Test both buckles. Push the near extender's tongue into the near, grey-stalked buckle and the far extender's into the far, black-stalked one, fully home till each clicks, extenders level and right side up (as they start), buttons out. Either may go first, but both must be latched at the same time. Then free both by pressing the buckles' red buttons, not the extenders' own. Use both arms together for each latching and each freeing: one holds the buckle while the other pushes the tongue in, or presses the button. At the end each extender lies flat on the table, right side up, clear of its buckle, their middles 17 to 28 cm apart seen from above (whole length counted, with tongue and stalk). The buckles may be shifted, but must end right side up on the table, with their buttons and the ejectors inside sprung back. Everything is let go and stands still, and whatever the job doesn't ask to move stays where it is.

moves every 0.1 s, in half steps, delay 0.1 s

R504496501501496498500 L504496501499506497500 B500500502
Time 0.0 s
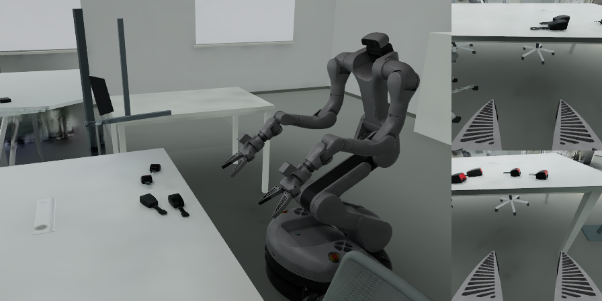C520 R501716751428563471464503593119e642657795 L542715644430565471462500592119e682657688 E500530

R509494504503492499500 L509494504499510497500
R517486507505484498500 L519486506498522495496
R527484507509478495500 L529482509497532490495
R535478516511470494491 L543476504494540487491
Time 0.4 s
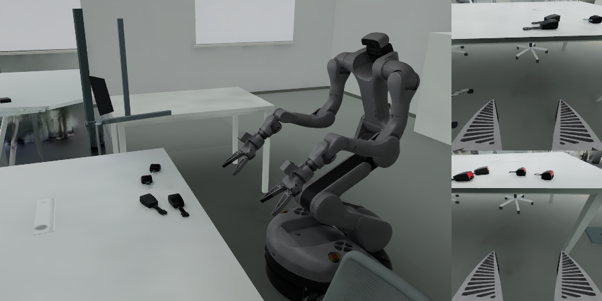C520 R503714751432565466457502590119e640658800 L544713645428566479473502596116e685655681 E500530

R541470516514464493491 L548470504493548486494
R542464525516460493490 L550466499491552486492
R543462526516458493495 L551464497490552483494
R542462530518458492491 L550462494489552485491
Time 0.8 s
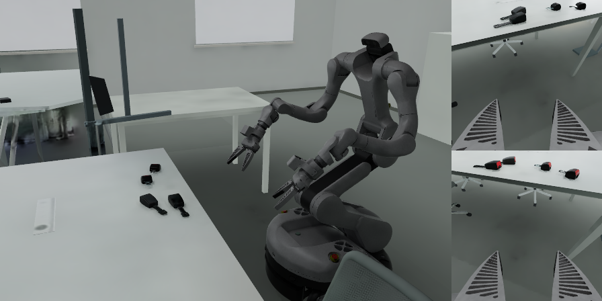C520 R513709752447572455434498575105e632656817 L554708650432573502508505600104e691644660 E500530

R542462530518458492494 L546458493490552487494
R539458531517458494491 L548460493491552486492
R539460531517456494494 L547458495491552486495
R538458528517456496491 L543456494490550487491
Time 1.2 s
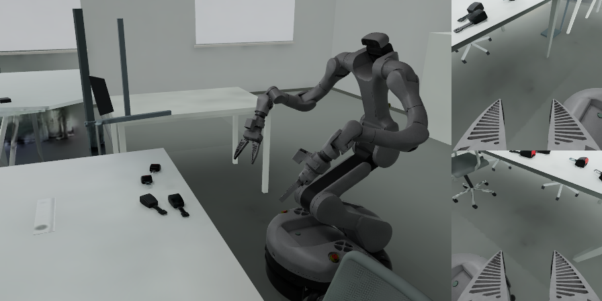C520 R524702756467580450414497551092e620647835 L564702653445581523546507588093e692625643 E500530

R535456531517458496494 L541456495490550487494
R535456527517460496492 L540454492490552487491
R530454527515460495495 L538452491492552488494e460416471
R522460522512468496494 L529456492493542491494e463426479
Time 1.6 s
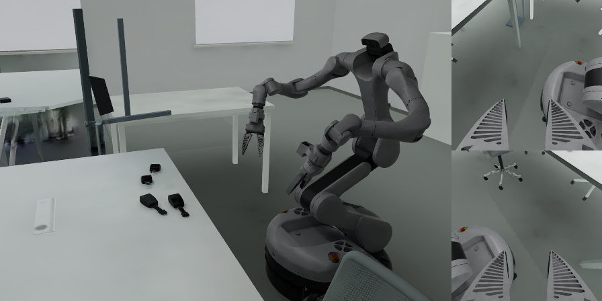C520 R535695760488587452402498522081e609634847 L575696656467587536576502564081e686610636 E500530

R510466519509476499500 L516450487493534495500
R506476511504484500500e474452517 L509464495494524498500
R503484508504488500500e478456517 L501470492496516500500
R489486511503496503500 L500482494498508499500
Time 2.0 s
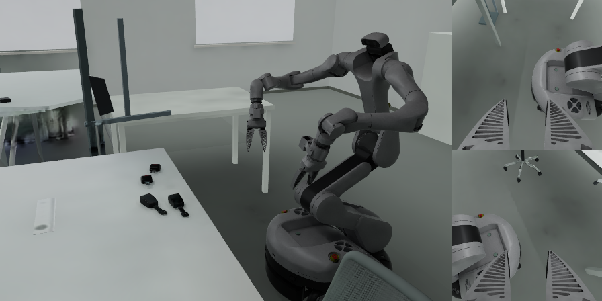C520 R540691762499589455400501505076e603625851 L580691656480590539589500546077e680599633 E500530

R490488503 L494486493
R497496501 L495492496
hold
hold
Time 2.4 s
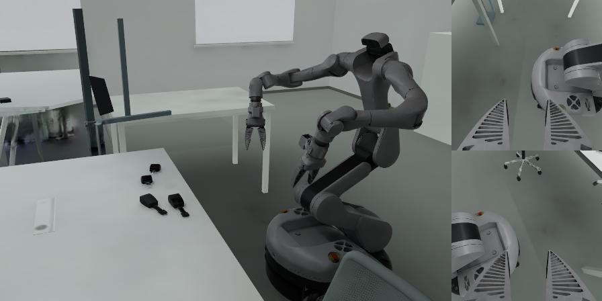C520 R539689763498590456400500504076e602622852 L580689655481590539590500544077e679596632 E500530

hold
B505499500
B510498500
B514497500
B518496500
B520495500
B521495500
B522494500
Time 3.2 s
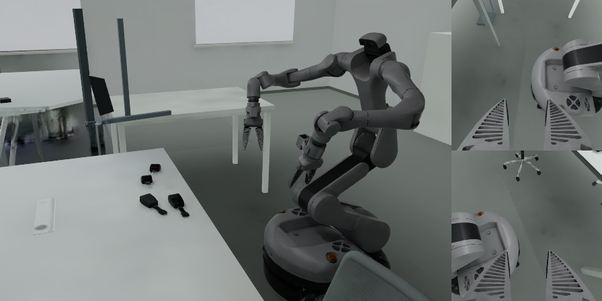C520 R535689762498590456400500504076e598622851 L576689654481590539590500544077e675596632 E500530

B522494500
B522494500
B522494500
B522494500
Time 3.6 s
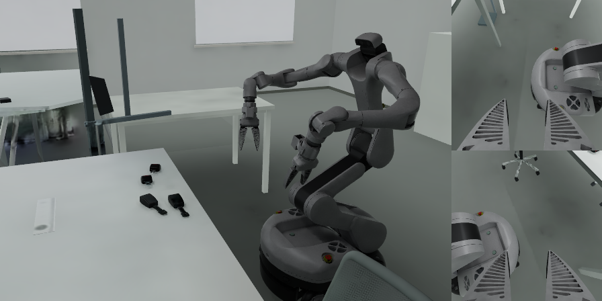C520 R530689761498590456400500504076e593622850 L571689653481590539590500544077e670596631 E500530

B522495500
B521495500
B521495500
B521494500
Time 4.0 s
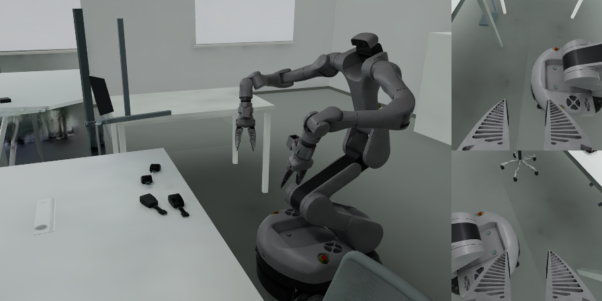C520 R525689760498590456400500504076e588622849 L566689652481590539590500544077e665596630 E500530

B521494500
B522494500
B522494500
B522494500
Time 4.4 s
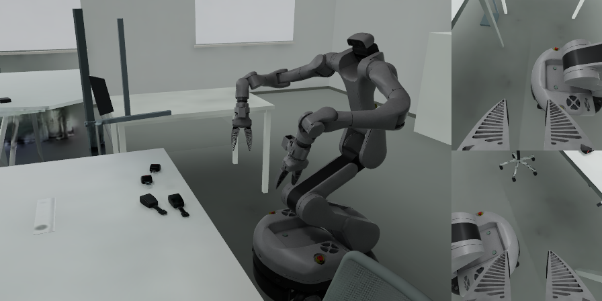C520 R520689760498590456400500504076e583622848 L561689651481590539590500544077e660596629 E500530

B522495500
B522495500
B522495500
B522494500
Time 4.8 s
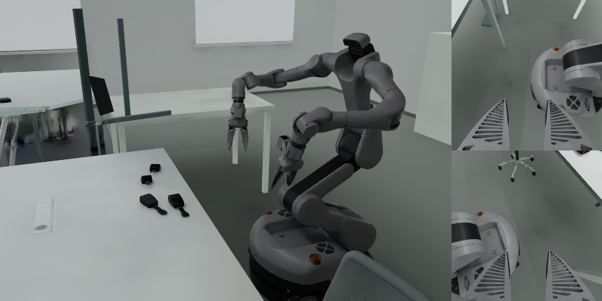C520 R515689759498590456400500504076e578622848 L556689651481590539590500544077e655596628 E500530

B521494500
B521494500
B521494500
B521494500
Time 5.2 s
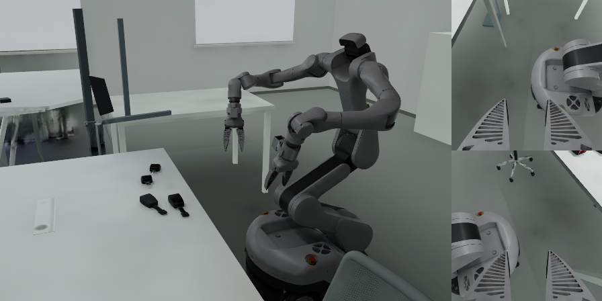C520 R510689758498590456400500504076e573622847 L551689650481590539590500544077e650596628 E500530

B522495500
B522495500
B522495500
B522494500
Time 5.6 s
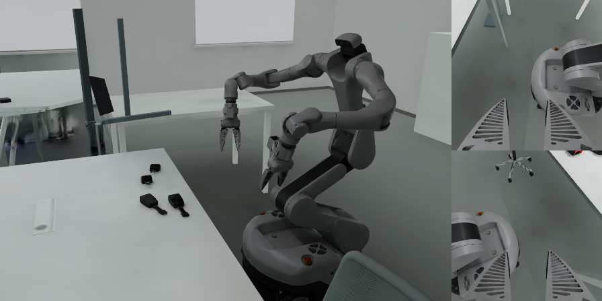C520 R505689757498590456400500504076e568622846 L546689649481590539590500544077e645596627 E500530

B522494500
B522494500
B522494500
B521494500
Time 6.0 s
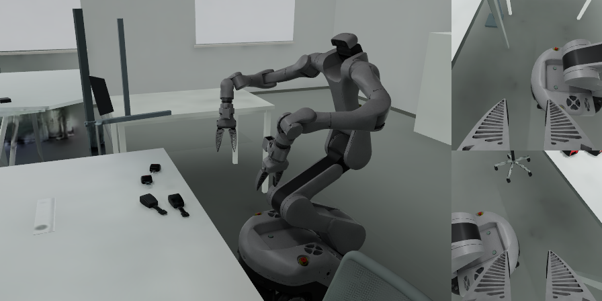C520 R500689756498590456400500504076e563622845 L541689648481590539590500544077e640596626 E500530

B521495500
B521495500
B521495500
B522494500
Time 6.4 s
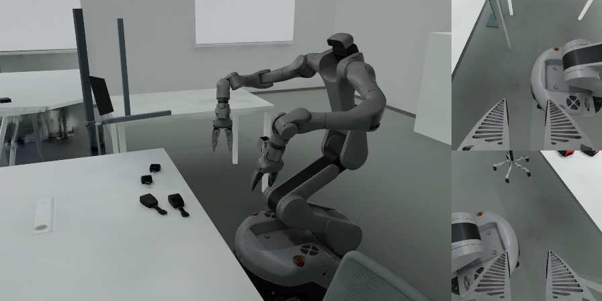C520 R495689755498590456400500504076e558622844 L536689647481590539590500544077e635596625 E500530

B522494500
B522494500
B522494500
B522494500
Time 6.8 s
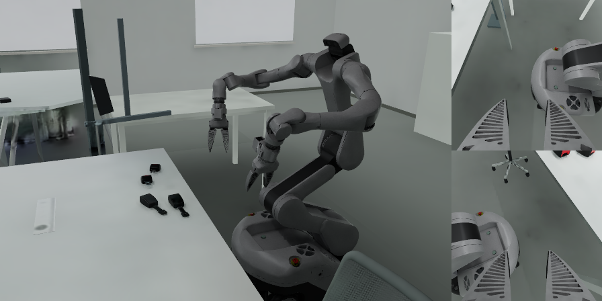C520 R490689755498590456400500504076e553622843 L531689646481590539590500544077e630596624 E500530

B522494500
B522495500
B522495500
B521495500
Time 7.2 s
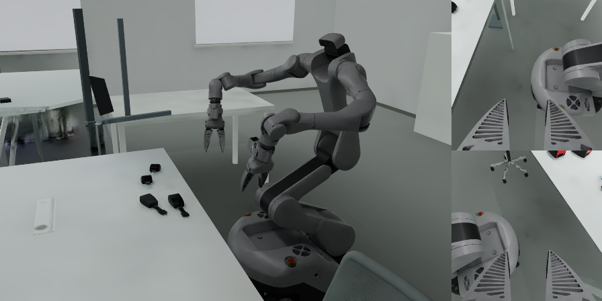C520 R485689754498590456400500504076e548622843 L526689646481590539590500544077e625596623 E500530

B521494500
B521494500
B521494500
B522494500
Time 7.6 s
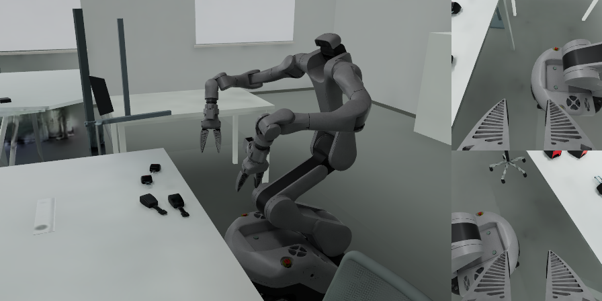C520 R480689753498590456400500504076e543622842 L521689645481590539590500544077e620596623 E500530

B522495500
B522495500
B522495500
B522494500
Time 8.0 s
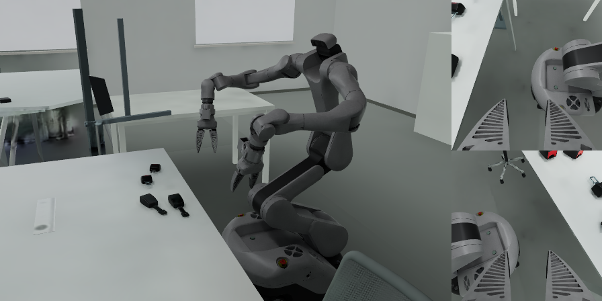C520 R475689752498590456400500504076e538622841 L516689644481590539590500544077e615596622 E500530

B522494500
B522494500
B521494500
B521494500
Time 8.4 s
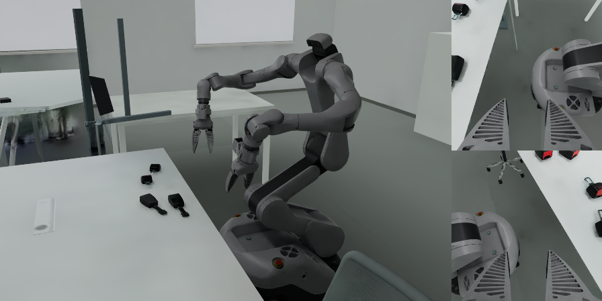C520 R469689751498590456400500504076e533622840 L510689643481590539590500544077e609596621 E500530

B521494500
B521495500
B522495500
B522495500
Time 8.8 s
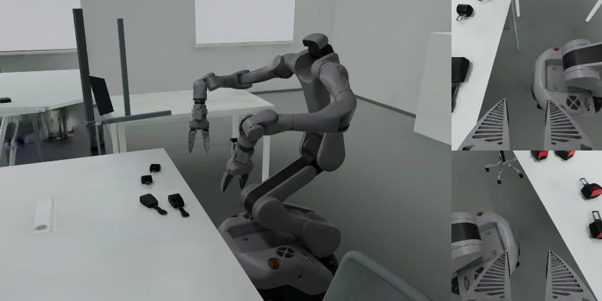C520 R464689750498590456400500504076e528622839 L505689642481590539590500544077e605596620 E500530

B522494500
B522494500
B522494500
B522494500
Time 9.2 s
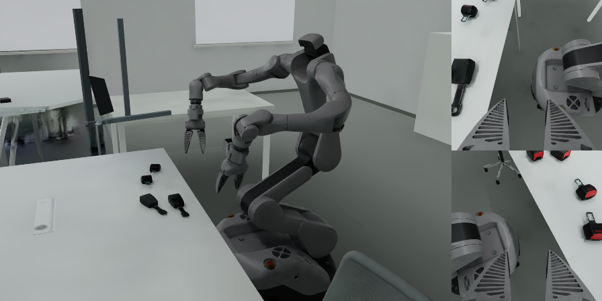C520 R459689750498590456400500504076e523622838 L500689641481590539590500544077e599596619 E500530

B521495500
B521495500
B521495500
B521494500
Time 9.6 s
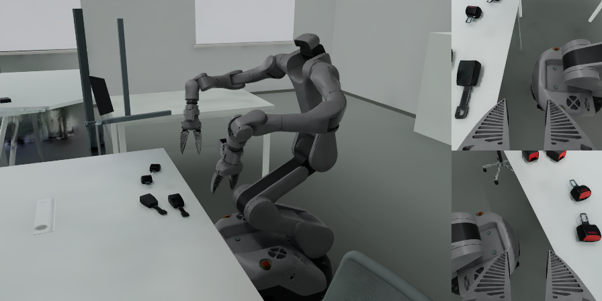C520 R454689749498590456400500504076e517622838 L495689641481590539590500544077e594596618 E500530

B522494500
B522494500
B522494500
B522494500
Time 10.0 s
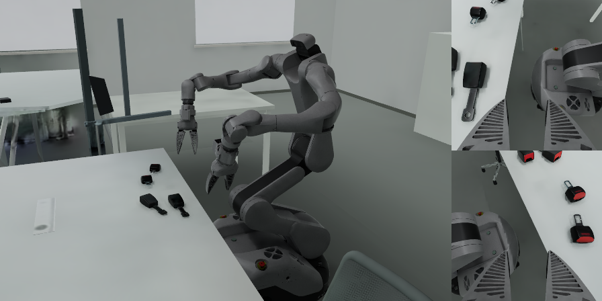C520 R449689748498590456400500504076e513622837 L490689640481590539590500544077e589596618 E500530

B522494500
B522495500
B522495500
B522495500
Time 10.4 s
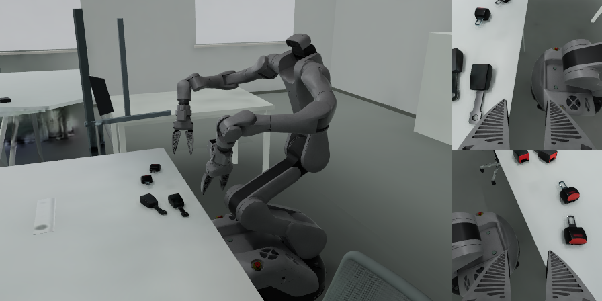C520 R444689747498590456400500504076e507622836 L485689639481590539590500544077e584596617 E500530

B521494500
B521494500
B521494500
B521494500
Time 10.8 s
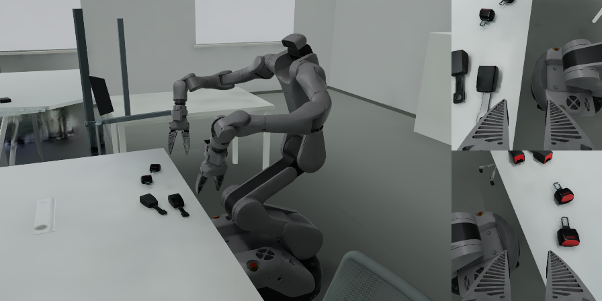C520 R439689746498590456400500504076e502622835 L480689638481590539590500544077e579596616 E500530

B522495500
B522495500
B522495500
B522494500
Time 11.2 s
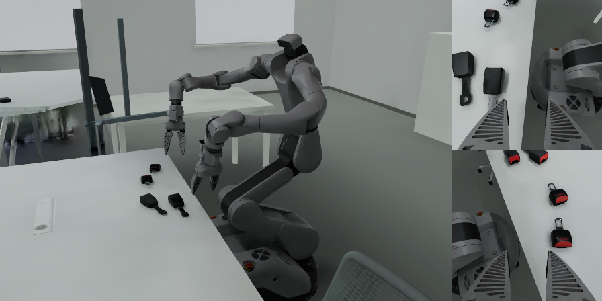C520 R434689745498590456400500504076e497622834 L475689637481590539590500544077e574596615 E500530

B522494500
B522494500
B521494500
B521494500
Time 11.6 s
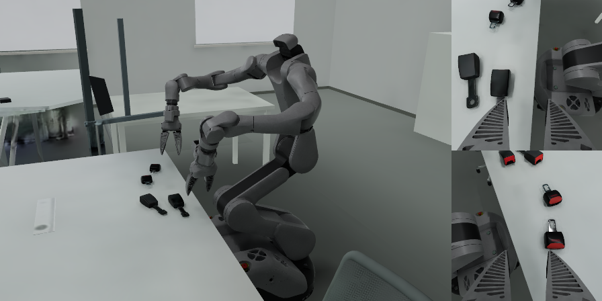C520 R429689745498590456400500504076e492622833 L470689636481590539590500544077e569596614 E500530

B521495500
B521495500
B522495500
B522494500
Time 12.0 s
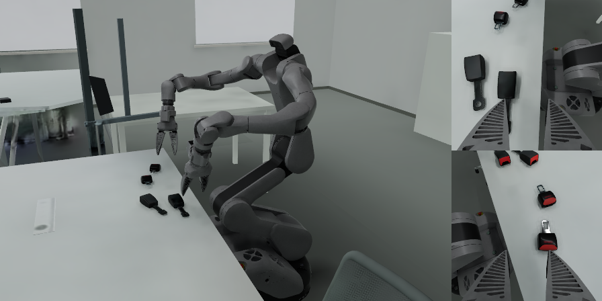C520 R424689744498590456400500504076e487622833 L465689636481590539590500544077e564596613 E500530

B522494500
B522494500
B522494500
B522494500
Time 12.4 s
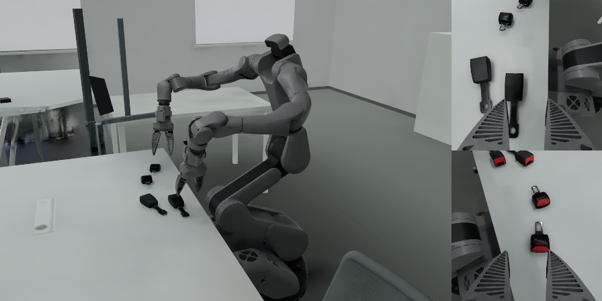C520 R419689743498590456400500504076e482622832 L460689635481590539590500544077e559596613 E500530

B522495500
B521495500
B521495500
B521494500
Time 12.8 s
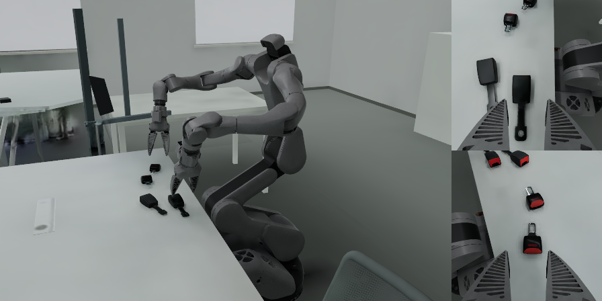C520 R414689742498590456400500504076e477622831 L455689634481590539590500544077e554596612 E500530

B521494500
B522494500
B517495500
B512497500
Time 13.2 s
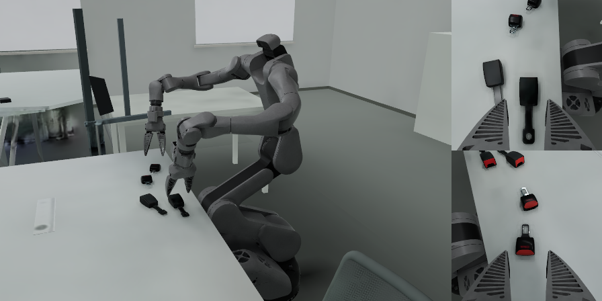C520 R409689741498590456400500504076e472622830 L450689633481590539590500544077e549596611 E500530

B508498500
hold
hold
hold
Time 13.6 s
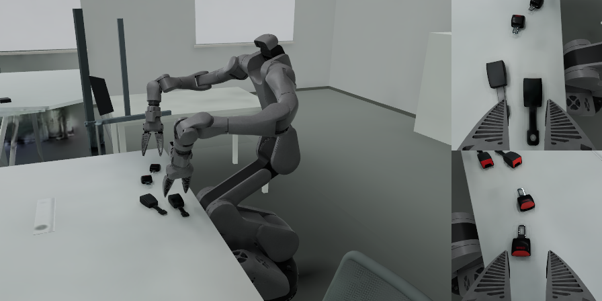C520 R407689741498590456400500504076e470622830 L448689633481590539590500544077e547596611 E500530

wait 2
R506508496 L504506506
R513516494 L509516510
R523536486 L513536520
R528550479 L515552527502500501500e505498498
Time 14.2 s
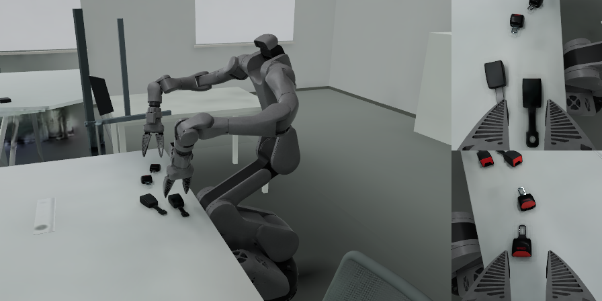C520 R408692740497590456400499504076e471623830 L448691634481590539590501543077e547596611 E500530

R522550477501500498494e504514491 L510552528502500501493e496496499
R510546480501500498494e497510486 L493530512499500502493
R495524485500500500495 L490518509499502502494
R496514488 L492516510
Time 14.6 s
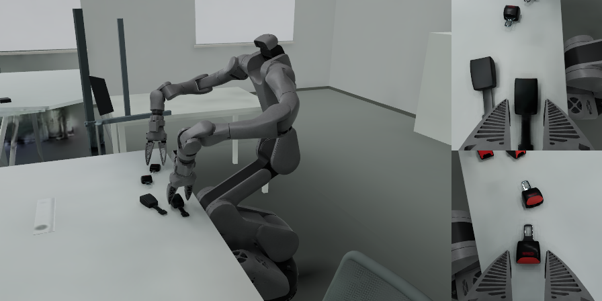C520 R411701736498590456400500504069e472626828 L450700638481590540590500543069e547596611 E500530

R497510490 L495514507
R497512492 L498516506e489492500
R498508495500500500493 L500512504500500500493e492488499
R499502497500500500493 L489492496499498502493
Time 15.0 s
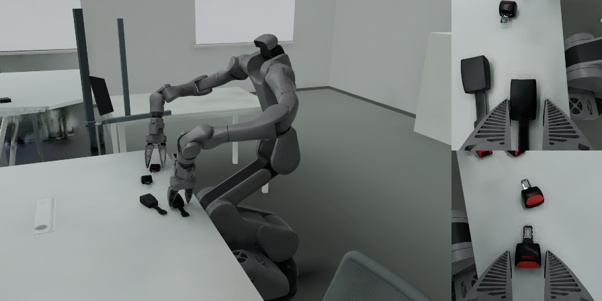C520 R411703735498590456400500504066e472627827 L450704640482590540591500542066e546597611 E500530

R498500499500500500486 L493494497499498502486
R498500499500500500486 L498498499500500500486
R498500499500500500486 L500500500500500500486
R501500498500500500486 L500500500500500500486
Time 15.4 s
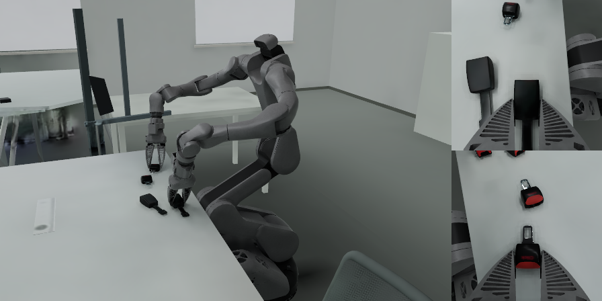C520 R411703735498590456400500504051e472627827 L449703639481590540590501543049e545596611 E500530

R500500500500500500493 L499500502500500500493
R500500500500500500493 L499500502500500500493
R500494500500500500493 L499490502500500500493
R500488500 L499482502
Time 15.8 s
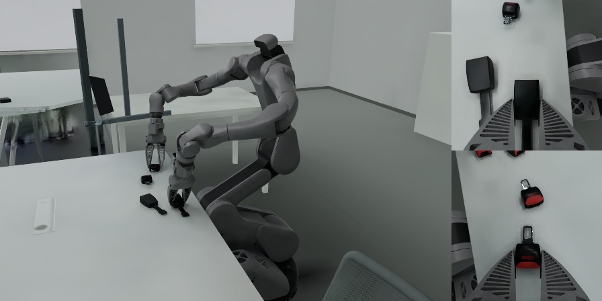C520 R411703735498590456400500504050e472627826 L449703640481590540590501543048e545596611 E500530

R507476492500496500490 L498472521
R514468486500492500490 L495468539500502500490
R532478470501484503490 L490478567502506501490
R543490457501478503490 L486490589502506501490
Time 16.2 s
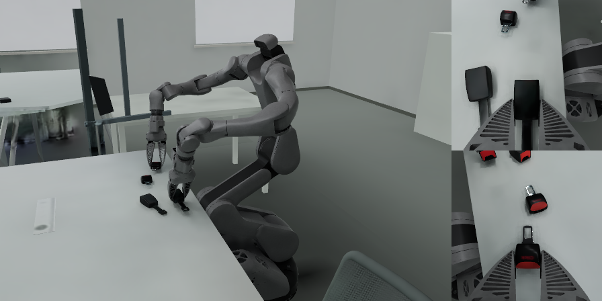C520 R414699732501590456400500499050e470626826 L449699645481590540591500542048e545595611 E500530

R555494442500472500490 L485496606500506500490e467502506
R556490434498470499490 L487498607500506500490e462502509
R554488435497472501490e476490475 L479486601499508502490
R551490438497474501490e475488477 L482492603499508502490
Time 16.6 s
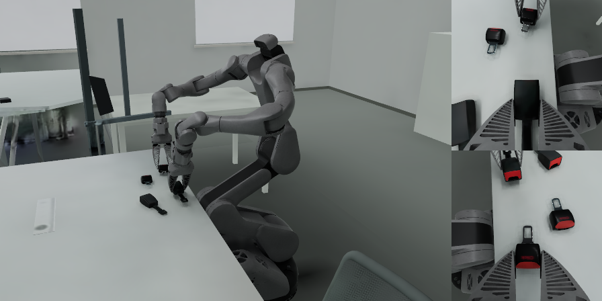C520 R426700722509590458402501480050e467627822 L447699665484590541592500538048e539596612 E500530

R533492451497478503490 L486500589499506502490
R525498460497482501490 L488504573
R515508478500492500490 L493510540
R504508489 L497514518500502500490
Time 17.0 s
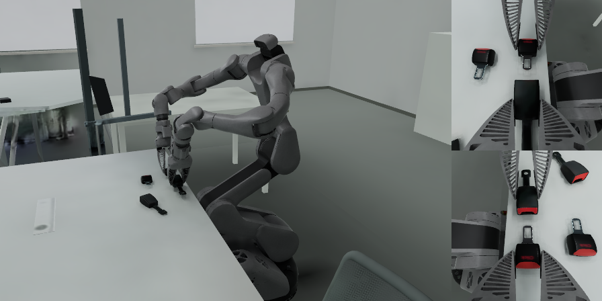C520 R433700713515590459406500467050e464626818 L444699682484590541594500535048e532600615 E500530

R501506498e496490505 L499512504
R499504502e495488507 L499506502
R491496501
R496496499
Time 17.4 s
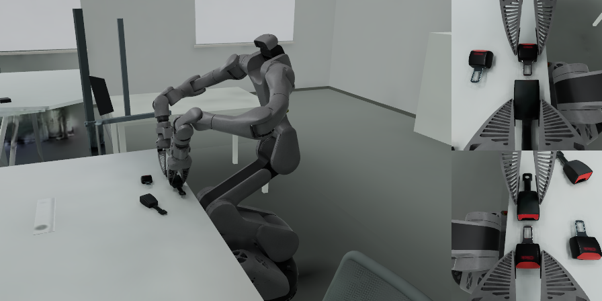C520 R433701713515590459406500466050e463625817 L444700683485590541594500535048e531601616 E500530

hold
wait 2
R501498496500496500490
R504496491
R503496486
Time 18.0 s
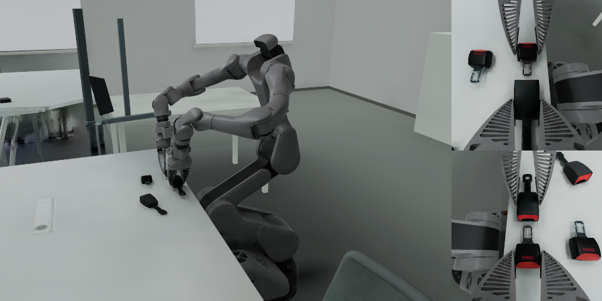C520 R434701712515590459406500465050e463625817 L444701683485590541594500535048e531601616 E500530

R503498488
R502500490e491488496
R502500490e490486498
R495494491
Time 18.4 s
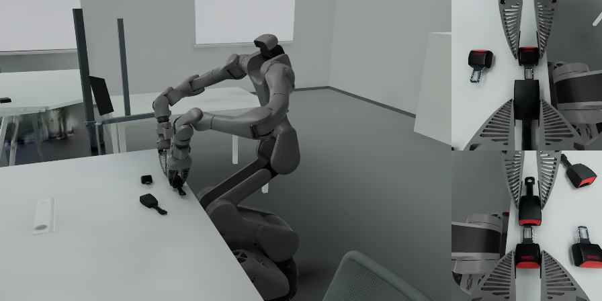C520 R435701710516590459407501464050e462624815 L444701683485590541594500535048e531601616 E500530

R499496491
R505500487
R507500483
R507500483
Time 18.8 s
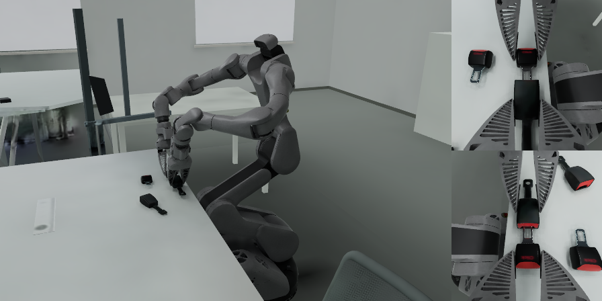C520 R435701708516590459406500465050e461624814 L444701683485590541594500535048e531601616 E500530

R505498483
R504498484
R504498484e492492493
R506498485e491492494
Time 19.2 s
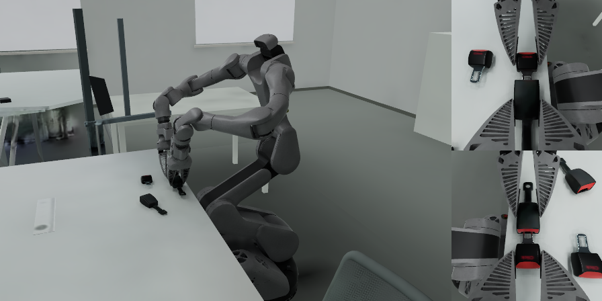C520 R436701705516590459406500465050e460624812 L444701683485590541594500535048e531601616 E500530

R503494486
R503496486
R505498487
R505498487
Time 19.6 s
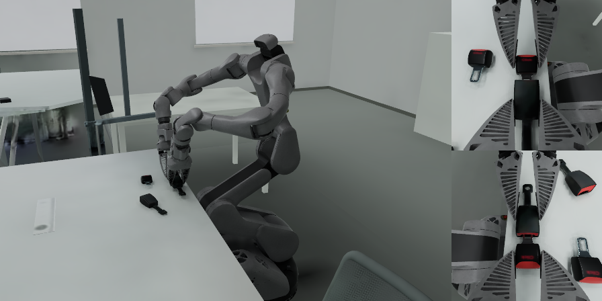C520 R437701703515590459406500465050e459623810 L444701683485590541594500535048e531601616 E500530

R507498488
R506498491
R504500491
R504500491
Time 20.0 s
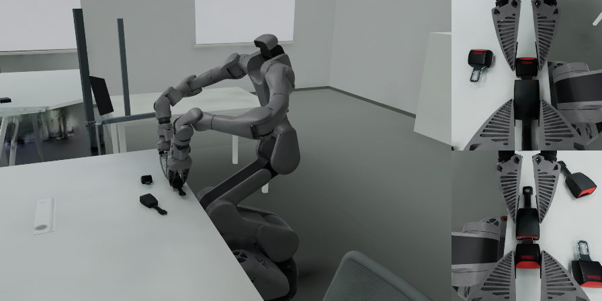C520 R437700701515590459406500465050e459624809 L444701683485590541594500535048e531601616 E500530

R502500494
R501500496
R502500501
R500498504
R497498507
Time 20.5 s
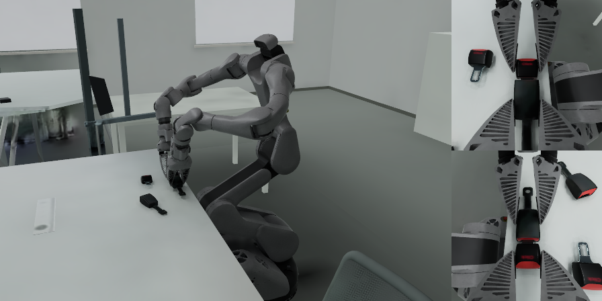C520 R437700701515590459406500465050e459624809 L444701683485590541594500535048e531601616 E500530

R497500507
R500500506
R500500504
hold
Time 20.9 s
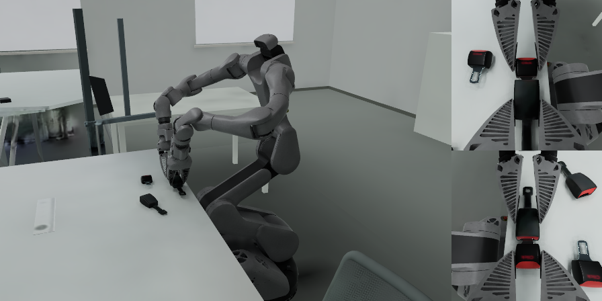C520 R437700702516590459407500464050e459624810 L444701683485590541594500534048e531601616 E500530

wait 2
R499508502 L499508497
R499518502 L499518497
R499514502500498500518 L499516497499500502520
R499508502500498500518 L501508496499500502520
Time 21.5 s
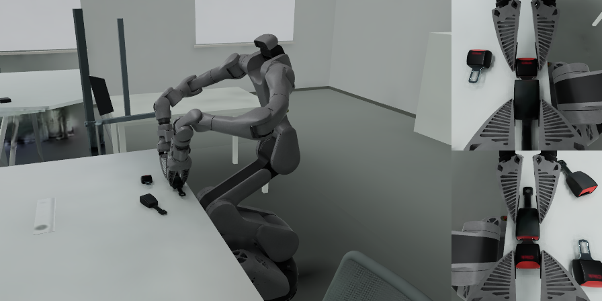C520 R437702702516590459407500465052e459624810 L444702683485590542594500534051e531601616 E500530

R500502500500500500514 L501504496500500500515
hold
hold
hold
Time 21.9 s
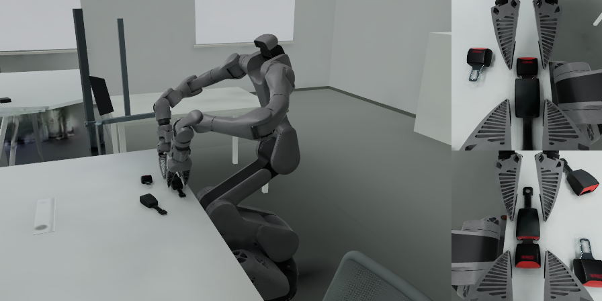C520 R437702702516590459407500464067e459624810 L444703683484590542594501535067e531602616 E500530

hold
R500496500 L503492497
R499490504 L505484493
R496476511 L505464483
R491462516 L506446474
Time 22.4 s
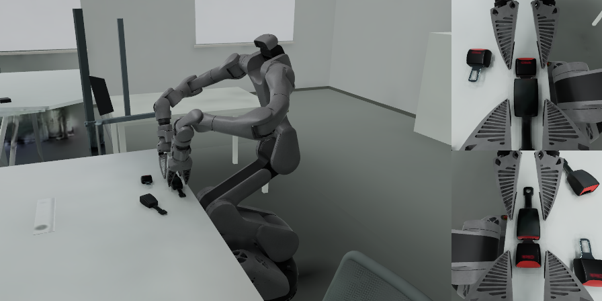C520 R437701703516590459407500464067e459624811 L445701682485590542594500534067e532601615 E500530

R486450520 L494446450500494500500
R480444522 L483452431500488500500
R452458513 L464470412497480501500
R428472501499504502500 L454484406500476500500e502472494
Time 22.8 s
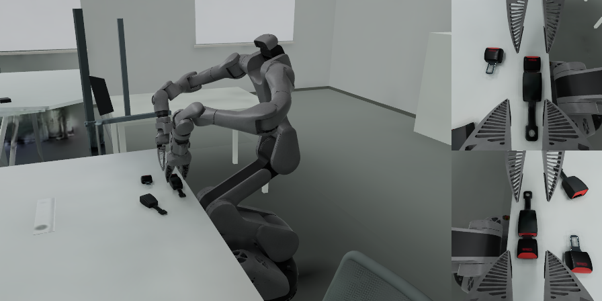C520 R434693707516590459407501464067e457619813 L443692672482590541592500539067e535595613 E500530

R413484491499506502506 L451490403500474500506e495474496
R415488487499504502506e474472468 L442486397499474502506
R420492485499504502505e474472468 L446490403499474502505
R416486484 L450492411500476500500
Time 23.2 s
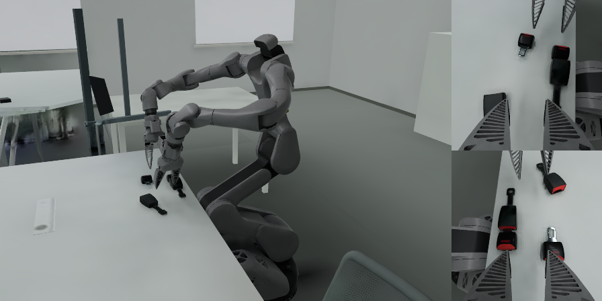C520 R418691707514590459405501468072e454616808 L433690652476590536584500555071e534592612 E500530

R439496486 L456498426500482500500
R452506490498502499500 L462506439499486502500
R471508493 L475508460499492502500
R483506495e492484493 L484508474
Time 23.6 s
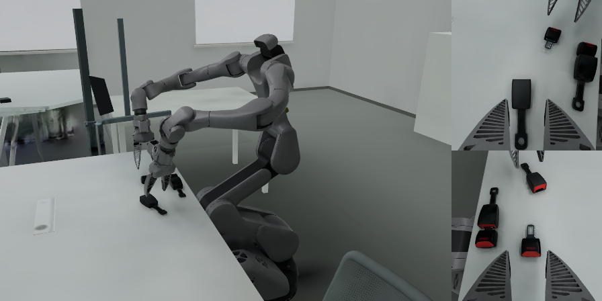C520 R406691705513590458405500470073e451614802 L426691638472590533577500564073e531591613 E500530

R494502498e493484501 L492502488
R489488496 L497498497e494490500
R494494498 Le496488500
R497496497 L493492495
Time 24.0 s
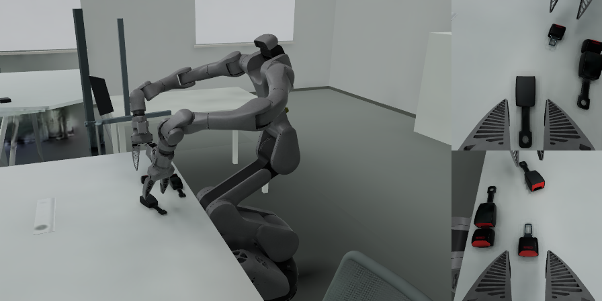C520 R405692704514590458405500469073e450612802 L425693636472590533576500565073e530591614 E500530

R499496497 L495494496
L496496499
hold
hold
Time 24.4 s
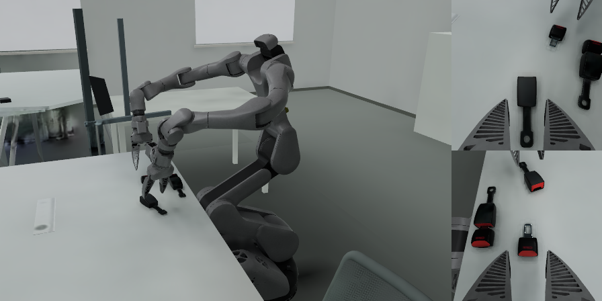C520 R405692704513590458405500470073e450612801 L425692636471590533576501565073e530590614 E500530

hold
hold
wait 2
R501508496 L499510504
R501516492 L496518505
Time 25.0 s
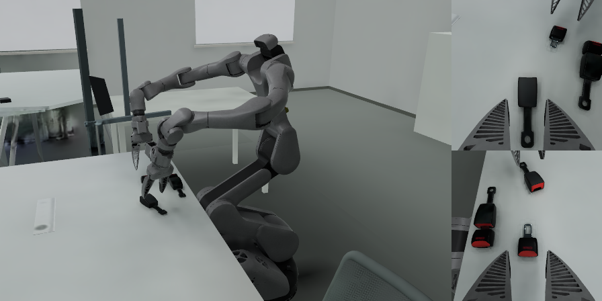C520 R405692704513590458405500469073e450612801 L424692636471590533576501565073e529590614 E500530

R506532485 L494534515503500499500
R509544482 L492544520
R510544487502502501500 L494542521501500498496
R509538488e503506493 L494536519
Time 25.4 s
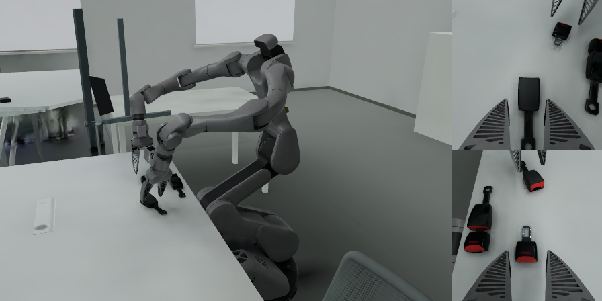C520 R405697700513589457405499470073e450614799 L422697638470590533575501566072e527593615 E500530

R509530495503500499494e500500496 L497528514501500498495
R502516494500500500494 L498522510
R500512496500500500494 L497516507
R503516497 L498516506
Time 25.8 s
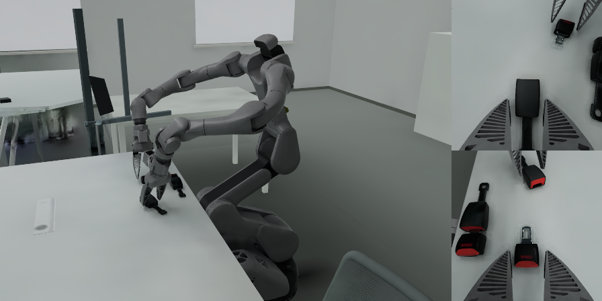C520 R406701699512590457404499470066e450615798 L421702640471590533575500566067e525595617 E500530

R504512500500500500493 L500510504500502500493
R506510502500500500486 L501506503500502500493
R502506505503500499486 L502506501498502499486
R500504504503500499486 L504506501498500499486
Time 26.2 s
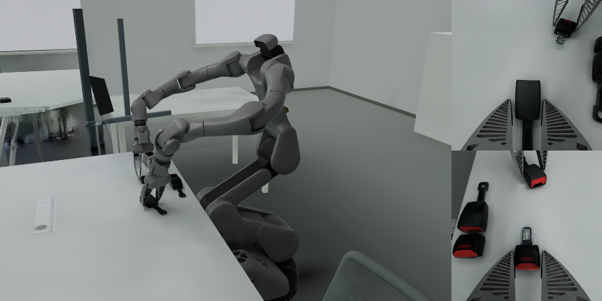C520 R407703698512590457405499470052e451616797 L421703640471590534575500566057e524596617 E500530

R501504503502500501486 L504502501500500500486
R500506504500500500493 L503502499500500500486
R500506504500500500493 L503502499501500498493
R500504504500500500493 L502502501501500498493
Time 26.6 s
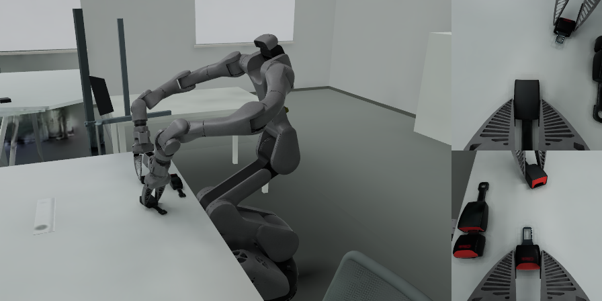C520 R407703698512590457405499470049e451616797 L421703640471590534575500566048e524596617 E500530

R501500503 L502492501500500500493
R501498503 L502484501
R501492503 L501474520500508500490
R501484503 L497466540500514500490
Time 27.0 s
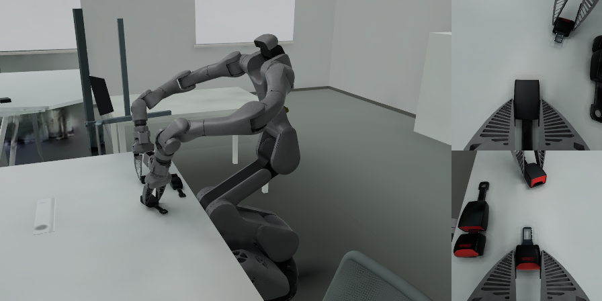C520 R407703699512590457405499470049e451615798 L422702641472590534576499565048e524595617 E500530

R506480507 L493476571499526502490
R513478512 L493488594499534502490
R516486519 L493492609501538503490e454488524
R515494521500502500490 L491490608501536503490e449486529
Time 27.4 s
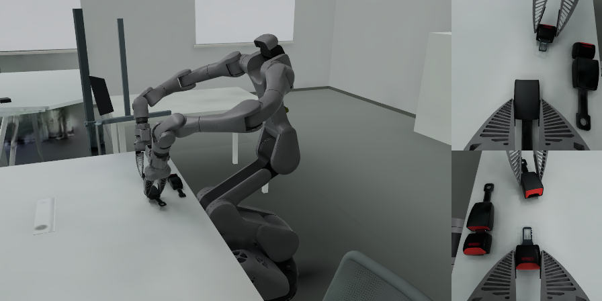C520 R409700701513590458405499470049e451614801 L422700655479590538587499550048e520594619 E500530

R515504517 L486486589501530503490
R512508513 L489494575499526502490
R506508507 L493506545499516502490
R502506501 L494510521502508501490
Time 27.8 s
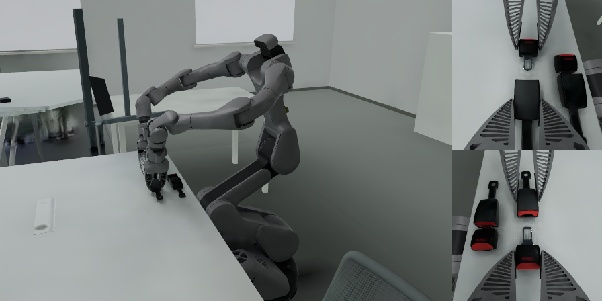C520 R411700704512590458405499470049e452614805 L421700672486590542595499532048e512593624 E500530

L498508506
L500504504e495492502
Le496490500
L493492501
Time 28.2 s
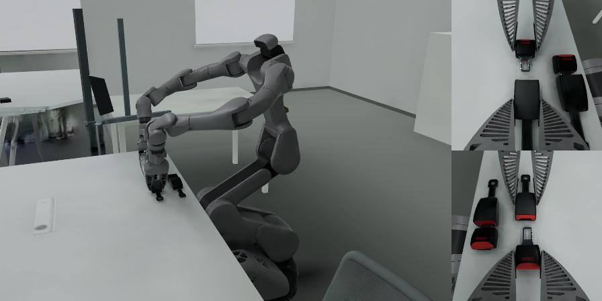C520 R411701704512590458404499471049e452615805 L422702673488590542595499530048e510593626 E500530

L495492502
L497494503
L497496501
L497496501
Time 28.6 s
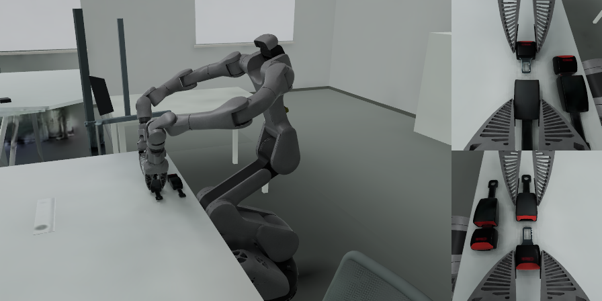C520 R412701704512590458404499471049e452615805 L421701674488590542595499530048e510593626 E500530

hold
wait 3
R503498497
R504498495500502500490
R506500491
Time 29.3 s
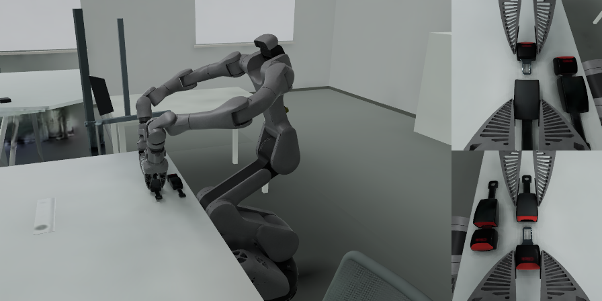C520 R412701703512590457404499471049e452615805 L421701674487590542595499530048e510593626 E500530

R506502490
R506500490
R504500491
R504500491
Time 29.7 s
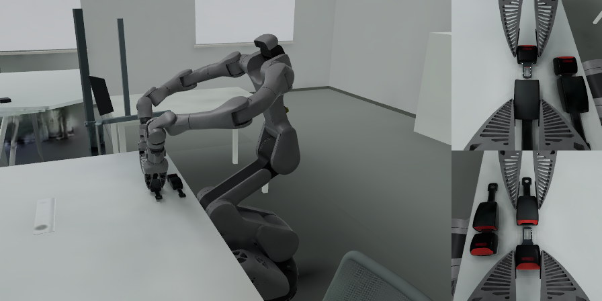C520 R413701701512590457404499471049e452615804 L421701674487590542595499530048e510593626 E500530

R501500492
R501500492
R501500492
R503498488
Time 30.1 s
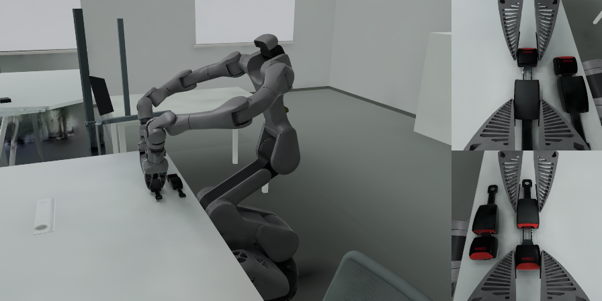C520 R413701699512590457404499471049e452616802 L421701674487590542595499530048e510593626 E500530

R503498486
R504498484
R502498484
R504498484
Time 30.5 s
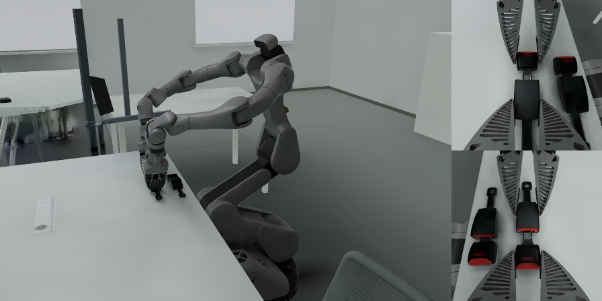C520 R414701696512590457404499471049e451616800 L421701674487590542595499530048e510593626 E500530

R503498488
R503496488
R503496486
R503498488
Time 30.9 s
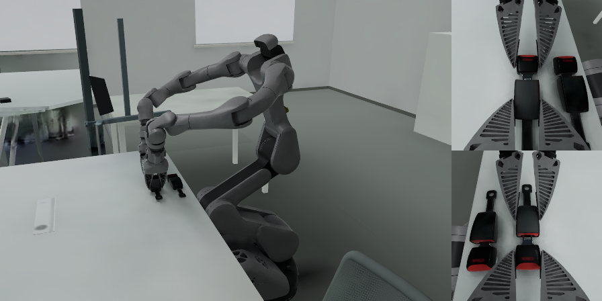C520 R415701694512590457404499472049e451616798 L421701673487590542595499530048e510592626 E500530

R504498489
R504498491
R504498491
R503498493
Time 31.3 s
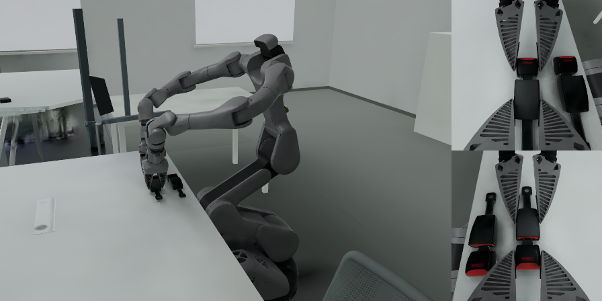C520 R416701692512590457404499471049e451616797 L421701673487590542595499530048e510592626 E500530

R503498493
R503498493
R502498494
R501498496
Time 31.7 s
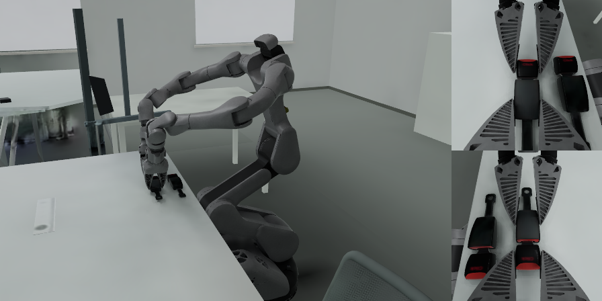C520 R416701691512590457404499472049e451616796 L421701673487590542595499530048e510592626 E500530

R500498500
R499496504
R499496508
R498498510
R499498508
R498498506
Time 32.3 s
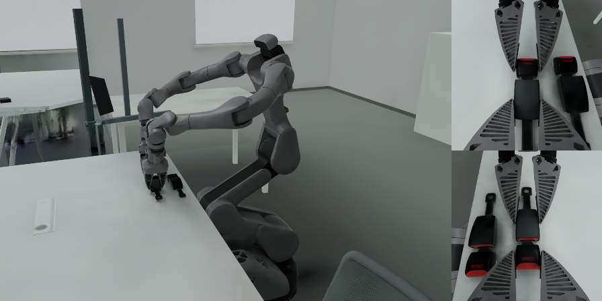C520 R415701692512590457404499472049e451616797 L421701674487590542595499530048e510592626 E500530

hold
hold
hold
R499500502500500500516
R499500502500500500516
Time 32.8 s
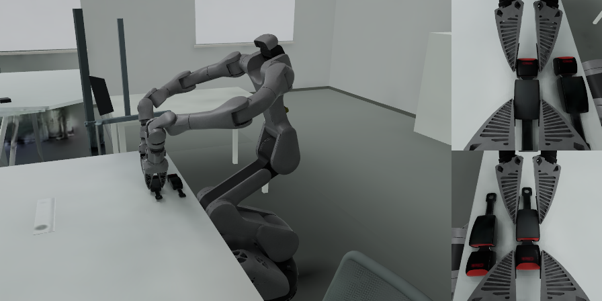C520 R416700692512590457404499471051e451616797 L421701674487590543595499530048e510592626 E500530

R499500502500500500513
hold
hold
hold
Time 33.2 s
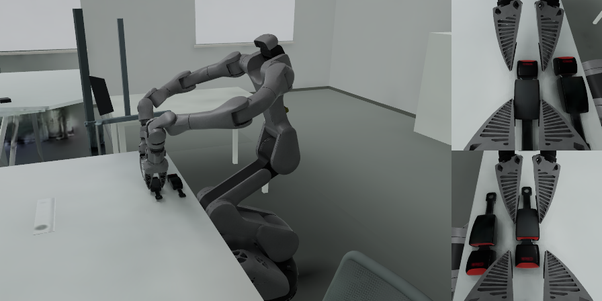C520 R415700693512590457404499471064e451616798 L421701674487590543595499530048e510592626 E500530

hold
R499490504
R499482508499496502500
R494460519497488507500
R489442528495482513500
R490456520487464523493 L500506500
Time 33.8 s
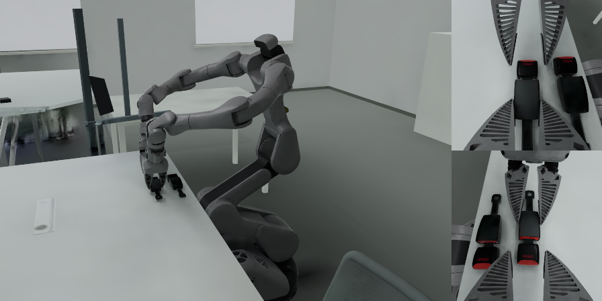C520 R415694695512589456406496466064e451614801 L421701674487590543595499530048e510592626 E500530

R496478505481448531493 L500508500e492488503
R504494500480440535486 L500508500e492484503
R509498495480440535490 L491492501
R507500494480440535488 L492492503
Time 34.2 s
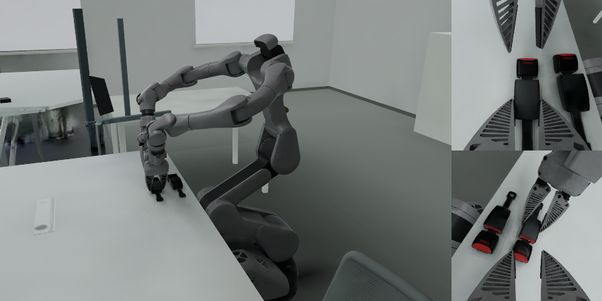C520 R414689695509585448429469437049e452612810 L421703673488590542595499530048e509591626 E500530

R507500494480440533493 L498496506
R507500492480438533489 L498498506
R508500490480438535493 L499498504
R511500489480438535490
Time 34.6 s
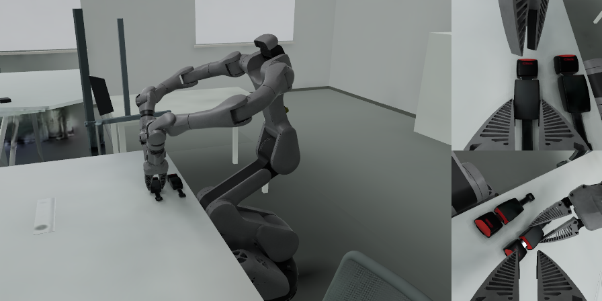C520 R414688693512580441472445421033e453613810 L421702673487590542595499530048e509591626 E500530

R512496487480440533493
R513506479483450526492 Le496486500
R516518472486460520500e494518435 Le495484502
R515524474492478510500 L493492497
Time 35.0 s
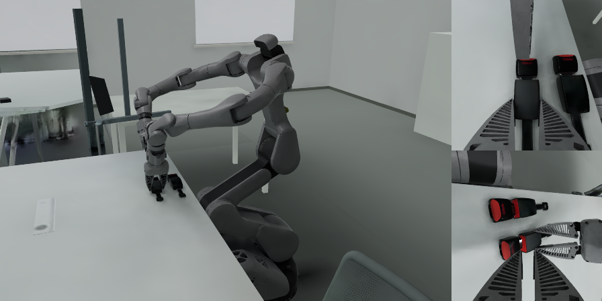C520 R414689691518575437517434427021e451614802 L421702674488590543595499530048e509590626 E500530

R521528480498492499500
R509518488
R506508496 L504504500
R504506500
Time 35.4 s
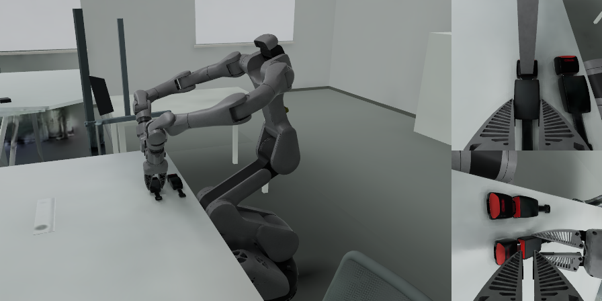C520 R416692687520574436523433429020e451616796 L421702674487590542595499530048e508589627 E500530

R504506501
R504506501
R504506501
R502504501
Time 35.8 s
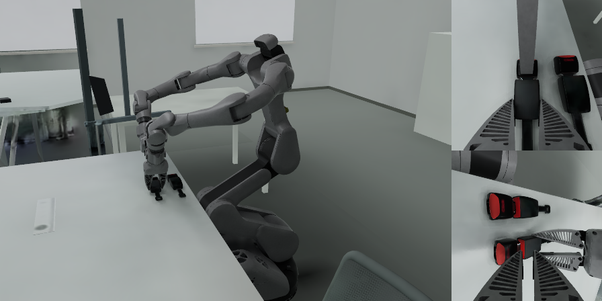C520 R416692687520574436523433429020e451616796 L421702674487590542595499530048e508589627 E500530

hold
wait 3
R500506496
R501512492
R502514490499502497500
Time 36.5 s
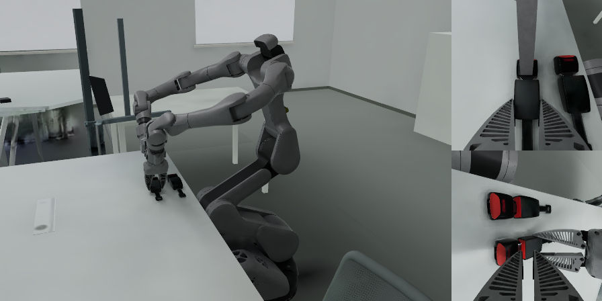C520 R417693687520574436523433429020e451616795 L421702674487590542595499530048e508589627 E500530

R499514491
R499512493
R500510494
R502510494
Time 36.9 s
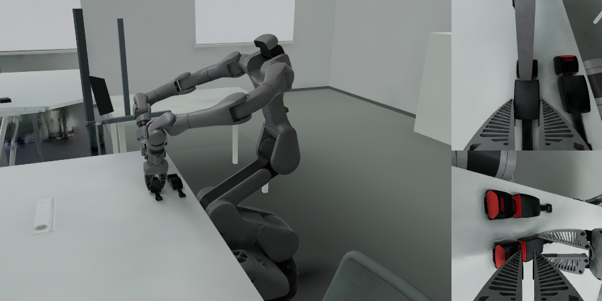C520 R417695685521574436522433429020e451618794 L421702674487590542595499530048e508589627 E500530

R502510494
R500506496
R498506495
R499506493
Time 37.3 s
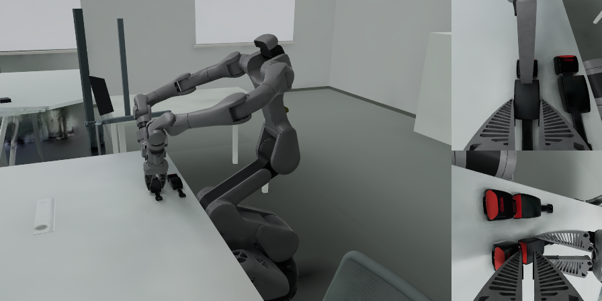C520 R417697685521574436522433429020e451618793 L421702674487590542595499530048e508589627 E500530

R501506492
R501504492
R499502491
R499502491e496492499
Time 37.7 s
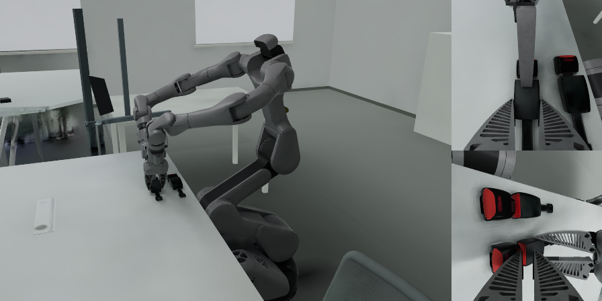C520 R418698683521574436522433430020e452619792 L421702674487590542595499530048e508589627 E500530

R500502489e496492499
R496496488
R499496487
R499496487
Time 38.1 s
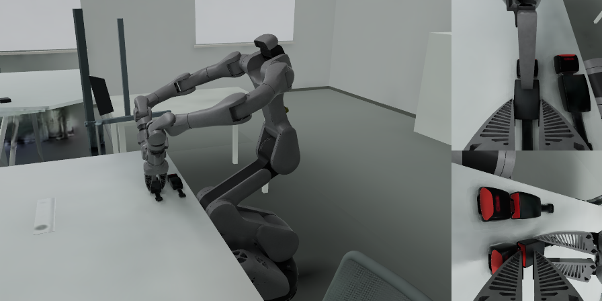C520 R418699682521574436522433429020e451618791 L421702673487590542595499530048e508589626 E500530

R500496489
R499496493
R499496493
R499494493
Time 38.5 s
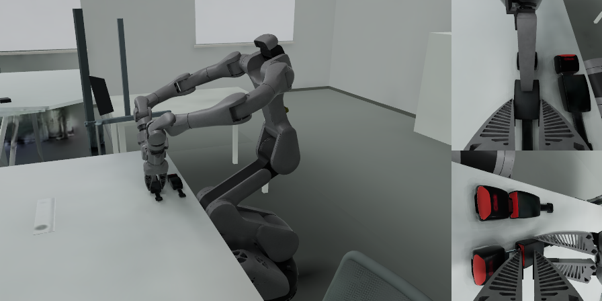C520 R418699681521574436522433429020e451618791 L421702673487590542595499530048e508589626 E500530

R500494494
R500494496
R500494496
R499494493
R500496496
R500496496
R500494496
R500494496
R500496496
R499492497 L503498493
R497490501 L507498483
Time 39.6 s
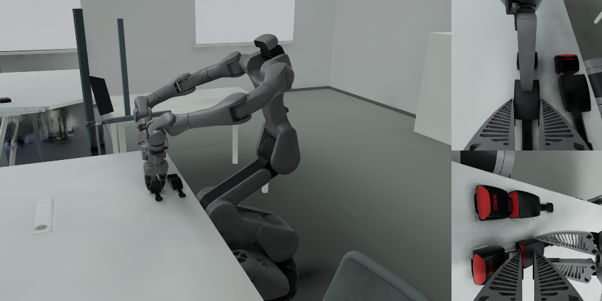C520 R418699681521574436522433429020e451618791 L421702673487590542595499530048e509589626 E500530

R494484509 L513496458500498500490
R491480516 L518496438
R489470522 L523496416498490499490
R489460522 L526494403497486501490
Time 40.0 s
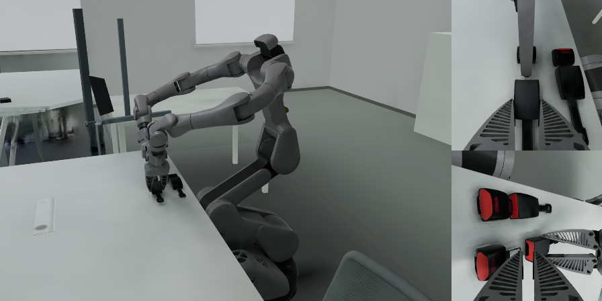C520 R418696683521574436522433429020e451617793 L424701666487589543595499531048e512588623 E500530

R499454530 L525500411498488499490
R509452536499498502500 L521506426498490499490
R525468540 L514514454498494499490
R540480540499496502500 L511520472
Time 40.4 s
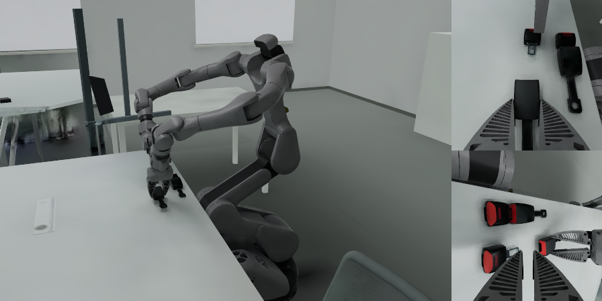C520 R420688688522574436523432430020e451614801 L427700651484590541593500537048e518586619 E500530

R550494542 L509516484500498500520
R549496539500498500500 L507512488498498499520
R542498534500498500500 L507500488498498499515e497486501
R536498529 L508492486e498480499
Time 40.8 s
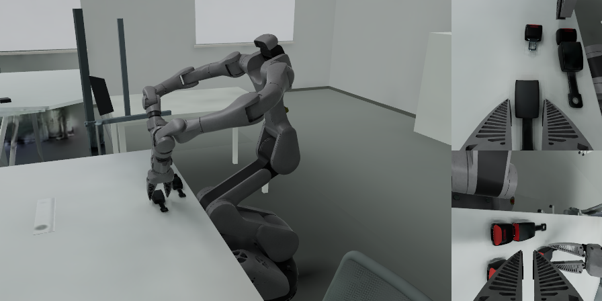C520 R431686695524573436525432431020e454613813 L429702649483590541593500538065e520586618 E500530

R528498522499498502500 L500460472
R522498520 L507448466
R512498513 L524452499
R505498509 L534460533498500499500
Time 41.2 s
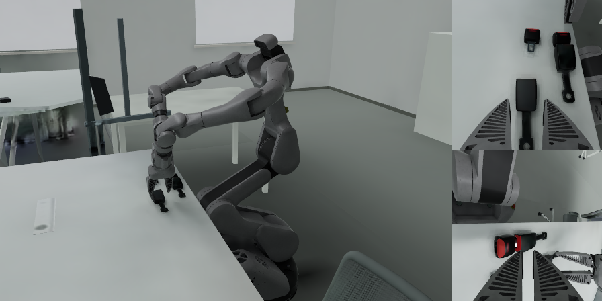C520 R437686699524573437527432432020e457613819 L430694647483590541593500538066e522581617 E500530

R500498504 L541476564498502499505
R497498503 L543492580498500499505
R496498500 L546500590498500499506
R496498500 L547502588
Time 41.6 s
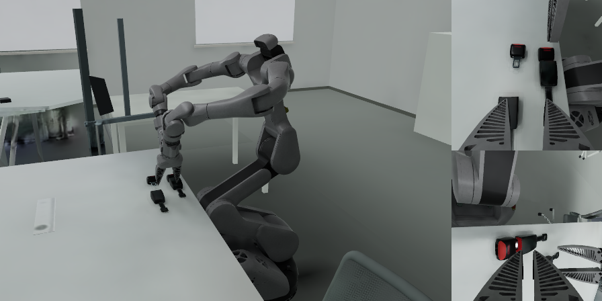C520 R438686700524573437527432432020e458613821 L437689662484590541593500536071e528578614 E500530

R496498500 L540508572
R496498500 L534516559498500499500
L526522538
L517520522
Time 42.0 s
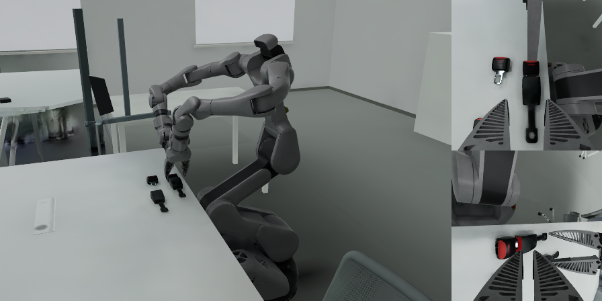C520 R437686700524573436527432432020e458613821 L444689677483590541593501536073e530578613 E500530

L509514506
L506510500
L504508495
L504508495
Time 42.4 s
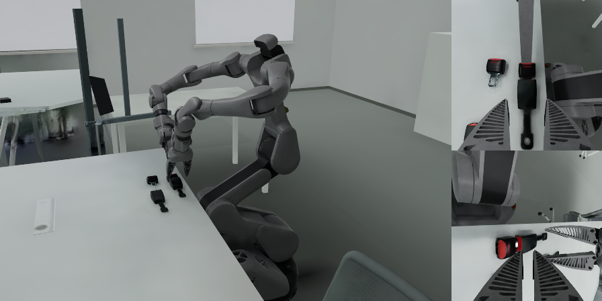C520 R437686700524573436527432432020e458613821 L445691680484590541594501535073e530579613 E500530

L502508494
L502508494
L502506494
L501504496
L501504496
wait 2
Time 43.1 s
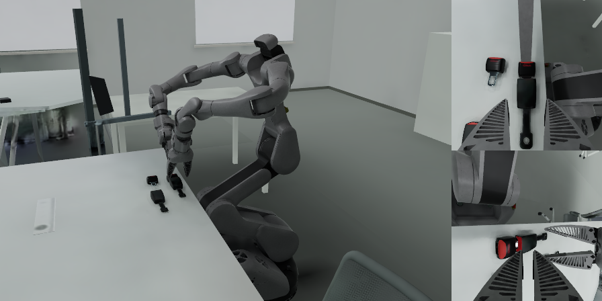C520 R437686700524573436527432432020e458613821 L446691679484590541593501536073e530579613 E500530

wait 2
R501504498 L497508501
R501506496 L496516505
R504516491 L494530515502502501500
R506524485503500499500 L492540520
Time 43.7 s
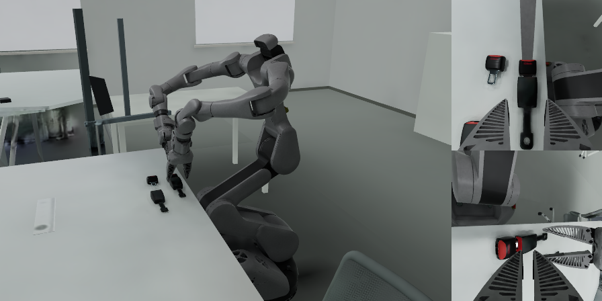C520 R437686700524573436527432432020e458613820 L445694679484590540593501536073e529581613 E500530

R509528484 L494538519501504498496
R511528483 L495532517
R509524488 L496520516502502501495
R507516494 L498514514
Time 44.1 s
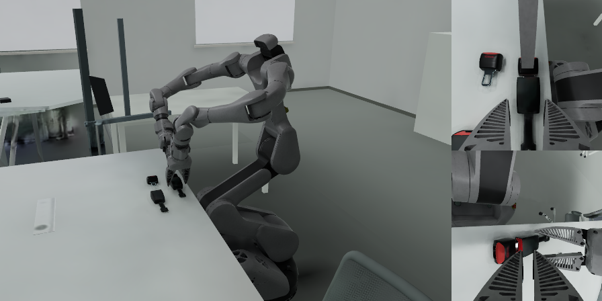C520 R438691697524574437526433431020e457615818 L444701681484590541594500535069e525584615 E500530

R503510497 L498512510
R503506499 L498510510
R502506501 L499506508500502500493
R502506501 L500502506500502500493
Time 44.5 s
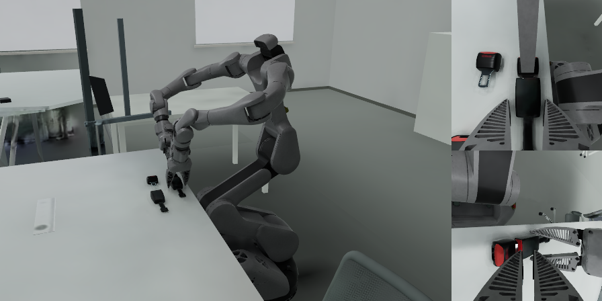C520 R439692696524574437526433431020e457616817 L444703683484590541594500535066e524586616 E500530

R502506501 L499498504500502500486
L500498504500502500486
L500498504500500500486
L499498504500500500486
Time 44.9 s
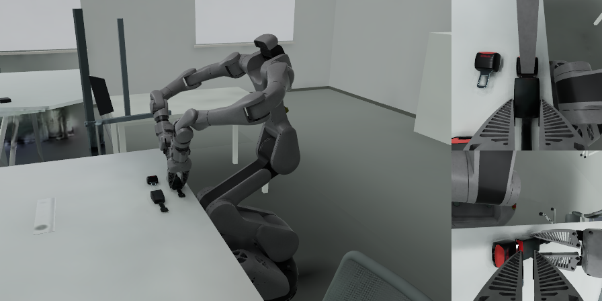C520 R439692696524574437526433431020e457616817 L444704683485590541594500535049e524586616 E500530

L499498502500500500493
L499498502500500500493
L500492500500500500493
L500486500
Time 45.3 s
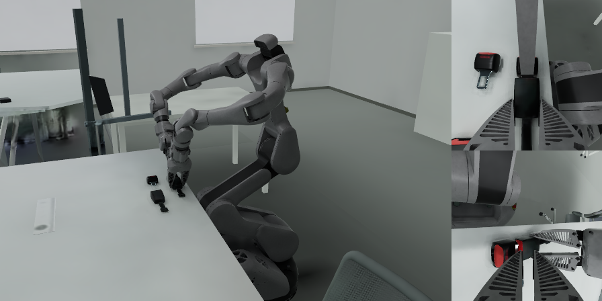C520 R439692696524574437526433431020e457616817 L444703683485590541594500535049e524586616 E500530

L500490500
L498494499
hold
hold
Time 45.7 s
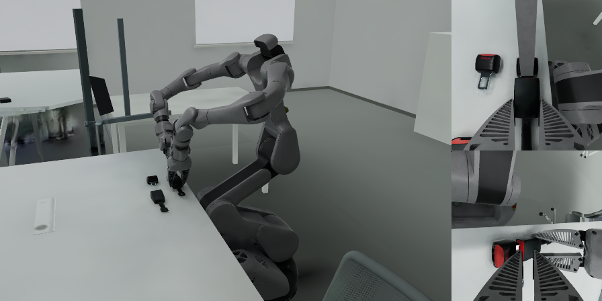C520 R439692696524574437526433431020e457616817 L444702683485590541594500534049e524585616 E500530

R501506498500502500500
R501512498
R503514497
R501512496500502500500
R502510494
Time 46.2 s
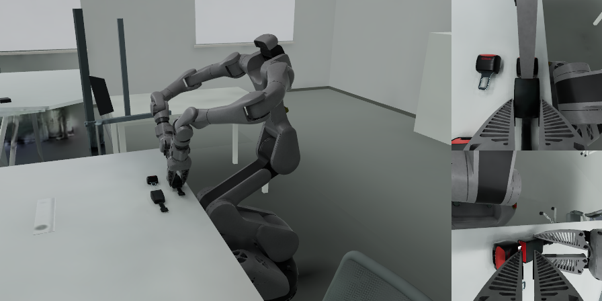C520 R439695696523574437525433430020e458617817 L443702683485590541594500534049e524585616 E500530

R504510495
R504508495
R501504496
R501504496
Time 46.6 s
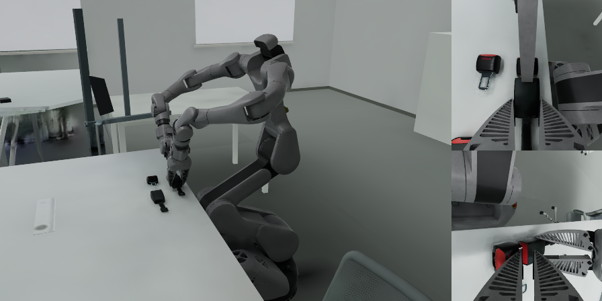C520 R439696695523574437525433430020e458618817 L443702683485590541594500535049e524585616 E500530

R502506494
R501504496
R502502494
R503502493
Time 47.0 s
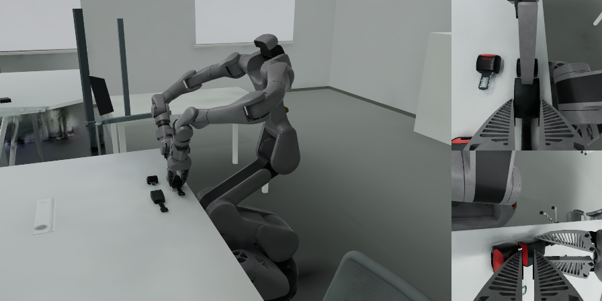C520 R440697694523574437525433430020e458618816 L443702683485590541594500535049e524585616 E500530

R503502493
R503502493
R503502493
R504502491
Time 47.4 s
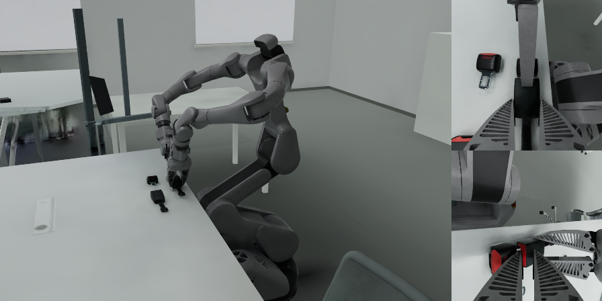C520 R440697693523574437525433430020e458619815 L443702683485590541594500535049e524585616 E500530

R506502491 L500500504
R506500491 L500500504
R505500493
R504498495
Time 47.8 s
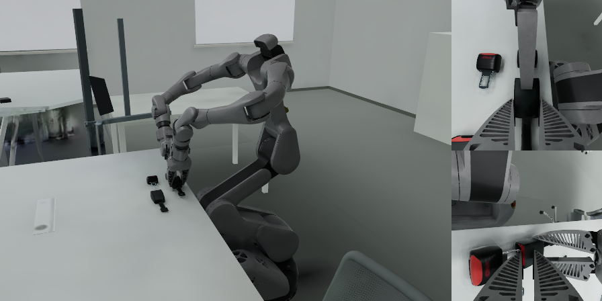C520 R440698691523574437525433430020e458619814 L443702683485590541594500535049e524585616 E500530

R504498495
R504498495
R503498497 L500500504
R503498497 L500498504
R503498497 L500498504
R503496497 L500500504
R504496495 L500500504
R503496497 L500500504
R503496497
R503496497
R503496497
R503494499 L502498494
R501492503 L506498485
R498486510 L515498463
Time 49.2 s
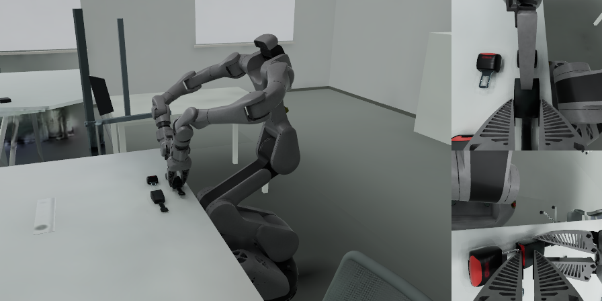C520 R440698691523574437525433430020e458619814 L444702682485590541594500535048e525585615 E500530

R495482517 L521498444
R489470522 L526496420
R487460523 L530494409
R485450526 L527500416
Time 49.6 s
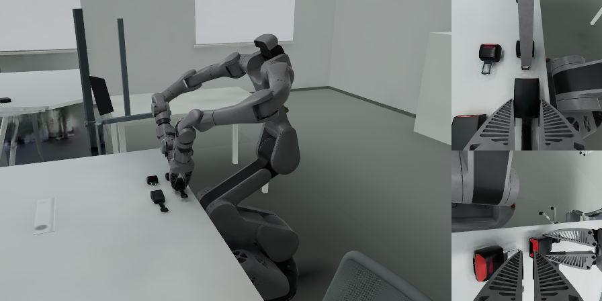C520 R440694694523574437524433430020e458617817 L448700672485589542594500534048e531583612 E500530

R484444530 L522508429
R482442534501500503513 L515516452
R482444534501500503513 L510520470
R483450532501500503522 L510516485499500497520
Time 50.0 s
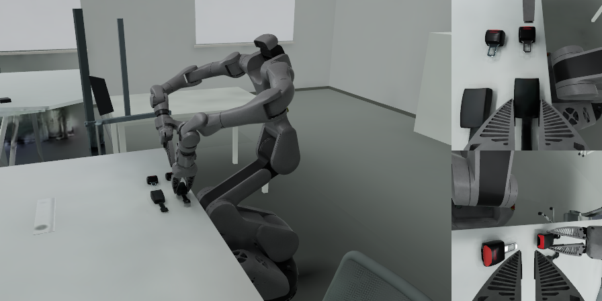C520 R438684700524574437524433430028e458612821 L451701662484589542594501534048e538582610 E500530

R483456527501500503516 L508510490499500497520
R487464523499500502519 L506502491498500499514
R488470519499500502512 L506494490
R492480514499500502510 L506474485
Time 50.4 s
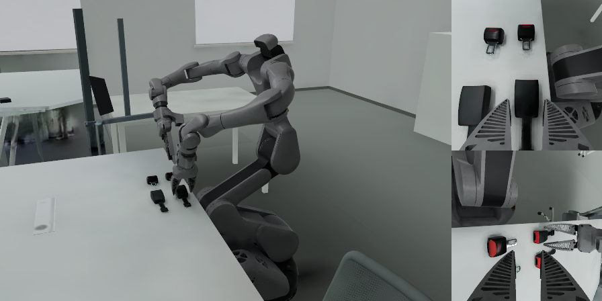C520 R436677704523574437525433430052e458608824 L452701661485589542594500534067e538581610 E500530

R492486510499500502505 L504456480
R496492505 L503438475498498499505
R497492503 L506428474498498499506
R496494500 L505434476498498499505e530480495
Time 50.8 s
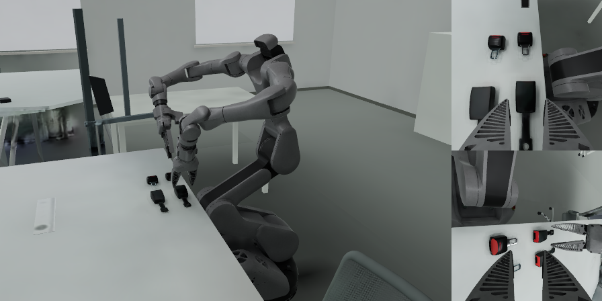C520 R436675706523574437525433430058e458607825 L453691659485590542594500533070e542578610 E500530

R496494500 L504444478
R497494501 L511472483
R497494501 L506482485
L502492490
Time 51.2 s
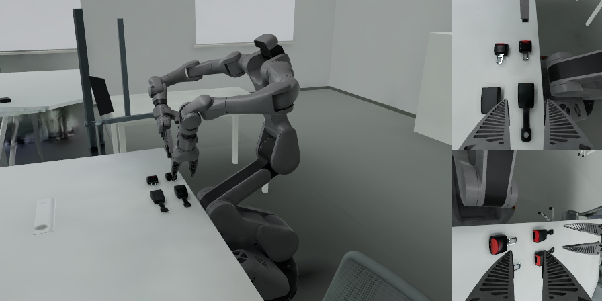C520 R435674706523574437525433430058e458607826 L454680657485589542594500533072e546574609 E500530

L501500492
L501504492
L501504492
L503504493
L503504493
L502504494
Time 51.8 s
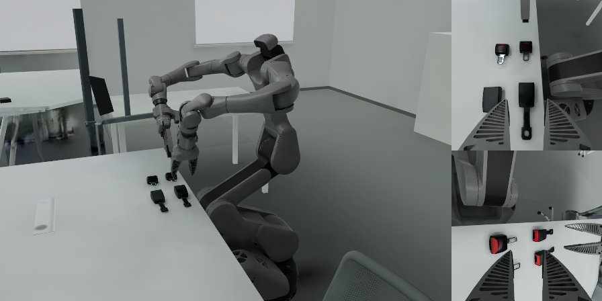C520 R435674706523574437525433430058e458607826 L454679656485590542594500533072e546574609 E500530

L501502496
L501502496
hold
hold
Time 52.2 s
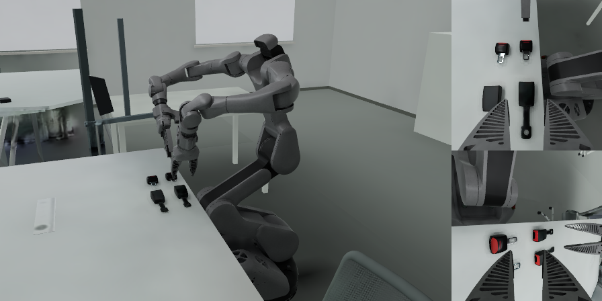C520 R435674706523574437525433430058e458607826 L454680656485590541594500534072e546574609 E500530

hold
hold
hold
hold
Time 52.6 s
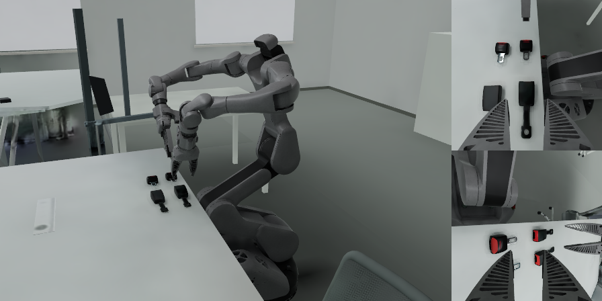C520 R435674706523574437525433430058e458607826 L454680656485590541594500534072e546574609 E500530

hold
hold
hold
hold
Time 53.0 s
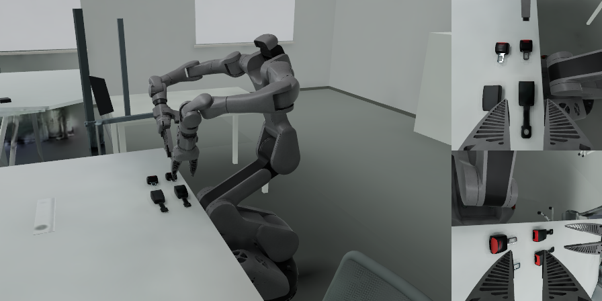C520 R435674706523574437525433430058e458607826 L454680655485590541594500534072e546574609 E500530

hold
hold
hold
hold
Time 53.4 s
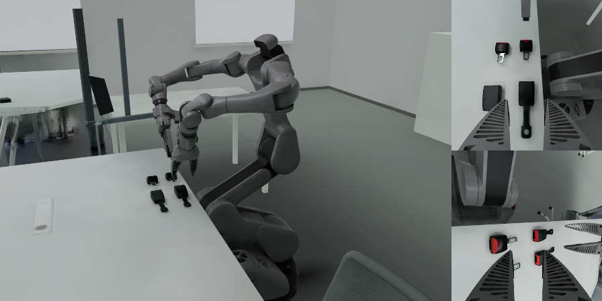C520 R435674706523574437525433430058e458607826 L454680655485590541594500534072e546574609 E500530

done
